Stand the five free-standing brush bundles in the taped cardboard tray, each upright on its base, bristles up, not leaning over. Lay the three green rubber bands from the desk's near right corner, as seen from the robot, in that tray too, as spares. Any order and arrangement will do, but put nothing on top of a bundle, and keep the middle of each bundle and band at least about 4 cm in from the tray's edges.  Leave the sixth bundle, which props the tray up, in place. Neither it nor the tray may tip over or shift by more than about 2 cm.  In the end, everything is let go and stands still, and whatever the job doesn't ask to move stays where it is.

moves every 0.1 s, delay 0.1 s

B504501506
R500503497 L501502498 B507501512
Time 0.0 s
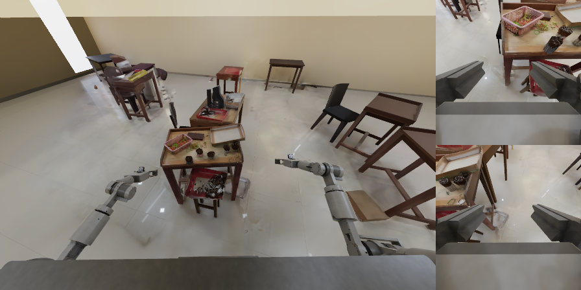C543 R612686410499568574600501501076e617640271 L385698397501566575600497501076e381642255 E500543

R500502497 L501502498 B511501517
R499503497 B514502519
R499503497 L500502499 B515502521
R499503497 B515503521
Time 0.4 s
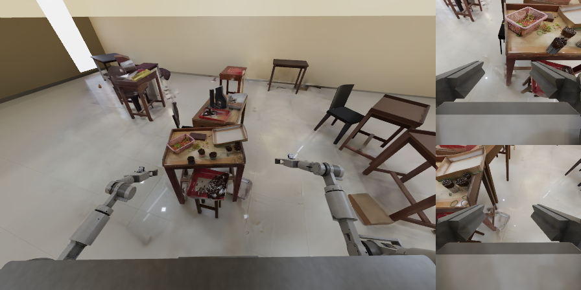C543 R614693416497568574600501502076e622647277 L387705399500566575600497503076e387649257 E500543

R499502498 B515503521
R500501499 B515503522
B515503522
B515503522
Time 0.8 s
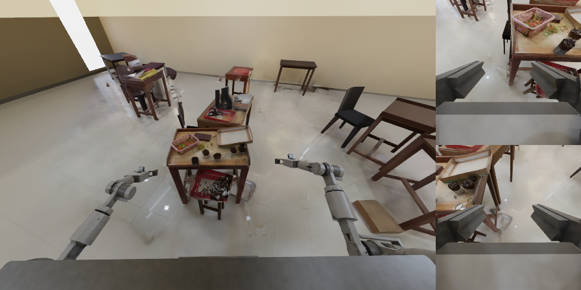C543 R608690412498568574600501501076e614643273 L381701399501566575600497501076e378645257 E500543

B515503522
B515503522
B515503522
B515503522
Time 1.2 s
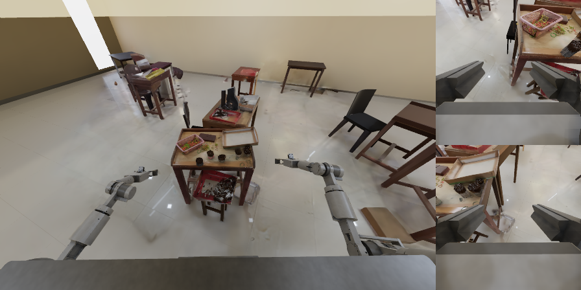C543 R608689414499568574600501500076e612642275 L381700403502566575600497500076e376644261 E500543

B515503522
B515503522
B515503521
B515503521
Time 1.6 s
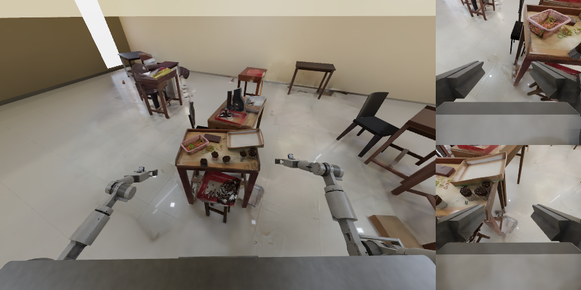C543 R613689412499568574600501501076e618643273 L386701399501566575600497501076e382645257 E500543

B516502522
B516502522
B516502522
B515503522
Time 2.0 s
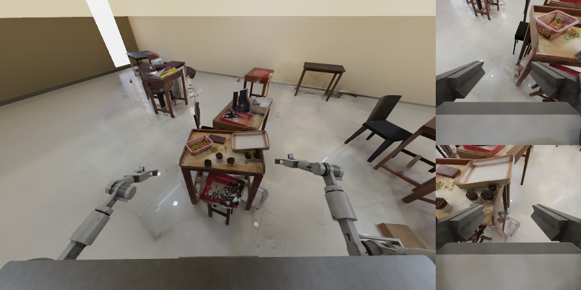C542 R610686418499568573600501501076e615639278 L382697405501566575600497501076e379641263 E500543

B515503522
B515503522
B515503522
B515503522
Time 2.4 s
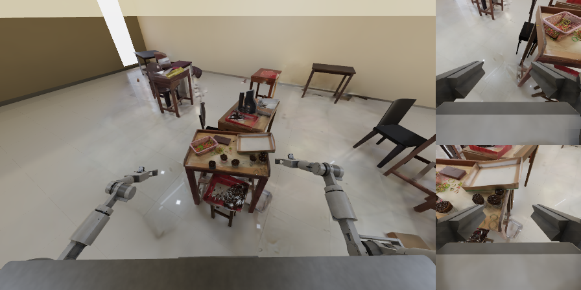C542 R609687414498568573600501501076e615641275 L382699400501566575600497501076e379643258 E500543

B515503522
B516503522
B516503522
B516502521
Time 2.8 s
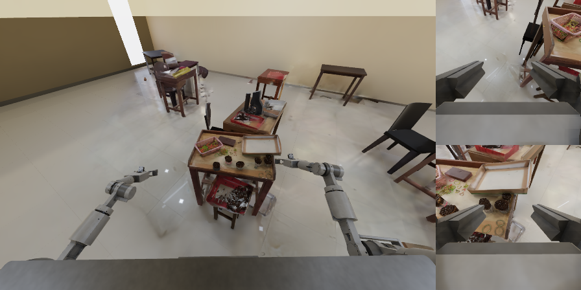C543 R609688413498568573600501502076e616642273 L382700398501566575600497502076e380644256 E500543

B516502521
B515502522
B515503522
B515503522
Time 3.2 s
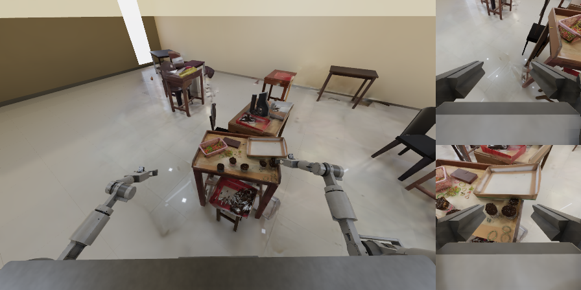C543 R608687415498568573600501502076e615640276 L381698400501566575600497502076e379642258 E500543

B515503522
B516503522
B516503522
B516503522
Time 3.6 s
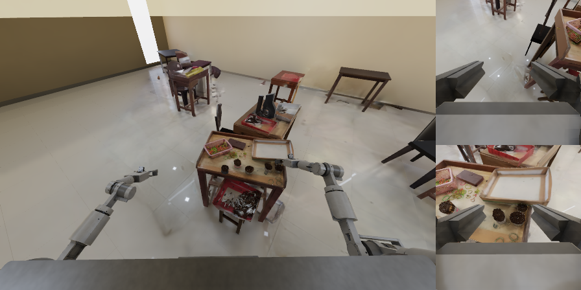C542 R610686416498568573600501501076e615639277 L382697403501566575600497501076e379642261 E500543

B515502522
B515502522
B515502522
B515503522
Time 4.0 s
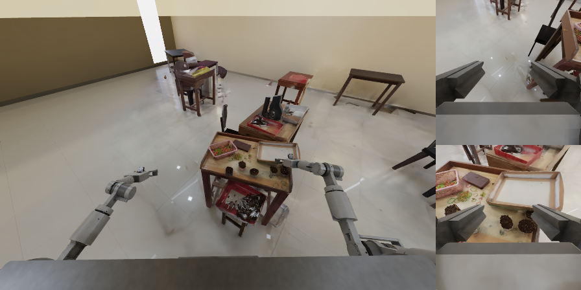C542 R613687418497568573600501503076e621640279 L386698400500566575600497503076e386642258 E500543

B516503522
B516503521
B516502522
B516502522
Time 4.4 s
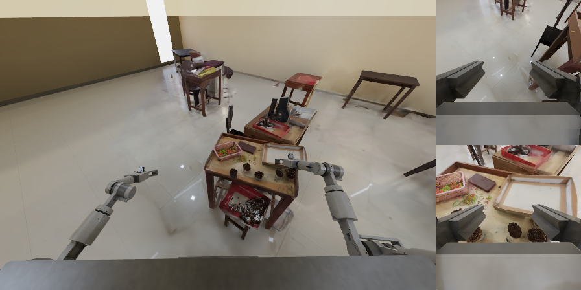C543 R607689414498568573600501501076e613642275 L380700400501566575600497501076e377644258 E500543

B515502522
B515502522
B515503522
B516503521
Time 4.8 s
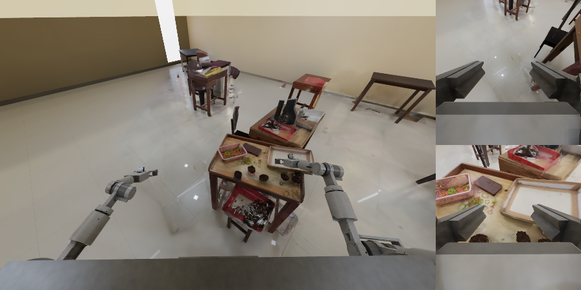C543 R606689411499568573600501500076e610642272 L378700399502566575600497500076e374644257 E500543

B516503522
B516502522
B516502522
B516502522
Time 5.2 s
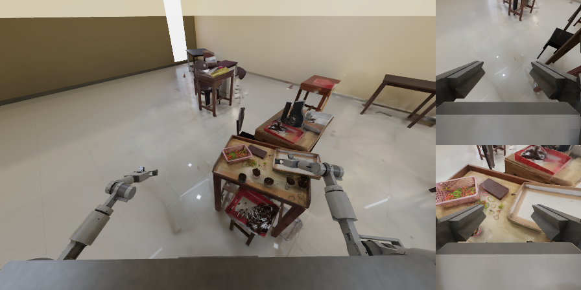C543 R607691412497568573600501502076e615645273 L380703395500566575600497502076e379647253 E500543

B516502522
B516502522
B515502521
B515502522
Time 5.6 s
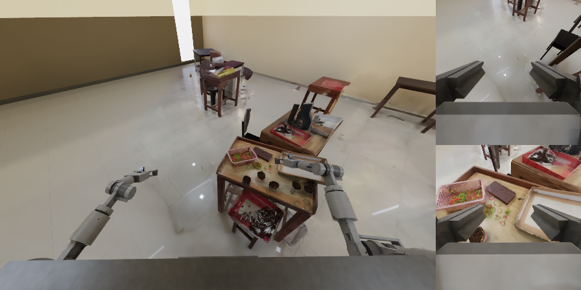C543 R607689416498568573600501502076e614642277 L380700400500566575600497502076e379644258 E500543

B515502522
B516503522
B516503522
B516503521
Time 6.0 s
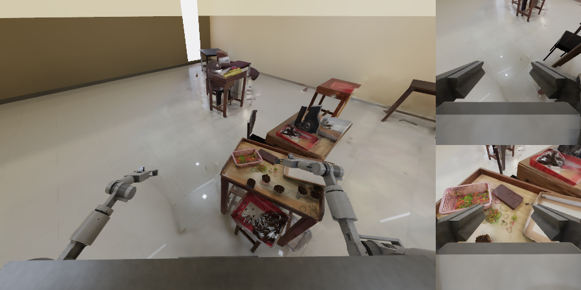C543 R610691417498568573600501502076e617644278 L383702402501566575600497502076e381647260 E500543

B516502522
B516502522
B515502522
B515502522
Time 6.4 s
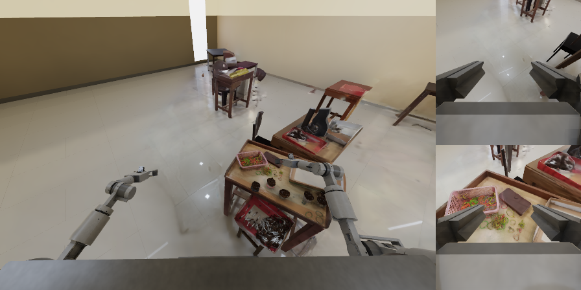C543 R609688413498568573600501501076e615641274 L382699399501566575600497501076e379644257 E500543

B515502522
B516502522
B516502521
B516502522
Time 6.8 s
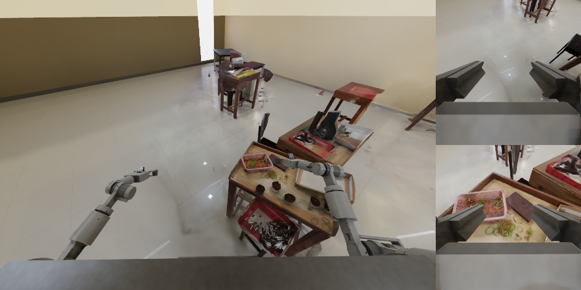C543 R610691417498568573600501501076e616644278 L383702403501566575600497501076e380647261 E500543

B516502522
B516502522
B516502522
B516502522
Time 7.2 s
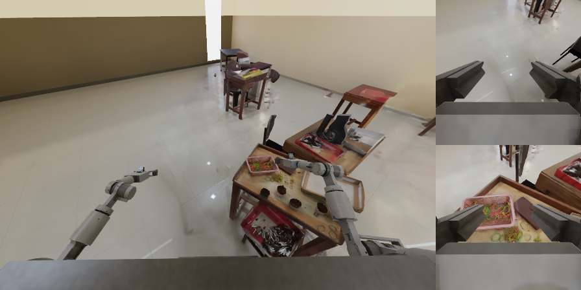C542 R614687418497568573600501503076e622641279 L387699401500566575600497503076e386643259 E500543

B516502522
B516502522
B515502522
B515502521
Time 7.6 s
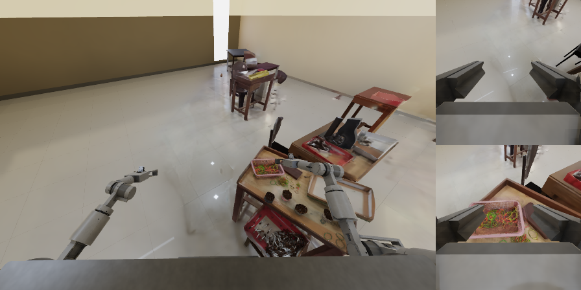C543 R609691414498568573600501501076e616644274 L382702400501566575600497501076e380647258 E500543

B512501516
B508501510
B505501506
hold
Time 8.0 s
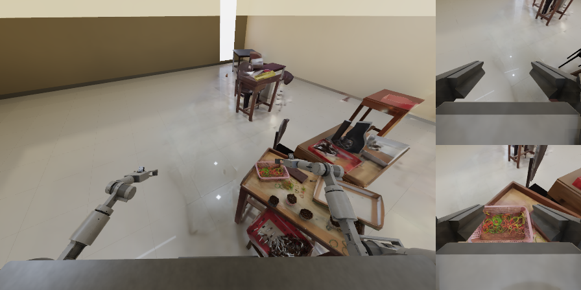C543 R614685413498568573600501501076e620638274 L386696399501566575600497501076e384640257 E500543

hold
hold
hold
E350545
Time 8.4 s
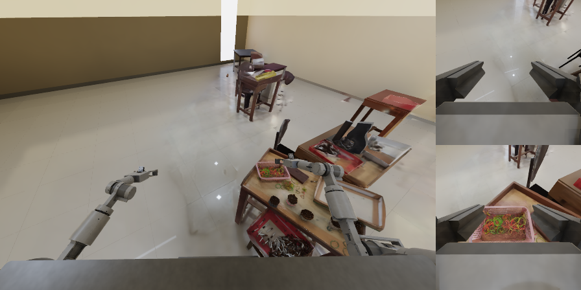C543 R614685413498568573600501501076e620638274 L387696399501566575600497501076e384640257 E496544

E350545
E397516
E467501
hold
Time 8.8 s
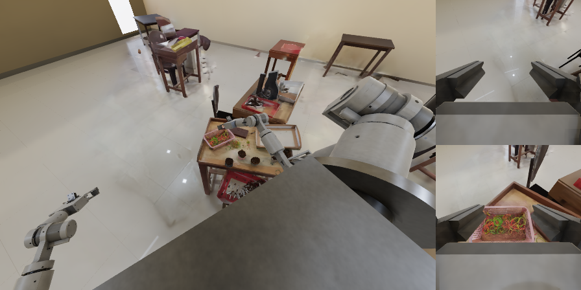C552 R511686444463568563587501550076e584639325 L319697321464566566587497550076e386641195 E471552

hold
hold
R501496493
R503492485499500499500
R506494467495500497500
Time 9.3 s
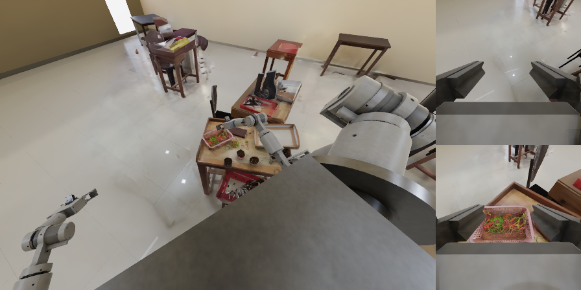C552 R508685442462568563586501551076e583640324 L318697318463566566586497551076e387641194 E470552

R508497451493500496500
R510503439491500495500
R512509431489501493500
R512515430488501492500
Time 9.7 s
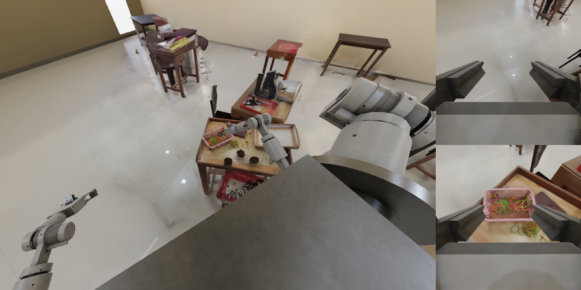C552 R512685420467577554586501551076e584641315 L318697318463566566586497551076e387641194 E470552

R511520432488500493500
R511531440489500494500
R510540447491501494500
R506540466494500496500
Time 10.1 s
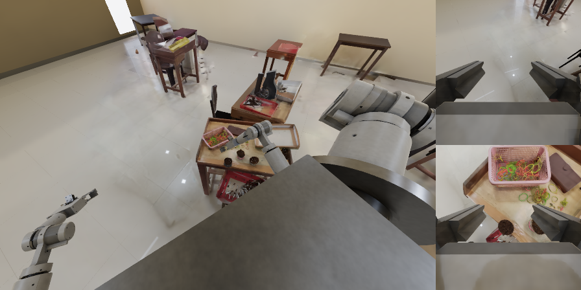C552 R518696392476588541587500550076e584641302 L318697318463566566586497551076e387641194 E470552

R503537483497500499500e516500495
R502526494e516500503
R501516499
R501507500
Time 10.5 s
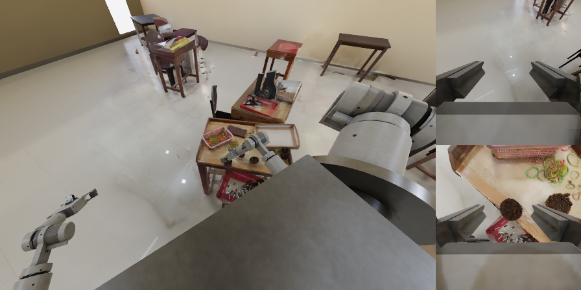C552 R519710384479591536587501549076e588641297 L318697318463566566586497551076e387641194 E470552

hold
hold
hold
R501502501
R503503503
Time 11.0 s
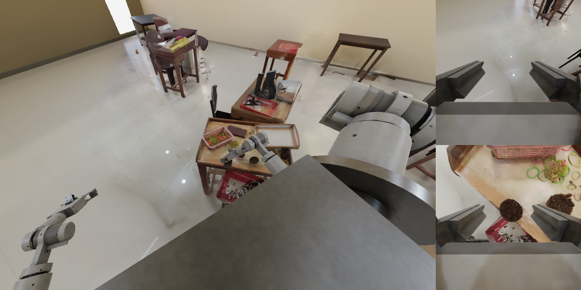C552 R519711384479591536587501549076e588641298 L318697318463566566586497551076e387641194 E470552

R503506503500499500500
R502509503
R501516501
R500522500e506500504
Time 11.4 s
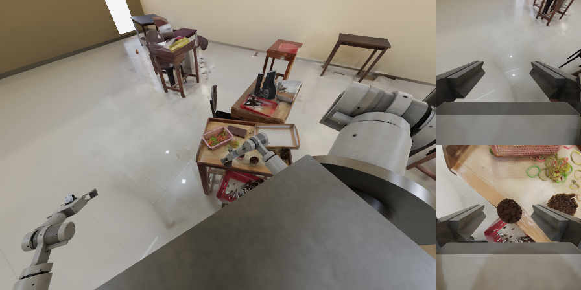C552 R519714386478591536587501550076e589641299 L318697318463566566586497551076e387641194 E470552

R501523500e506500505
R501521501
R500515500500500499460
R500508500500500500460
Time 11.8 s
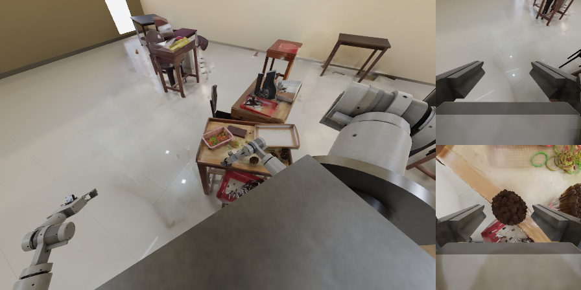C552 R520724385479591536587500550071e591641299 L318697318463566566586497551076e387641194 E470552

R500503500500500500460
R500500500500500500460
R500500500500500500460
R500500500500500500460
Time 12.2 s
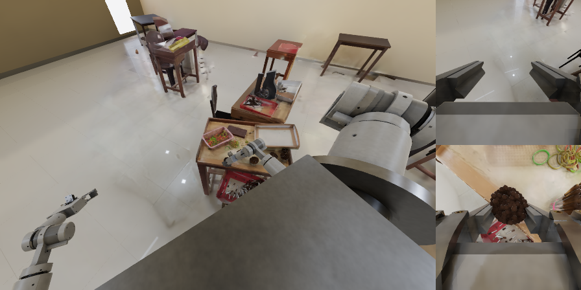C552 R519725386478590537586501550046e591641299 L318697318463566566586497551076e387641194 E470552

R500500500500500500460
R501493500
R500485500
R504472502
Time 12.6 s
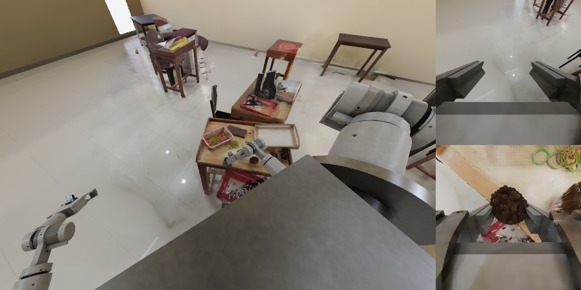C552 R520723386478591536586500550046e591641300 L318697318463566566586497551076e387641194 E470552

R509460505
R527461518500501499490
R544466528
R553475533500501498490
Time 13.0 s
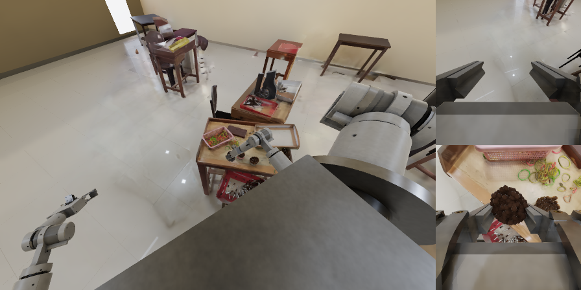C552 R528708391479591536587500550046e595641304 L318697318463566566586497551076e387641194 E470552

R554482534499501498490
R555486536499501498490
R557489537500502497490
R557492536500502497490
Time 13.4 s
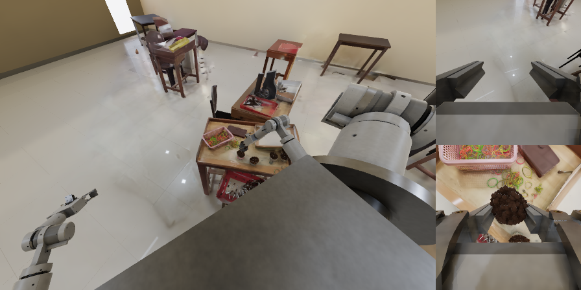C552 R551700406482592536587498548046e608638315 L318697318463566566586497551076e387641194 E470552

R557493536500502498490
R558496535500502498490
R557498535500502497490
R557499535499502497490
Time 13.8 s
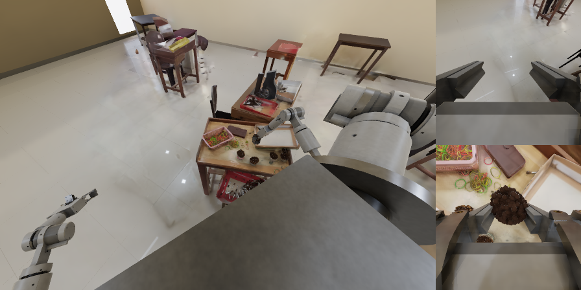C552 R576698421487593536588495546046e620633325 L318697318463566566586497551076e387641194 E470552

R557501536499501498490
R557503536500502498490
R557504535500502497490
R556507534
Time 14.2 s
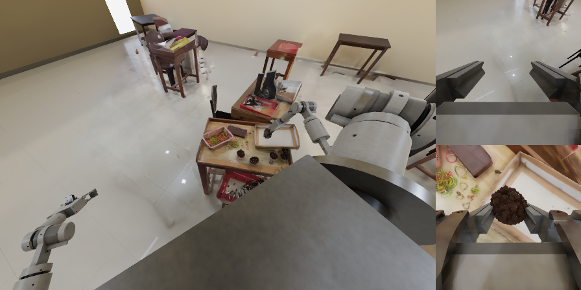C552 R600700437491593535589492545046e628626335 L318697318463566566586497551076e387641194 E470552

R556510534500502498490
R553514532500502498490
R547517528499501499490
R534518520
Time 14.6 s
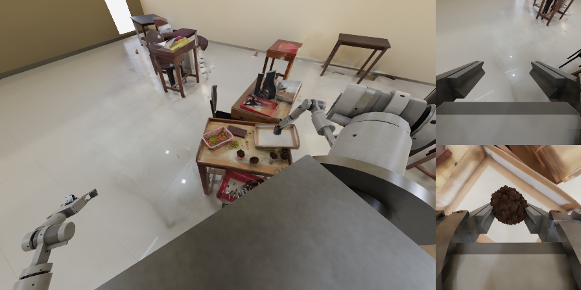C552 R624706450495594534589489544046e631619345 L318697318463566566586497551076e387641194 E470552

R523518514
R512516508
R505512503
R502508501
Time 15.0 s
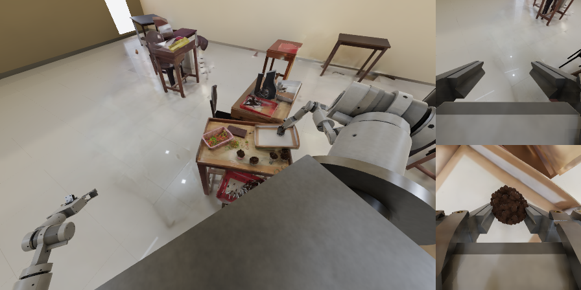C552 R633714456495594534590489543046e630616352 L318697318463566566586497551076e387641194 E470552

R500505501
R500502500501501500522
R500501500500501500522
R500500501500500500520
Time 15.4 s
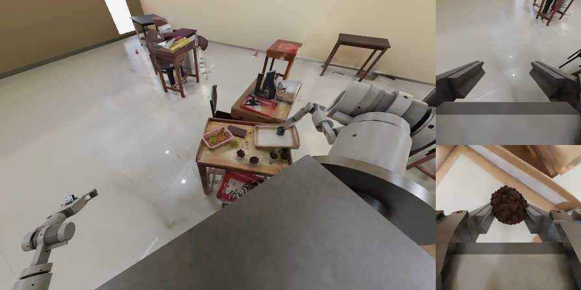C552 R633715456495594534590489542053e629616353 L318697318463566566586497551076e387641194 E470552

R501500500500500499508
hold
hold
hold
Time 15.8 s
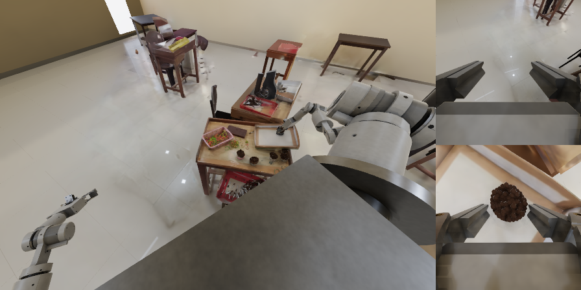C552 R633716456496594534590489542066e629616353 L318697318463566566586497551076e387641194 E470552

R498492500
R497485501
R496470501
R494456502
R475461489501499501500
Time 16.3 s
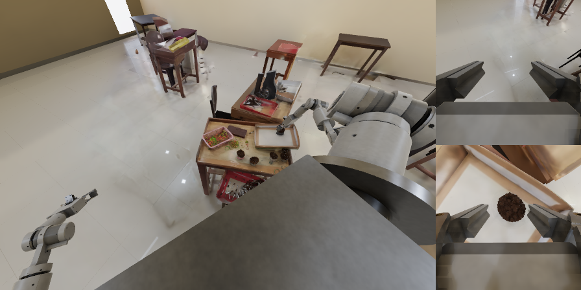C552 R631706457496594534590489542066e631616351 L318697318463566566586497551076e387641194 E470552

R456472476
R448485467500499502500
R445492465
R443497464500500502505
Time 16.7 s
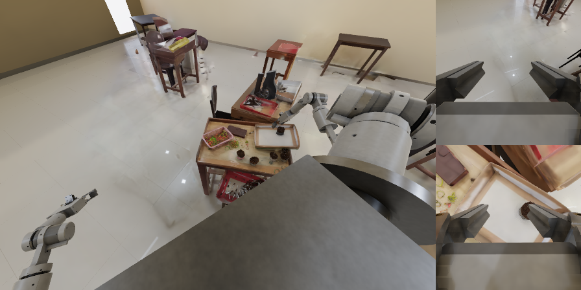C552 R612694447493593536590490542066e632620342 L318697318463566566586497551076e387641194 E470552

R443499465501500503505
R443501464501499503507
R443503464501499503505
R443504464501499504505
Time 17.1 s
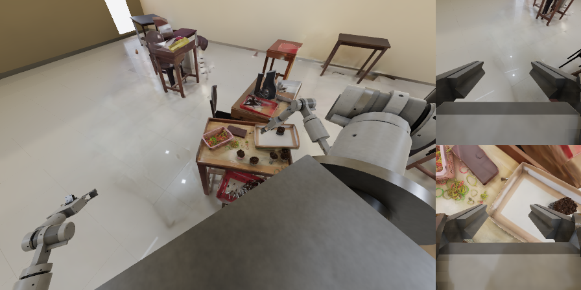C552 R588693432489592537591494542070e626628331 L318697318463566566586497551076e387641194 E470552

R443506464501500504500
R443509464
R443511464500499502500
R447515467501499503500
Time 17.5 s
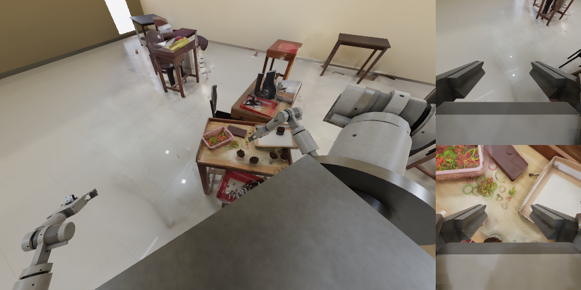C552 R564697415485591537591498542072e615635320 L318697318463566566586497551076e387641194 E470552

R451519469501500503500
R465523477
R478525487
R490520494
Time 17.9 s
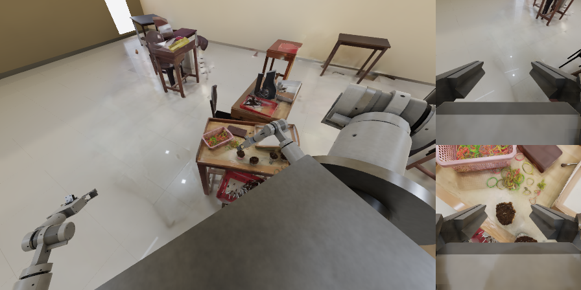C552 R546706403481591538590501543072e606639310 L318697318463566566586497551076e387641194 E470552

R497513498
R500506500
hold
hold
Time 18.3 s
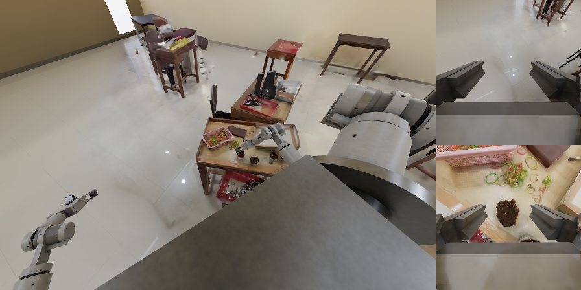C552 R545710403482591538591501542072e604639309 L318697318463566566586497551076e387641194 E470552

hold
R500506498
R500512496
R500519497
R500524499
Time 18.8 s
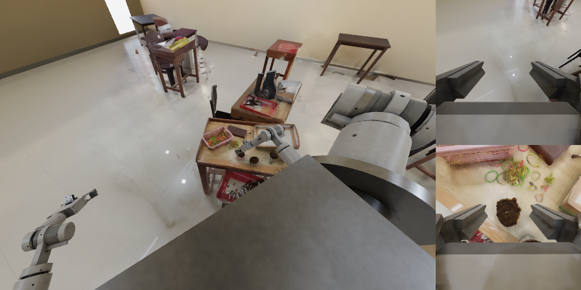C552 R544714403482590538591501542072e604639308 L318697318463566566586497551076e387641194 E470552

R500524499
R500522500
R500515500500501500460
R500509499500501500460
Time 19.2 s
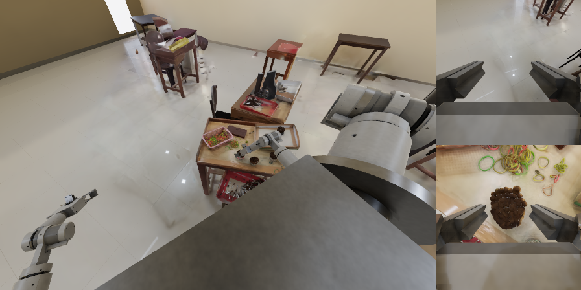C552 R545724402482591538591500542068e604640307 L318697318463566566586497551076e387641194 E470552

R499504500500500500460
R500501500500500500460
R500500499500500500460
R500500499500500500460
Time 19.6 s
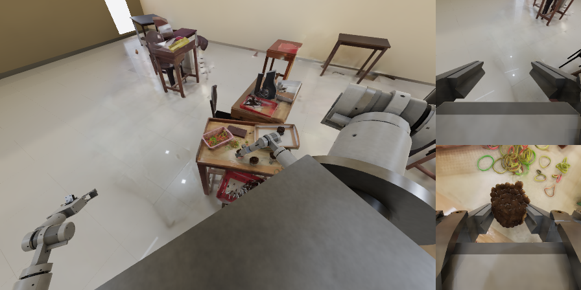C552 R544725403482590539591500542047e603640306 L318697318463566566586497551076e387641194 E470552

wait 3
R500492500
R500485500
R512477510500503499490
R524470520501506499490
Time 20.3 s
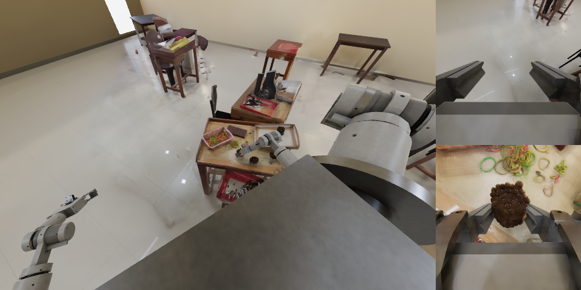C552 R545721402482591538591501541047e603640307 L318697318463566566586497551076e387641194 E470552

R539475533502513499490
R549483540502518498490
R553488543502521496490
R553491544501523496490
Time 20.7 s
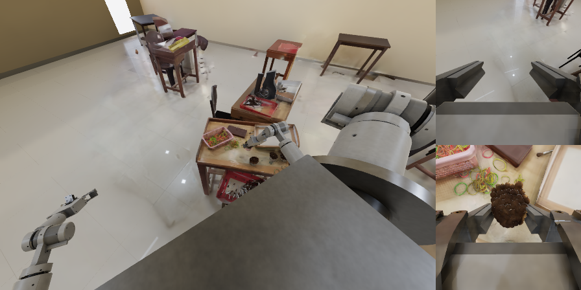C552 R562712416494590543598497520047e604639313 L318697318463566566586497551076e387641194 E470552

R553494544501524496490
R553496545502525496490
R553498544501524496490
R553500544500523496490
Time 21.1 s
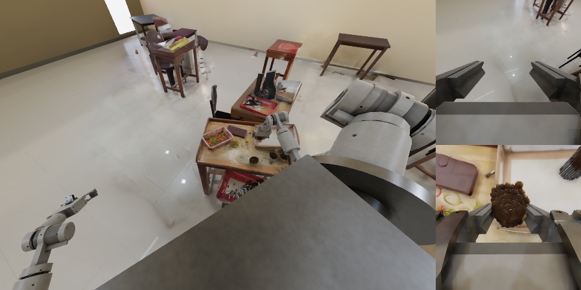C552 R586711435516589542598491482047e597638328 L318697318463566566586497551076e387641194 E470552

R550502542500520496490
R547505540500517497490
R537507532500512498490
R528508524500507499490
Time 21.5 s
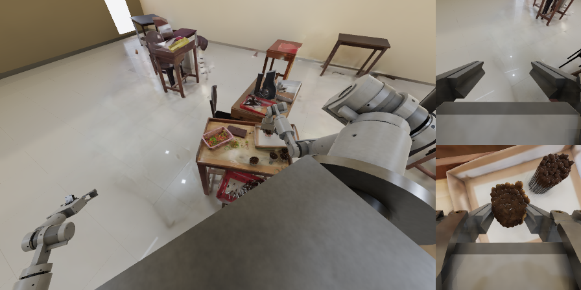C552 R607714452531589534588486455047e593632347 L318697318463566565586497551076e387641194 E470552

R517509514501504499490
R508510506
R503508503
R502505501
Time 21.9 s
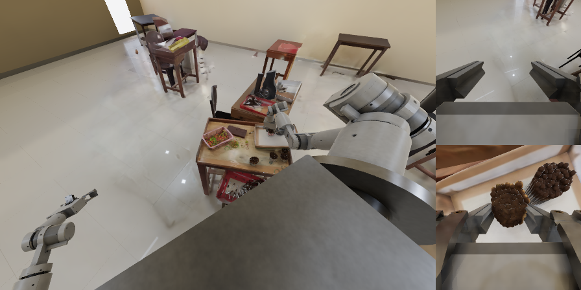C552 R613719457534588533585485450047e593628354 L318697318463566566586497551076e387641194 E470552

R501502501500500500521
R500501500500500500521
R500500501500500500519
R500499501500500500508
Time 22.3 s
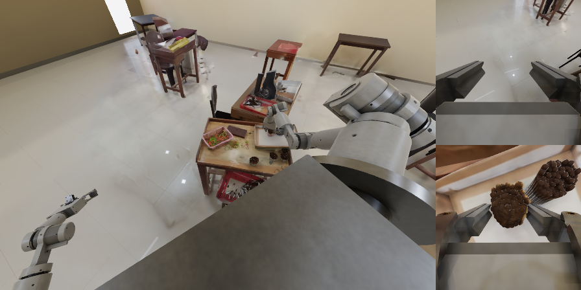C552 R613720457534588533586485450062e593627355 L318697318463566566586497551076e387641194 E470552

hold
hold
hold
R499492500
R498485500
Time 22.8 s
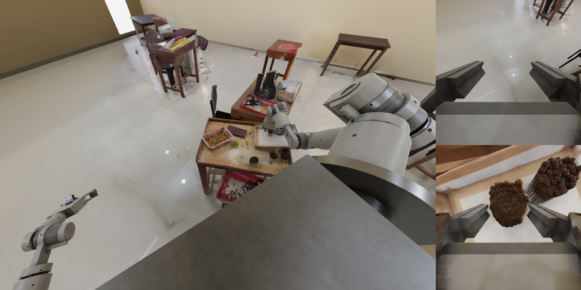C552 R613719457534588533585485450066e593627355 L318697318463566566586497551076e387641194 E470552

R493472496500498500500
R488461493500495501500
R476470472501481502500
R465483451502468502500
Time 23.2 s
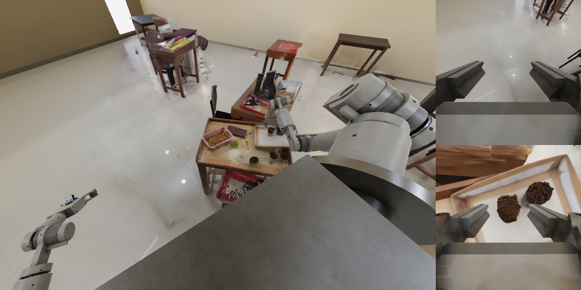C552 R609705456530588537590487458066e596630349 L318697318463566565586497551076e387641194 E470552

R466494444501464503500
R470497448500462503500
R472500451500461503506
R473500454500461504506
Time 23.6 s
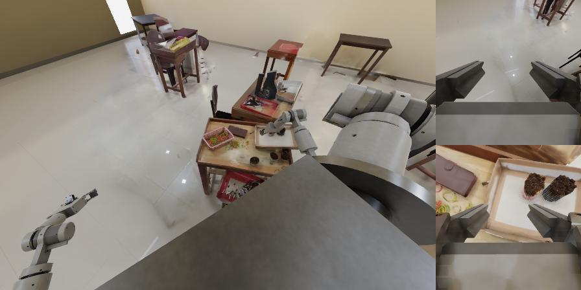C552 R594702433501588548599491514066e616634322 L318697318463566566586497551076e387641194 E470552

R474501455499461504508
R474501455499461504505
R473502453498462504500
R473503453497462503500
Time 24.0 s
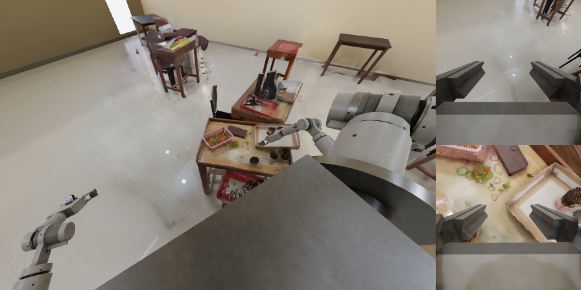C552 R582702414469587538572495569072e638624312 L318697318463566566586497551076e387641194 E470552

R472506452497464502500
R470508451497467503500
R476513461498476502500
R483516472498486501500
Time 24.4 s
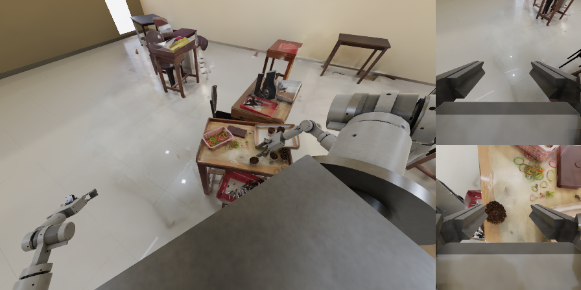C552 R570705394452587514526499596072e647618315 L318697318463566566586497551076e387641194 E470552

R491515486499494501500
R497512497
R499506500
hold
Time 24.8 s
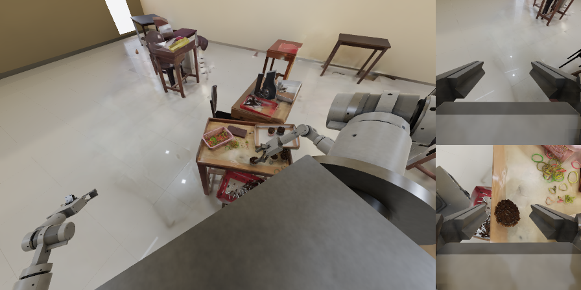C552 R567711388451586509518500598072e645619315 L318697318463566566586497551076e387641194 E470552

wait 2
R500501498
R499503497501499499500
R499507497
R499510498
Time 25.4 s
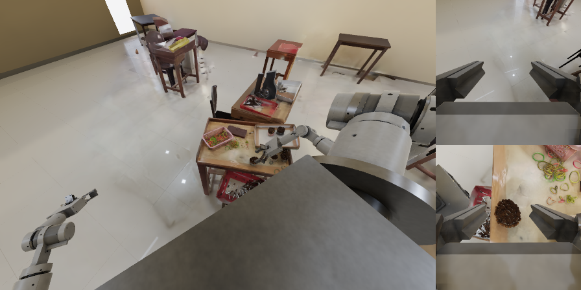C552 R567712388451587509517499599072e644620314 L318697318463566566586497551076e387641194 E470552

R500517499
R500524500
R499524500
R499521500
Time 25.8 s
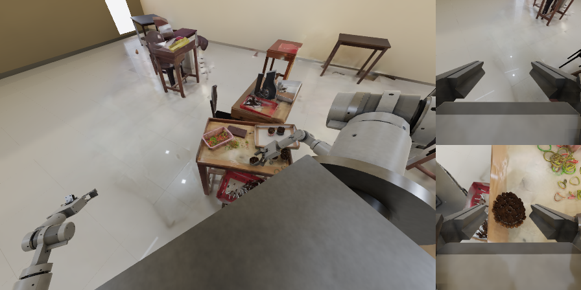C552 R567720387451587509517499599072e641623314 L318697318463566566586497551076e387641194 E470552

R499514500500501500460
R499509500500501500460
R500504500500500500460
R500501500500500500460
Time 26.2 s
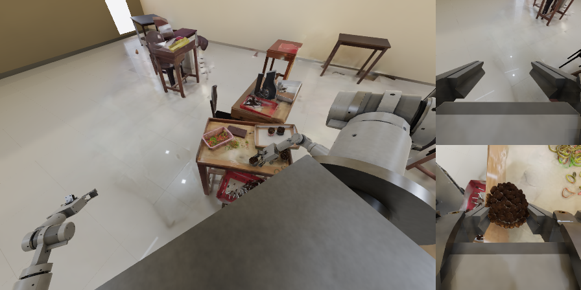C552 R566725388451586510518499598051e638625313 L318697318463566566586497551076e387641194 E470552

R500501500500500500460
R500500500500500500460
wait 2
R501493500
R501486501
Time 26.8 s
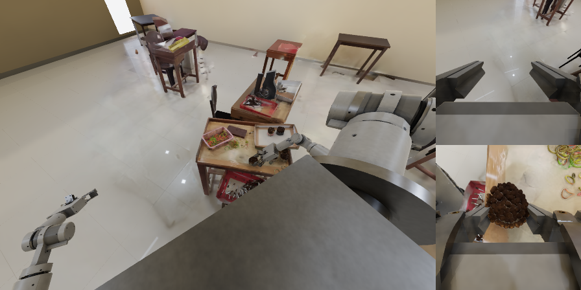C552 R566725388451586510518499598051e638625314 L318697318463566566586497551076e387641194 E470552

R505477513500503499490
R509468526501506499490
R516470544502510498490
R521475556501515497490
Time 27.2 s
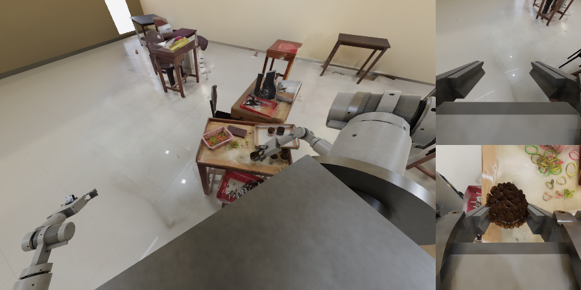C552 R569715395452587513525499597051e641622317 L318697318463566566586497551076e387641194 E470552

R521481562501518496490
R522487564502519496490
R522492565502520496490
R523495565501521496490
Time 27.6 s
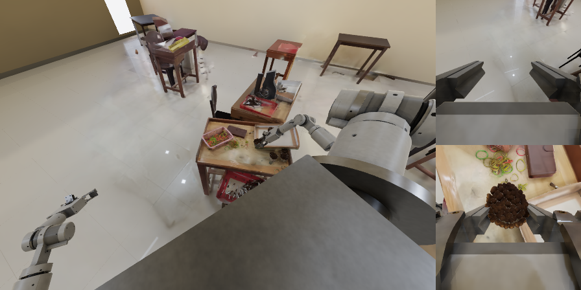C552 R578709421463589526552496586051e638621329 L318697318463566566586497551076e387641194 E470552

R522499565501520496490
R522503565500519496490
R520509560500515497490
R519513556500513497490
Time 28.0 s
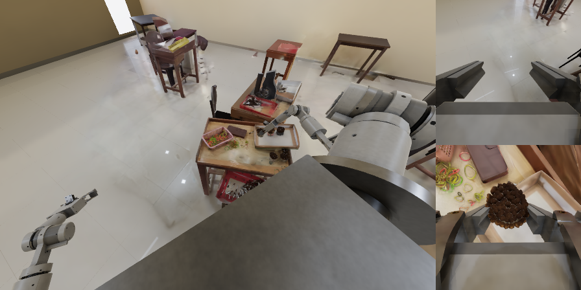C552 R588710449478591535574492566051e628622345 L318697318463566565586497551076e387641194 E470552

R514519538500509498490
R508522522501504500490
R504519509
R502514501
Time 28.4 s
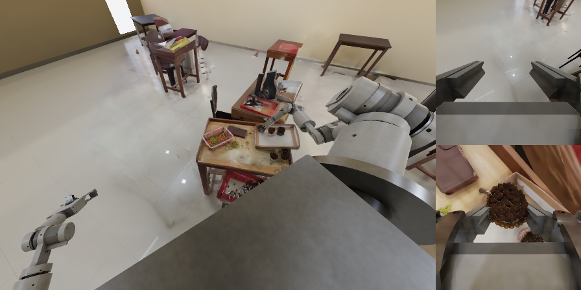C552 R595719463485591537581490558051e618620357 L318697318463566565586497551076e387641194 E470552

R501509500
R500506500
R500502501500500500523
R500500501500500500523
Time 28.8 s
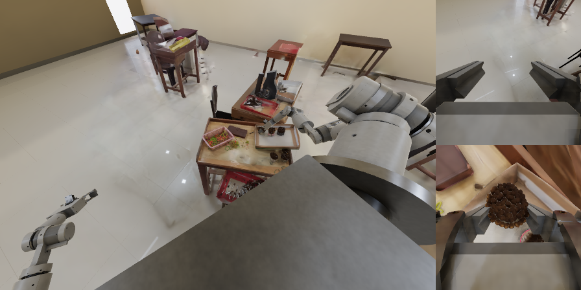C552 R595722463485591538581490557051e616620358 L318697318463566565586497551076e387641194 E470552

R500500500500500500521
R500500500500500500508
hold
hold
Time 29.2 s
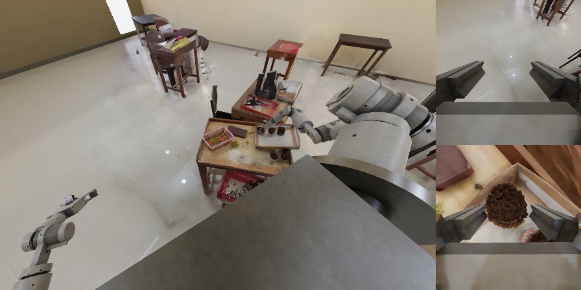C552 R595723463485591538581490558072e616620358 L318697318463566565586497551076e387641194 E470552

R499492500
R498484500
R497469496
R496457492499499499500
R503465466496497498500
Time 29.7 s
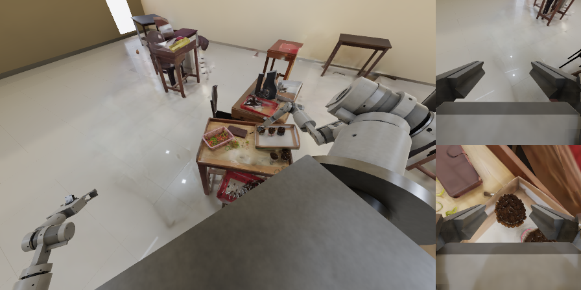C552 R592712462484591537581491557072e620620355 L318697318463566565586497551076e387641194 E470552

R509475442494496498500
R514486432493495498500
R515494429491495498500
R515499429491495497500
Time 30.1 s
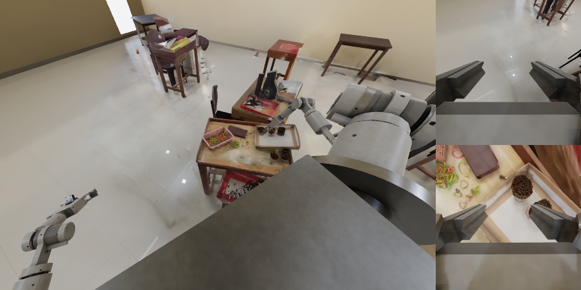C552 R597702439485595529577494563072e635618343 L318697318463566566586497551076e387641194 E470552

R515501430492495497500
R515506433492496498500
R514510435493496498500
R511515450495497498500
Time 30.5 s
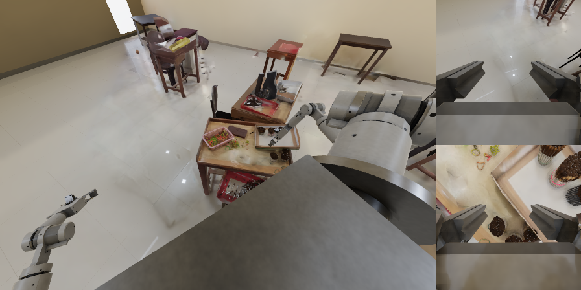C552 R603703410486598516572498569072e645616328 L318697318463566566586497551076e387641194 E470552

R508519465497498499500
R504517483
R501514495
R500507500
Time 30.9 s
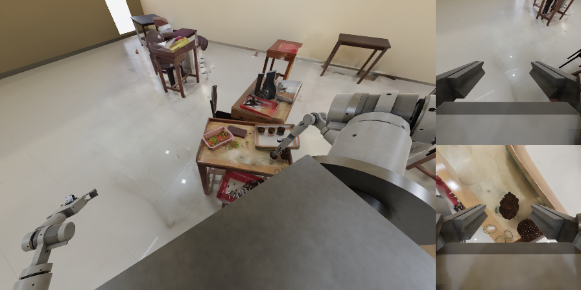C552 R605710397487598512571501571072e648616319 L318697318463566566586497551076e387641194 E470552

hold
hold
hold
R500505500
R499511500501501500500
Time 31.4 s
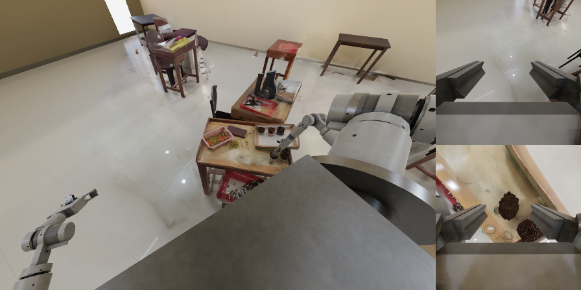C552 R606711397487598512571501571072e647616319 L318697318463566566586497551076e387641194 E470552

R499518500
R499524499
R500522500
R500520500
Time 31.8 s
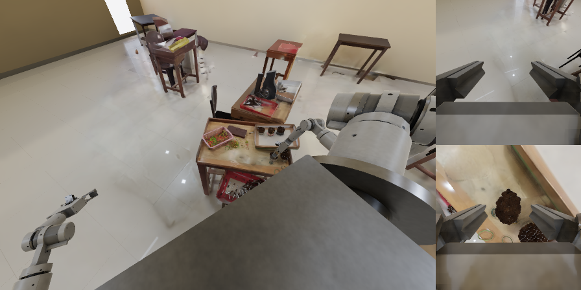C552 R606720398487598513571500570072e645619318 L318697318463566566586497551076e387641194 E470552

R499514500500500500460
R499509500500500500460
R500504500500500500460
R500500500500500500460
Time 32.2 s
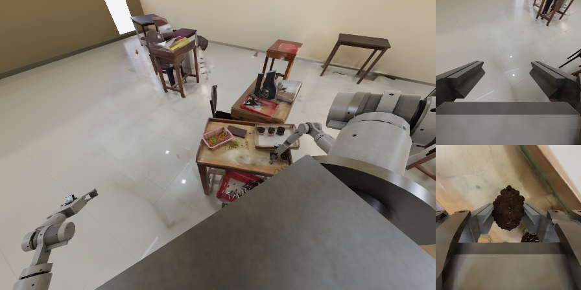C552 R605725398487598513571500570043e642621318 L318697318463566566586497551076e387641194 E470552

R500500500500500500460
R500500500500500500460
R500501499499500500460
R500493499
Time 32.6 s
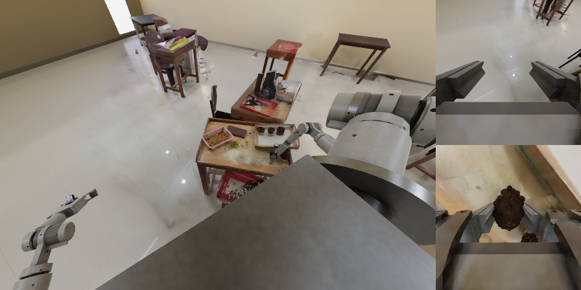C552 R605725398487598513571500570042e642621318 L318697318463566566586497551076e387641194 E470552

R500485500
R498472506500500499490
R497459512
R490460532500499496490
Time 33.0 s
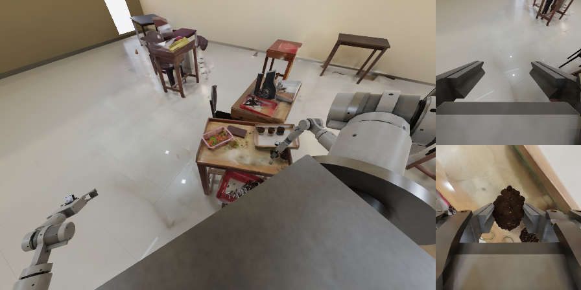C552 R604716398488599512571500570042e643619321 L318697318463566566586497551076e387641194 E470552

R483465549499499494490
R478479561499500494490
R477493565499500494490
R479509560499500495490
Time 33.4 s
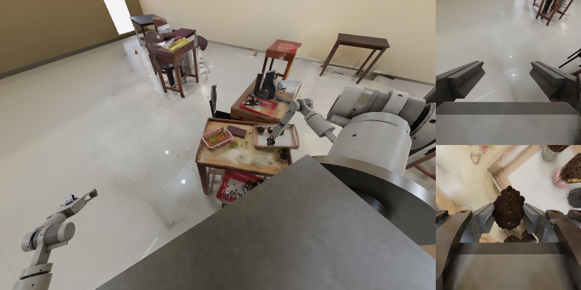C552 R597705420496599510571495570041e634618343 L318697318463566565586497551076e387641194 E470552

R482521554499500496490
R488526536
R494527519500500499490
R500522507
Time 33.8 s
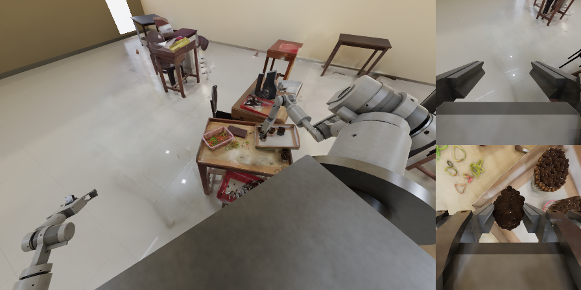C552 R591714438501600509570493571041e617618360 L318697318463566565586497551076e387641194 E470552

R500515502
R501509500
R501505500
R501503500500500500521
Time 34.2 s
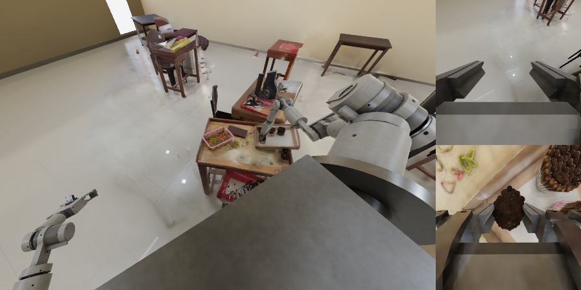C552 R592721439502600508570493571041e613619361 L318697318463566565586497551076e387641194 E470552

R501501500500500500521
R500500500500500500520
R500500500500500500508
hold
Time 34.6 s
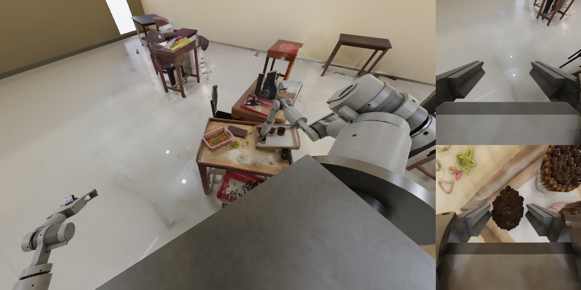C552 R592721439502600508570493571060e613619361 L318697318463566565586497551076e387641194 E470552

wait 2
R500493500
R498486500
R498471498500499500500
R499458497500498500500
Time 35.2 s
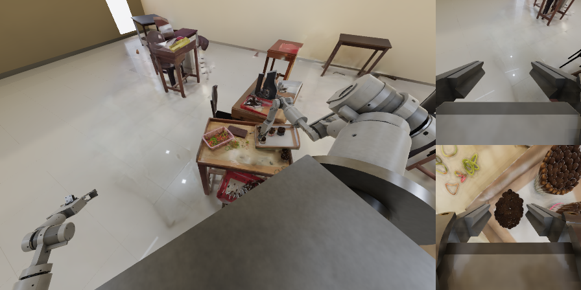C552 R590717439502600508570493571061e615618361 L318697318463566565586497551076e387641194 E470552

R516465477499484500500
R532474458498470500500
R540486452497465499506
R539494453497463499506
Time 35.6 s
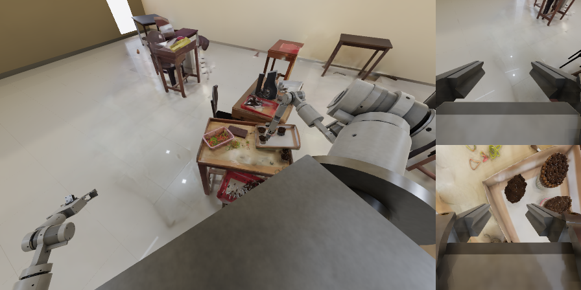C552 R599703427499600507544494590061e631614353 L318697318463566565586497551076e387641194 E470552

R539499454497463499506
R539501454497463498500
R538505455497466498500
R537509455498469498500
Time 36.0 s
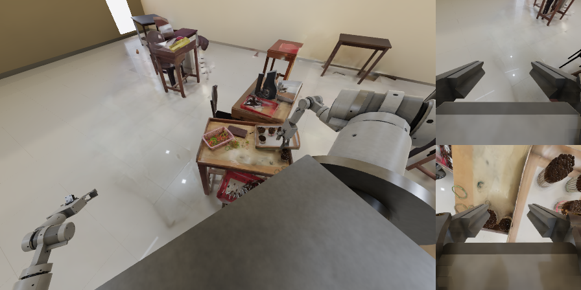C552 R615703408498600502486497599065e651605341 L318697318463566565586497551076e387641194 E470552

R529515466499479499500
R521520476498489499500
R509517489499495499500
R501512497
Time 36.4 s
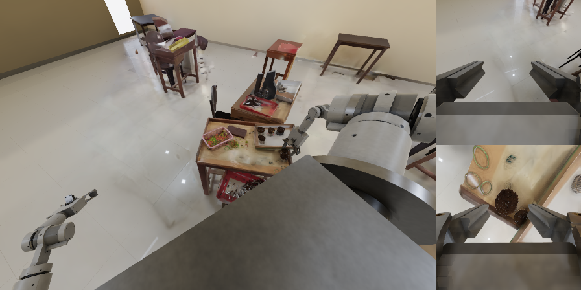C552 R626709397500600501458499591065e659599333 L318697318463566565586497551076e387641194 E470552

R500506500
hold
hold
hold
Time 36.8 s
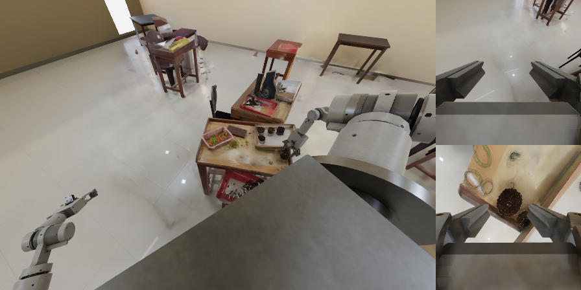C552 R626711396500600501458499591065e659600332 L318697318463566565586497551076e387641194 E470552

R498501499500500500505
R496503498500500500505
R496506498
R497508499
R499516500
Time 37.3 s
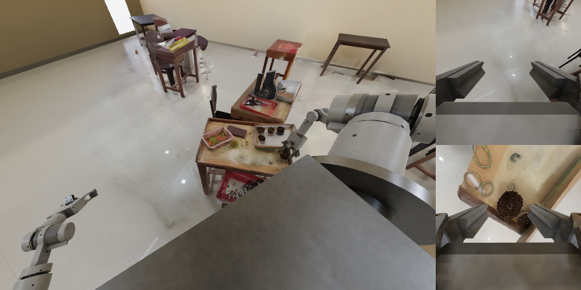C552 R625713396500600501458499591068e658602331 L318697318463566565586497551076e387641194 E470552

R500523500
R499522500
R498520500
R499514500500500501460
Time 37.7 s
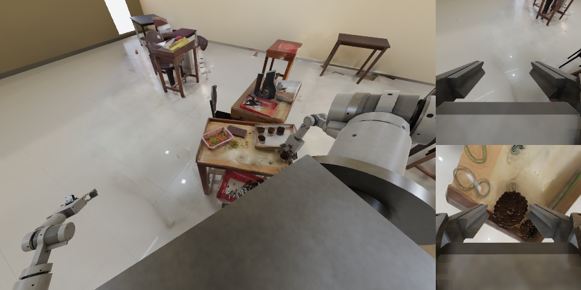C552 R625722396500600501458500591068e654606331 L318697318463566565586497551076e387641194 E470552

R499509501500500501460
R499504500500501500460
R499500500500500500460
R500500501500500500460
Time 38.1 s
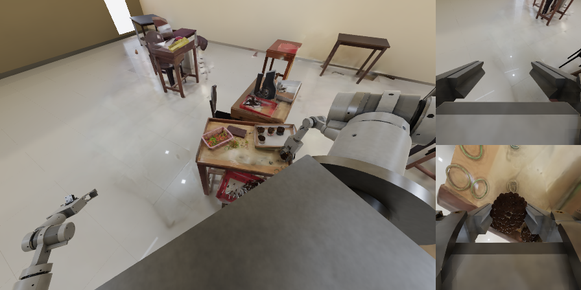C552 R625725396499600500458499591048e653608331 L318697318463566565586497551076e387641194 E470552

R500500501500500500460
hold
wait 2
R500492500
R500484500
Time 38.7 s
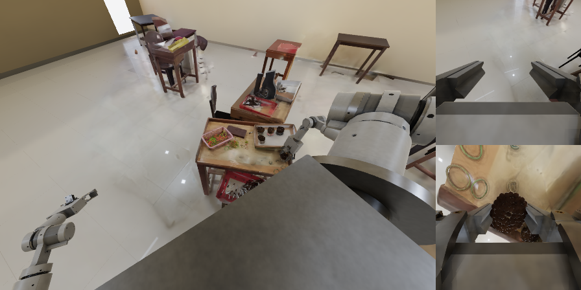C552 R624724396499600501458499591048e653607331 L318697318463566565586497551076e387641194 E470552

R500466502
R499451504
R491451524499497497490
R483456543498495495490
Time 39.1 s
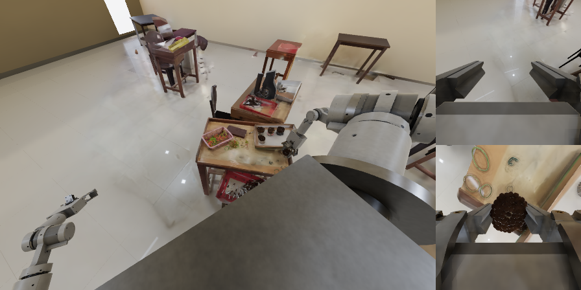C552 R624710397500600499458501591048e656601335 L318697318463566565586497551076e387641194 E470552

R476473560499493495490
R472490568498492494490
R473510564498493494490
R476524559499493495490
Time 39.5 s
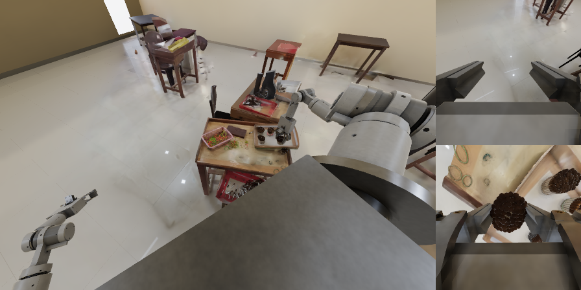C552 R614701422509599497448508585048e641603357 L318697318463566565586497551076e387641194 E470552

R484530539500496497490
R490532521500498499490
R498526508
R500517502
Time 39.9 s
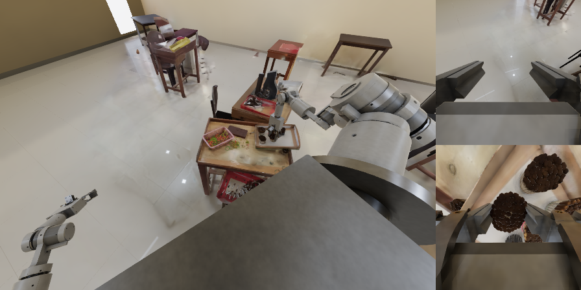C552 R610714435514599496444511582048e621609369 L318698318463566565586497551076e387641194 E470552

R501511500
R501506500
R501503500500500500524
R500501500500500500524
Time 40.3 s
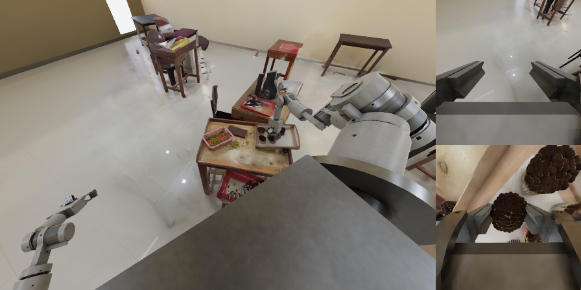C552 R610719436514599496444511582048e618610370 L318698318463566565586497551076e387641194 E470552

R501500500500500500522
R500500500500501500508
hold
hold
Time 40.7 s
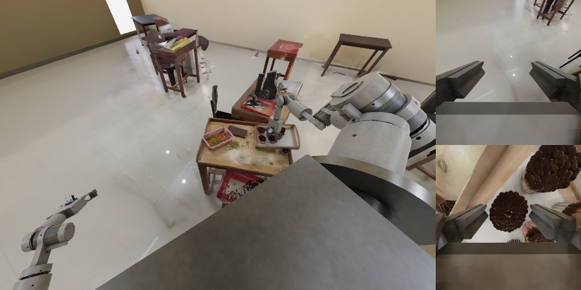C552 R610719436514599496444511582070e618610370 L318698318463566565586497551076e387641194 E470552

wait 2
R500493500
R499486500
R497473498
R496463496
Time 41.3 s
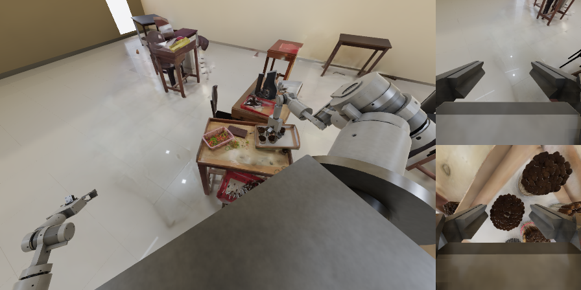C552 R608715436514599496444511582070e620609369 L318698318463566565586497551076e387641194 E470552

R497470472501499501500
R498480447501499503500
R502491436500499503488
R504498435500500503488
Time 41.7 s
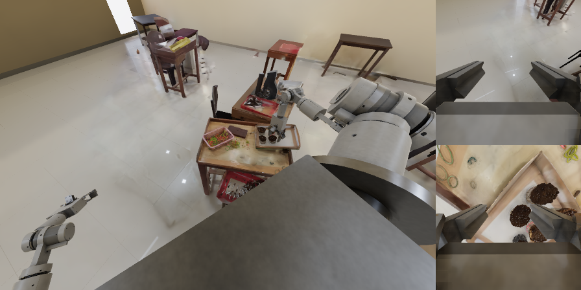C552 R607703421511599498443508582069e636607359 L318698318463566565586497551076e387641194 E470552

R503503434501500504483
R503506434501499504493
R503512435500500504500
R503517436500500504500
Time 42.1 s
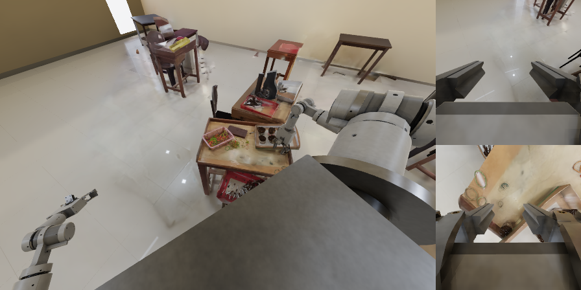C552 R608704394505600500443503582050e653604340 L318697318463566565586497551076e387641194 E470552

R502525444500500503500
R502531453501500502500
R501531472
R501530487
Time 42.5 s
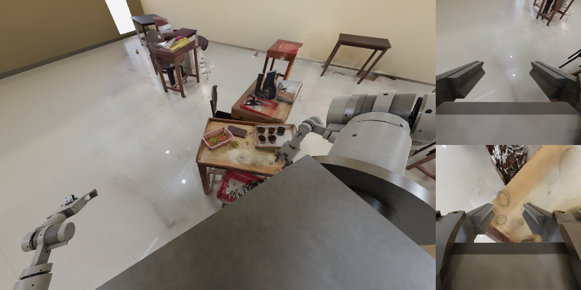C552 R608715372500600501443500582050e659604322 L318697318463566565586497551076e387641194 E470552

R498522495
R499513499
R500506500
hold
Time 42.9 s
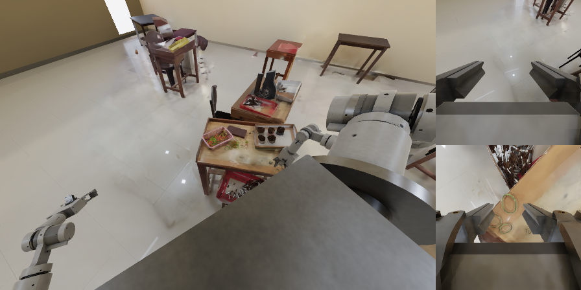C552 R608723371500600501443500582050e656608319 L318697318463566565586497551076e387641194 E470552

hold
hold
R499506501499500501500
R498513502
R498517501
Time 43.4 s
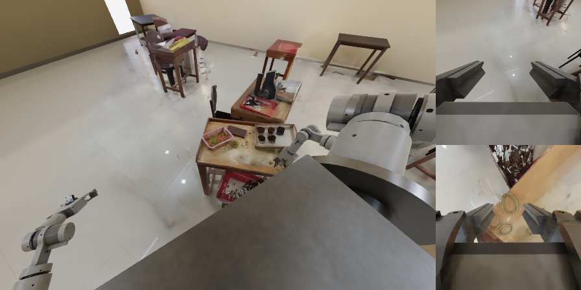C552 R608725371500600500443500582050e656609319 L318697318463566565586497551076e387641194 E470552

R498518500
R499512500
R499507501
R499503501500500500494
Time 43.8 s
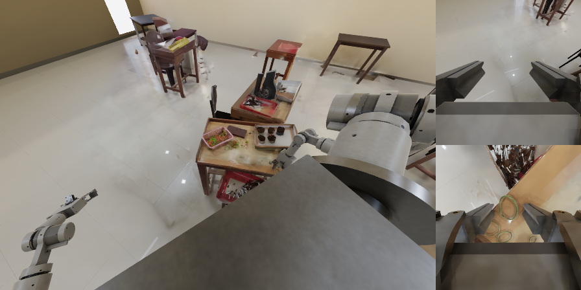C552 R608732371500600500443500582050e653612319 L318697318463566565586497551076e387641194 E470552

R499500500500500500494
R500500500500500500487
R500500500500500500487
R500500500500500500487
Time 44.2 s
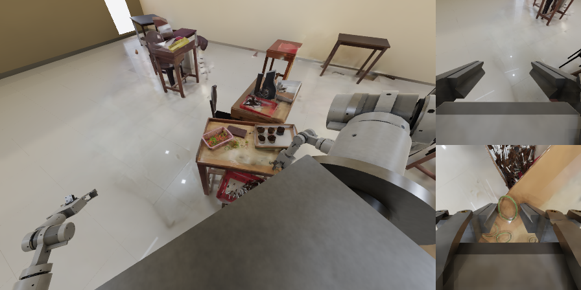C552 R608732371500600500443500582038e653612319 L318697318463566565586497551076e387641194 E470552

R500500501500500500487
R500500501500500500487
R500499501500500500487
R500498500500500500494
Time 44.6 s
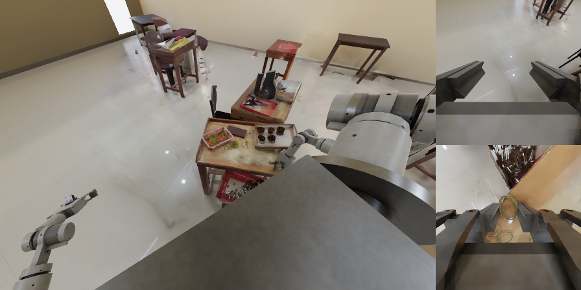C552 R608732371500600499443500582031e653612319 L318697318463566565586497551076e387641194 E470552

R499499500500500500494
R500500500500500500494
R500493501500500500504
R501487501
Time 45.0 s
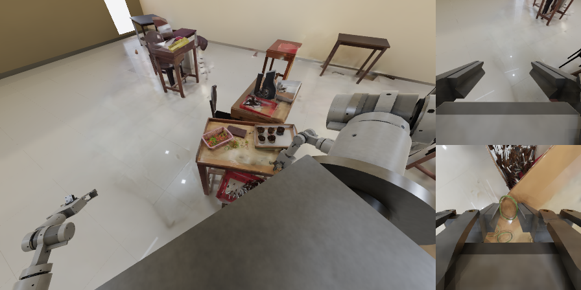C552 R607731371499600500443500582031e653611319 L318697318463566565586497551076e387641194 E470552

R504475507500506501500
R508464515500511501500
R517464530501521502500
R524466543502531503500
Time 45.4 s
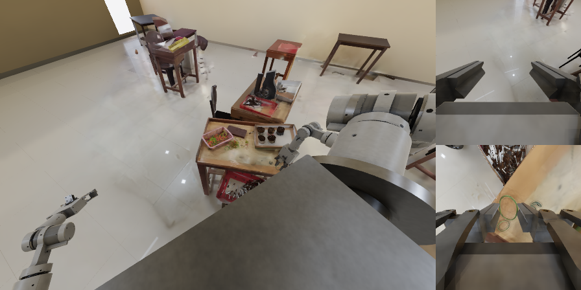C552 R609720376497600501455498589031e656607321 L318697318463566565586497551076e387641194 E470552

R526473547502535502500
R525481546502536502500
R523487546503537503500
R523490545503537503500
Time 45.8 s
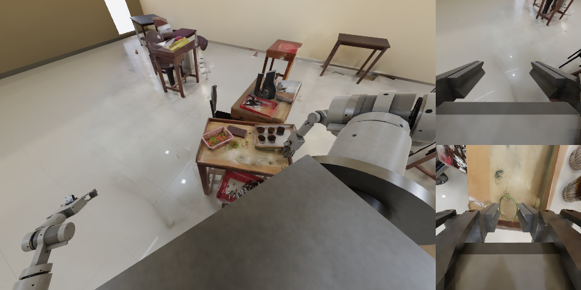C552 R621709396495600506508495600031e656605325 L318697318463566565586497551076e387641194 E470552

R524493546503537502500
R524496546504537501500
R525499548504536500500
R526502551503536500500
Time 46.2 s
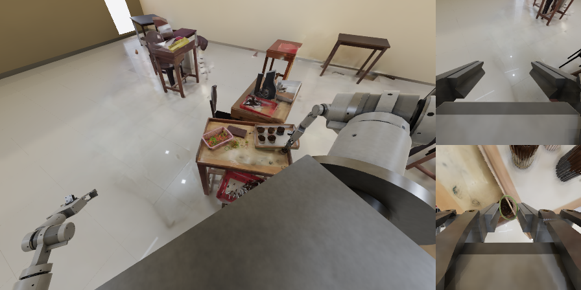C552 R632708415498599512562492578031e650609332 L318697318463566565586497551076e387641194 E470552

R525507549503532500500
R524511546503528499500
R518514534502519499500
R511515523502510500500
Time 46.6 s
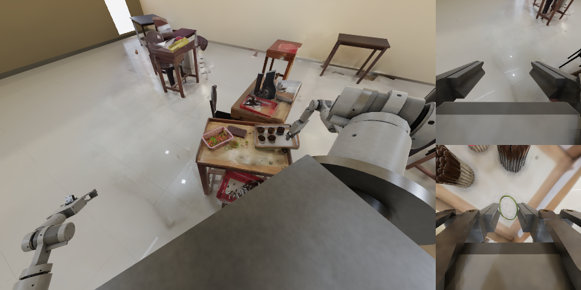C552 R642712435505599515590489541031e640612346 L318697318463566565586497551076e387641194 E470552

R507514511501505500500
R504512503
R501508501
R500505500
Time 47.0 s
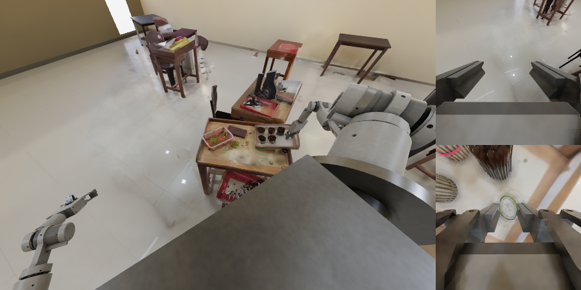C552 R646717439507598516593488535031e636612352 L318697318463566565586497551076e387641194 E470552

R500502501500501500514
R500501500500501500514
R500500500500500500512
hold
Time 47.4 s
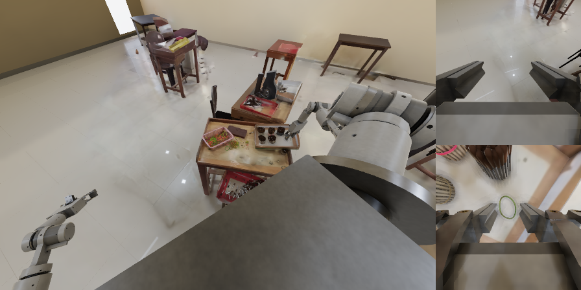C552 R646718440507598516593488534042e635612353 L318697318463566565586497551076e387641194 E470552

hold
hold
R498492497500499500500
R496484495500498500500
R491480480498492501500
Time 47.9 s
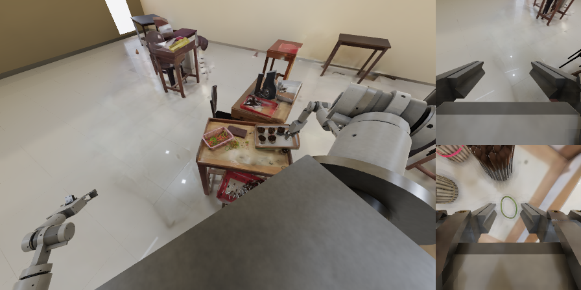C552 R645716439507598517593487535043e637612350 L318697318463566565586497551076e387641194 E470552

R485477465497487501500
R482482450496480501506
R480488440495474501506
R480495436494472500508
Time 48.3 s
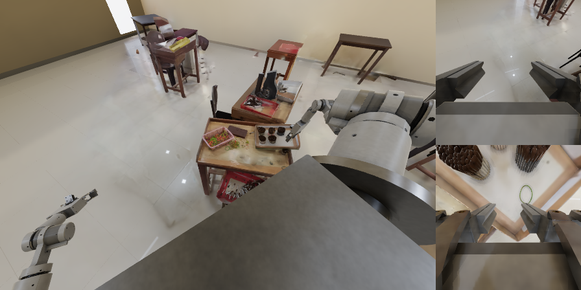C552 R638707423502599514581491558045e646611338 L318697318463566565586497551076e387641194 E470552

R479500435493470500506
R480505435493471499500
R481509436494472499500
R483518442495477499500
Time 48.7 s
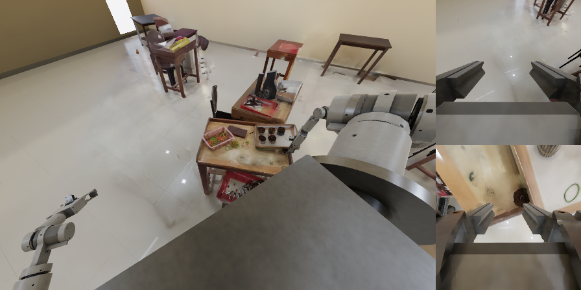C552 R629708396498600505547497588050e655608323 L318697318463566565586497551076e387641194 E470552

R484525449497482498500
R491530470498490499500
R498533489
R499524497
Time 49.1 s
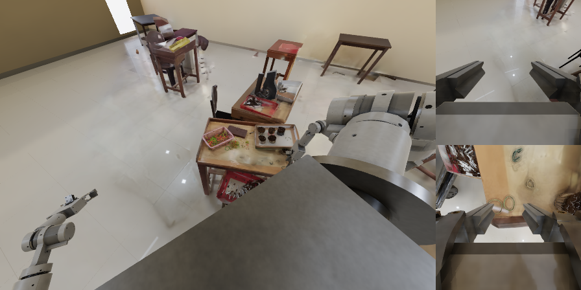C552 R624719378500600499527501596050e655609314 L318697318463566565586497551076e387641194 E470552

R498514500
R499506500
hold
hold
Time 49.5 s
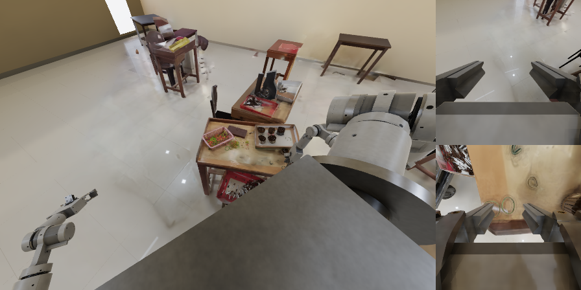C552 R624724378500600499527501596050e653612314 L318697318463566565586497551076e387641194 E470552

hold
R501501503501500500494
R502503505501500500494
R503505505500500500487
R502506505500499500487
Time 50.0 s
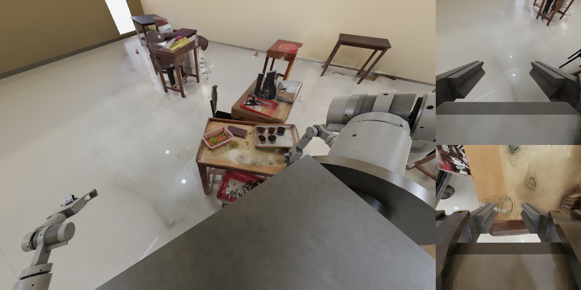C552 R624725379500600500527500596043e652612314 L318697318463566565586497551076e387641194 E470552

R501508504500500500487
R501509503500500500487
R500509501500500500487
R500509500500500500492
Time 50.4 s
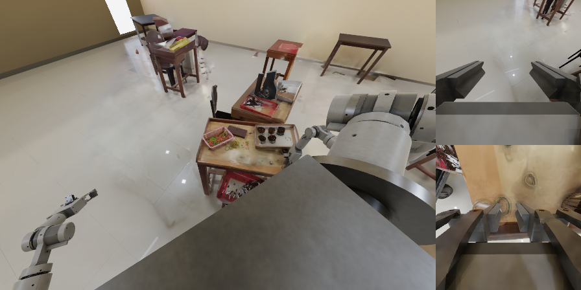C552 R625729381500600500526500597022e651614315 L318697318463566565586497551076e387641194 E470552

R500506500
R499504500
R499502500500500500494
R500501500500500500494
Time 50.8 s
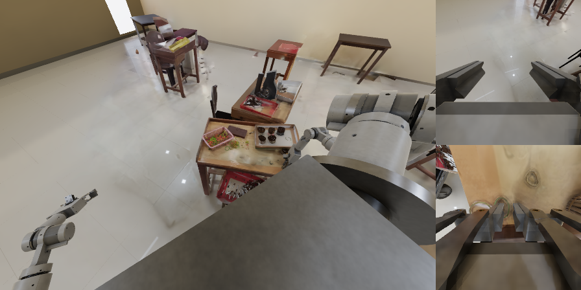C552 R625731381500600500526500597015e650615316 L318697318463566565586497551076e387641194 E470552

R500500500500500500492
R501499501501500500494
R500499501501500500495
hold
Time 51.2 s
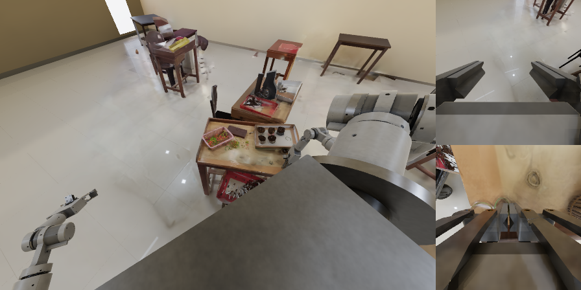C552 R625731381500600500526500597002e650615315 L318697318463566565586497551076e387641194 E470552

hold
hold
R500492500500500500504
R501485500
R501470502500501500500
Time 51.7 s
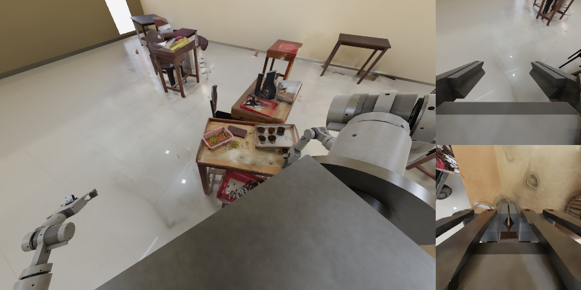C552 R624730381499600501526499597002e651614315 L318697318463566565586497551076e387641194 E470552

R502457503
R509452519501508498500
R516450534501515496500
R521462548501519495500
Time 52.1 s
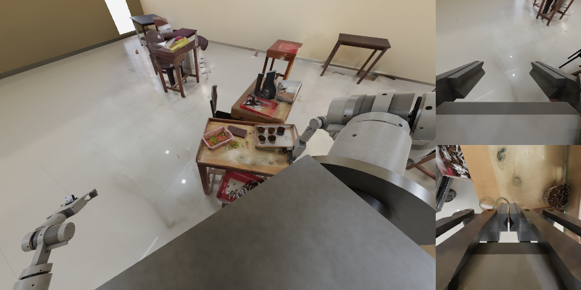C552 R627712386502600500536499593002e655608319 L318697318463566565586497551076e387641194 E470552

R523474558502523495500
R525487561501525495500
R526498562500525495500
R522511556500521495500
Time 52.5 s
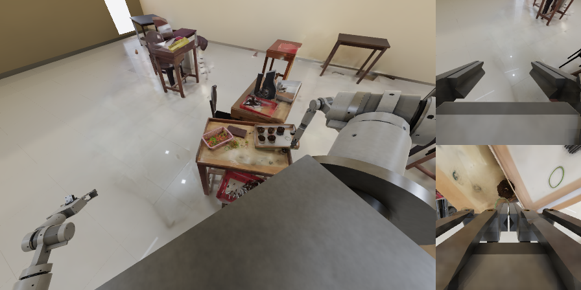C552 R638703410509600499566494575002e649607338 L318697318463566565586497551076e387641194 E470552

R521522548500517496500
R514524533501511498500
R508525518501506499500
R505520508
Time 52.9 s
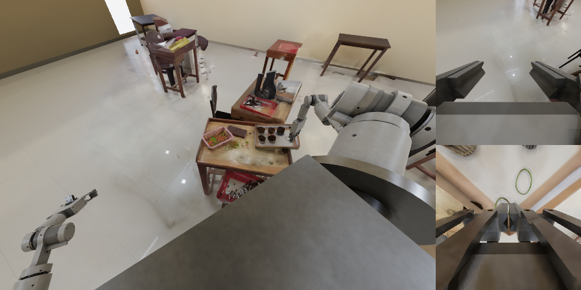C552 R645713427514599496581491558002e636608356 L318697318463566565586497551076e387641194 E470552

R502514502
R501509500
R501506500
R500503500500500500514
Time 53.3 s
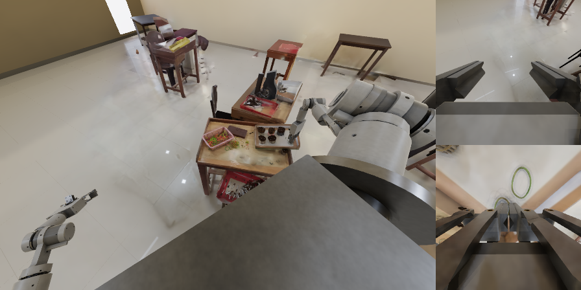C552 R647718428514599497581490557002e633609359 L318697318463566565586497551076e387641194 E470552

R500500500500500500512
R500500500500500500509
hold
hold
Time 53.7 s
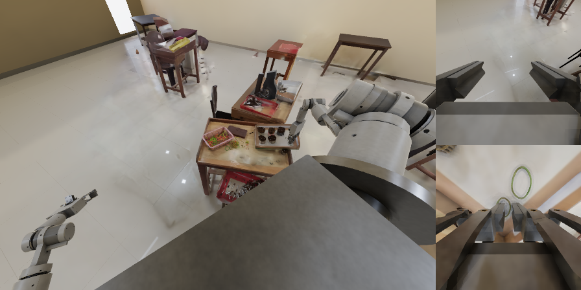C552 R647718428514599496582490557012e633609359 L318697318463566565586497551076e387641194 E470552

hold
R498490499
R496481497500499500500
R490473482500494501500
R485467469500490502500
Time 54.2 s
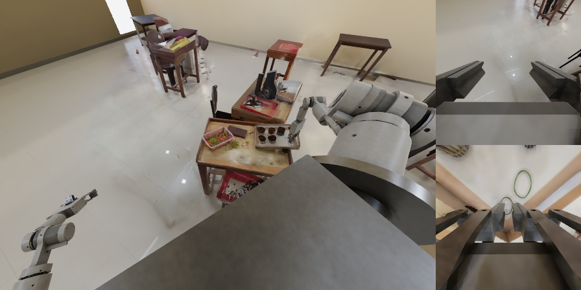C552 R644713427514599497580491559012e636609355 L318697318463566565586497551076e387641194 E470552

R482474450500485503525
R478481438500481504525
R478492432499479504538
R477498432499477504524
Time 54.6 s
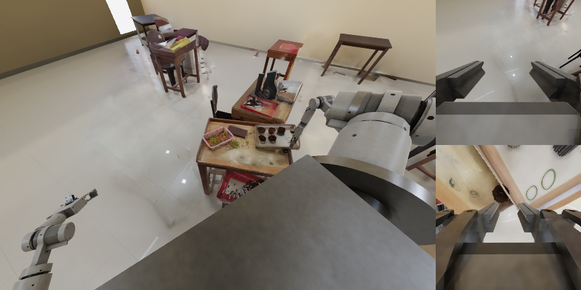C552 R636702406509600501563493577038e651607335 L318697318463566565586497551076e387641194 E470552

R478507433498478504515
R479514434498479505500
R482526442498484504500
R485536449498488502500
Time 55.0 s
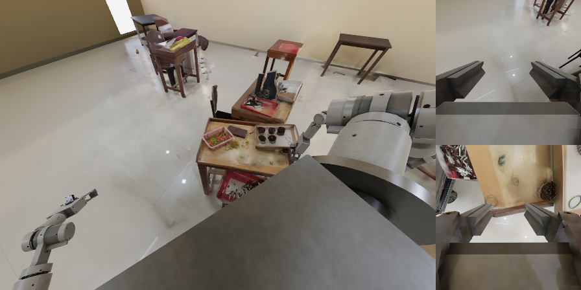C552 R627706379502600501535498594057e659605313 L318697318463566565586497551076e387641194 E470552

R491538471499493502500
R497537490
R499526498
R498516500
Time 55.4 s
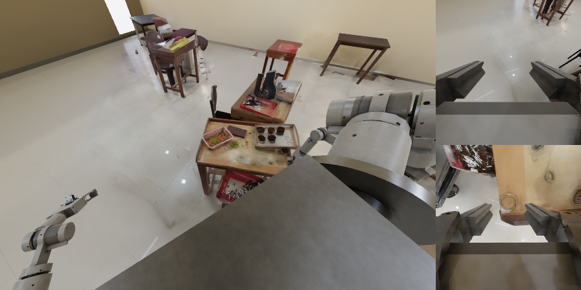C552 R624721368500600500527500596057e656608305 L318697318463566565586497551076e387641194 E470552

R499507501
hold
hold
hold
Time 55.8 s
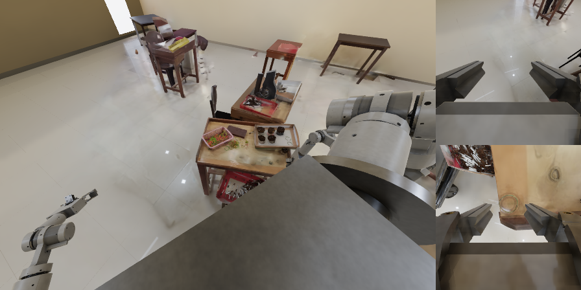C552 R624724368500600500527500596057e654610305 L318697318463566565586497551076e387641194 E470552

R498506500501499500500
R497513500
R498517500
R498518501
R499512500
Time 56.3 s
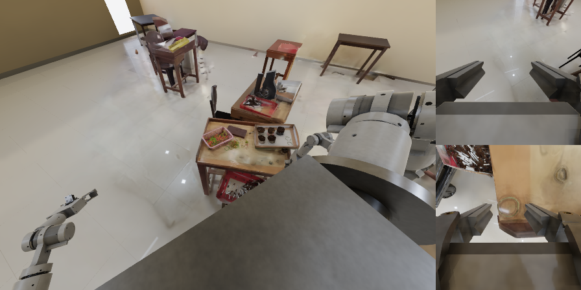C552 R623730368500600501526499597057e652613305 L318697318463566565586497551076e387641194 E470552

R499506500
R500502500500500500494
R500500500500500500494
R499500501500500500487
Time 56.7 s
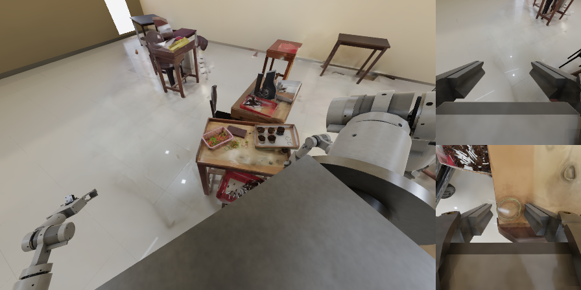C552 R623732368500600501526499597053e651614305 L318697318463566565586497551076e387641194 E470552

R499500500500500500487
R500500500500500500487
R501500500500500500487
R499500500500500500487
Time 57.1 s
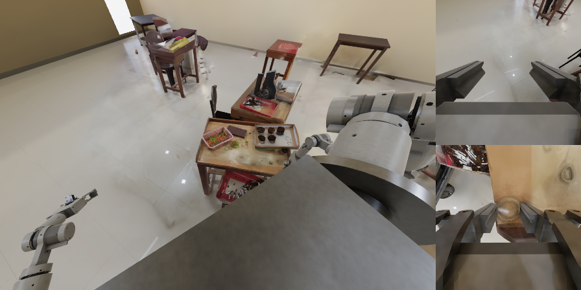C552 R623732369500600501526499597039e651614305 L318697318463566565586497551076e387641194 E470552

R499500500500500500494
R499500500500500500487
R499498500500500500494
R500499499500500500494
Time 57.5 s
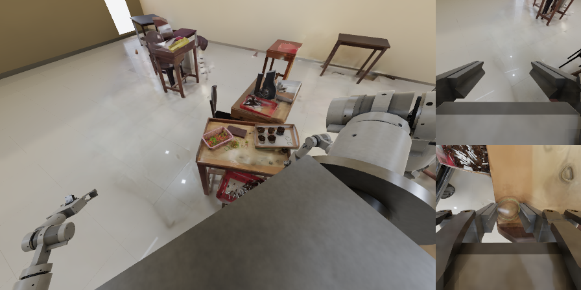C552 R623732369500600501526499597037e651614305 L318697318463566565586497551076e387641194 E470552

R499500500500500500494
R499500500500500500504
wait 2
R500493500
R500486500
R500471500
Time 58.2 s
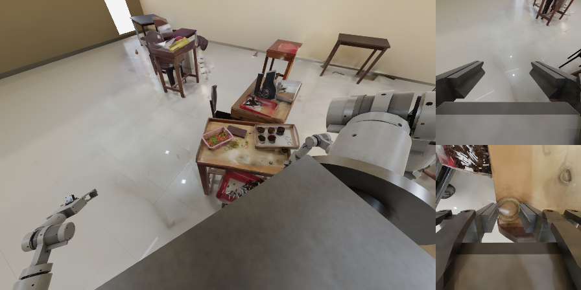C552 R622731368500600501526499597037e652613305 L318697318463566565586497551076e387641194 E470552

R501458500
R504456516499499499500
R505458533499498498500
R505471551499498497500
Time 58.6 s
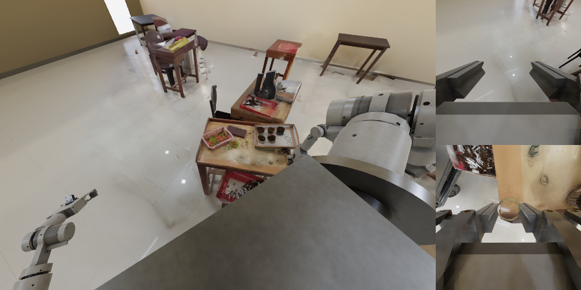C552 R623714372501600499525500597037e657607309 L318697318463566565586497551076e387641194 E470552

R507483561499498496500
R506490566499497495500
R506495566499497495500
R505499567499497495500
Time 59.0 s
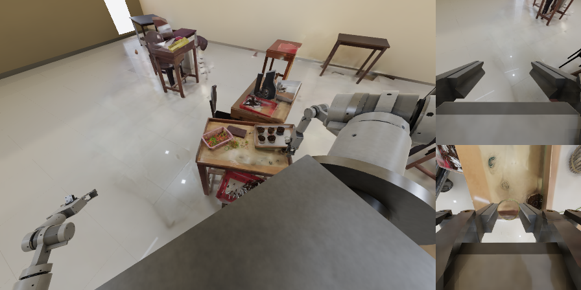C552 R626707397507600498522501598037e652607333 L318697318463566565586497551076e387641194 E470552

R506502567499497495500
R506508560500498497500
R505514554500499498500
R504521531
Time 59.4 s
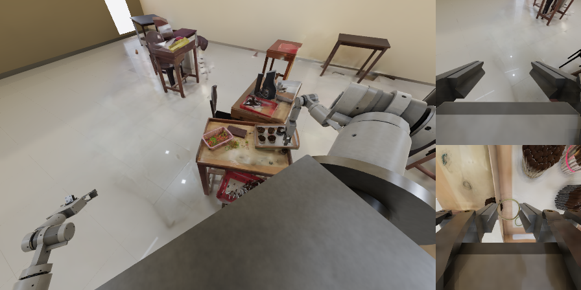C552 R630710424514599496517501598037e638609355 L318697318463566565586497551076e387641194 E470552

R502525511
R502521502
R501515500
R501509500
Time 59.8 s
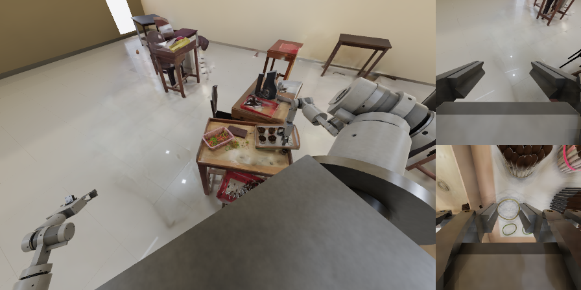C552 R631719429515599496517501598037e630610361 L318697318463566565586497551076e387641194 E470552

R501505500
R500503500500500500517
R500501500500500500517
R500500500500500500513
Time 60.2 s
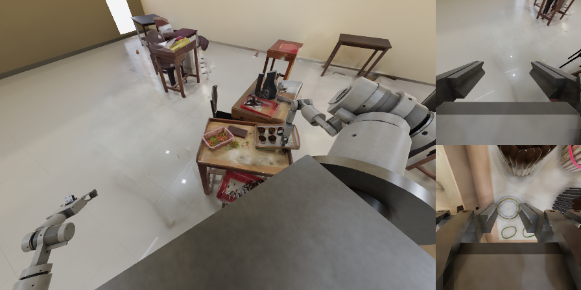C552 R631721429515599496517501598044e628611361 L318697318463566565586497551076e387641194 E470552

hold
hold
hold
R499491500
R498482500
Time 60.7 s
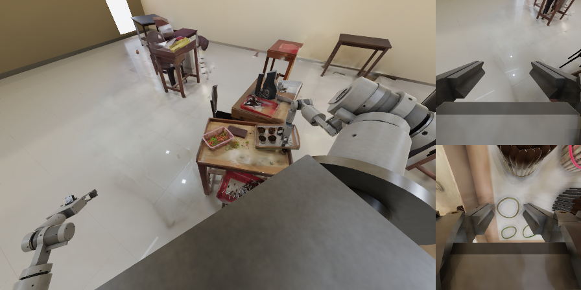C552 R631721429515599496517501599052e629610361 L318697318463566565586497551076e387641194 E470552

R498469497
R499458494
R506456479500500499519
R513456465500500499519
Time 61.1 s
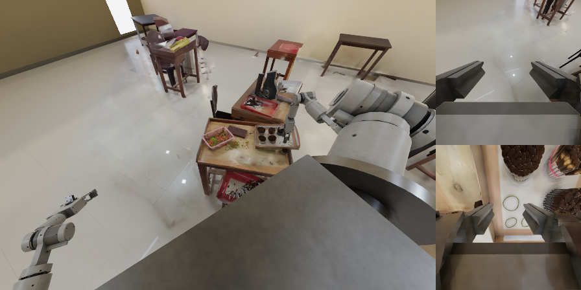C552 R629707427514599497517501599054e636607358 L318697318463566565586497551076e387641194 E470552

R522474453499500500518
R527491448499500500508
R524497453
R520499460
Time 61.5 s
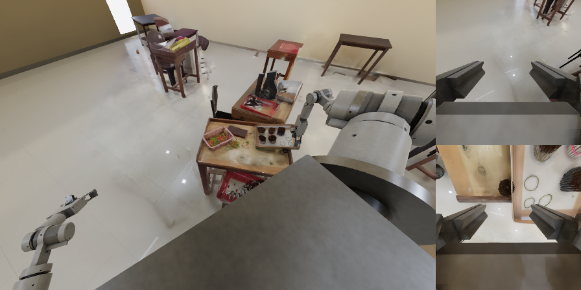C552 R639696408515599496518501598072e653600343 L318697318463566565586497551076e387641194 E470552

R512497473
R507495482
R502496493
R501499498
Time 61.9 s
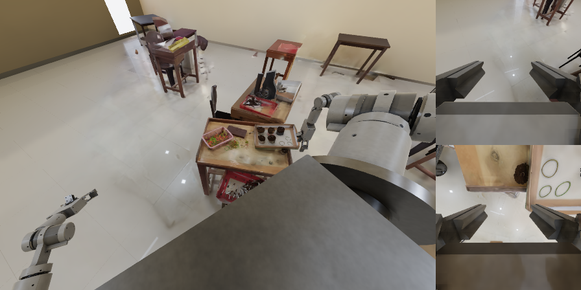C552 R643695399515599496517501598072e660597334 L318697318463566565586497551076e387641194 E470552

hold
hold
hold
hold
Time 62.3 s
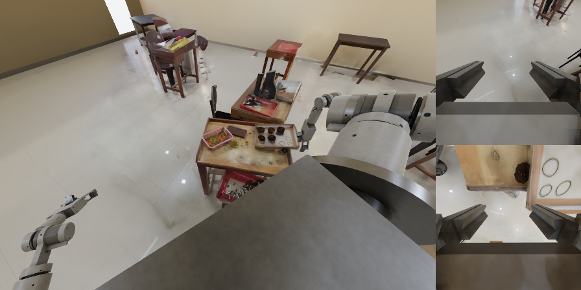C552 R643695399515599496517501598072e660597334 L318697318463566565586497551076e387641194 E470552

hold
hold
hold
hold
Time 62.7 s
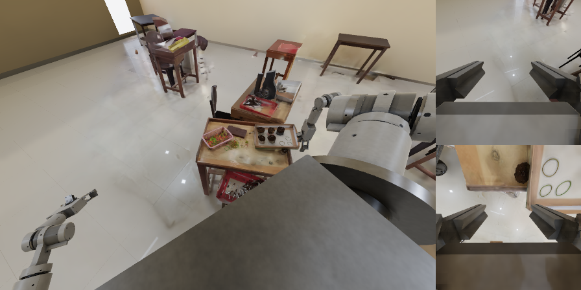C552 R643695399515599496517501598072e660597334 L318697318463566565586497551076e387641194 E470552

hold
hold
hold
hold
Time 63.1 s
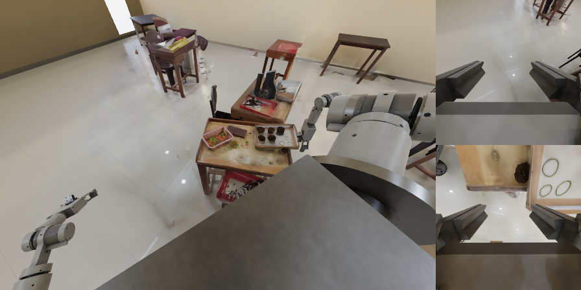C552 R643695399515599496517501598072e660597334 L318697318463566565586497551076e387641194 E470552

done
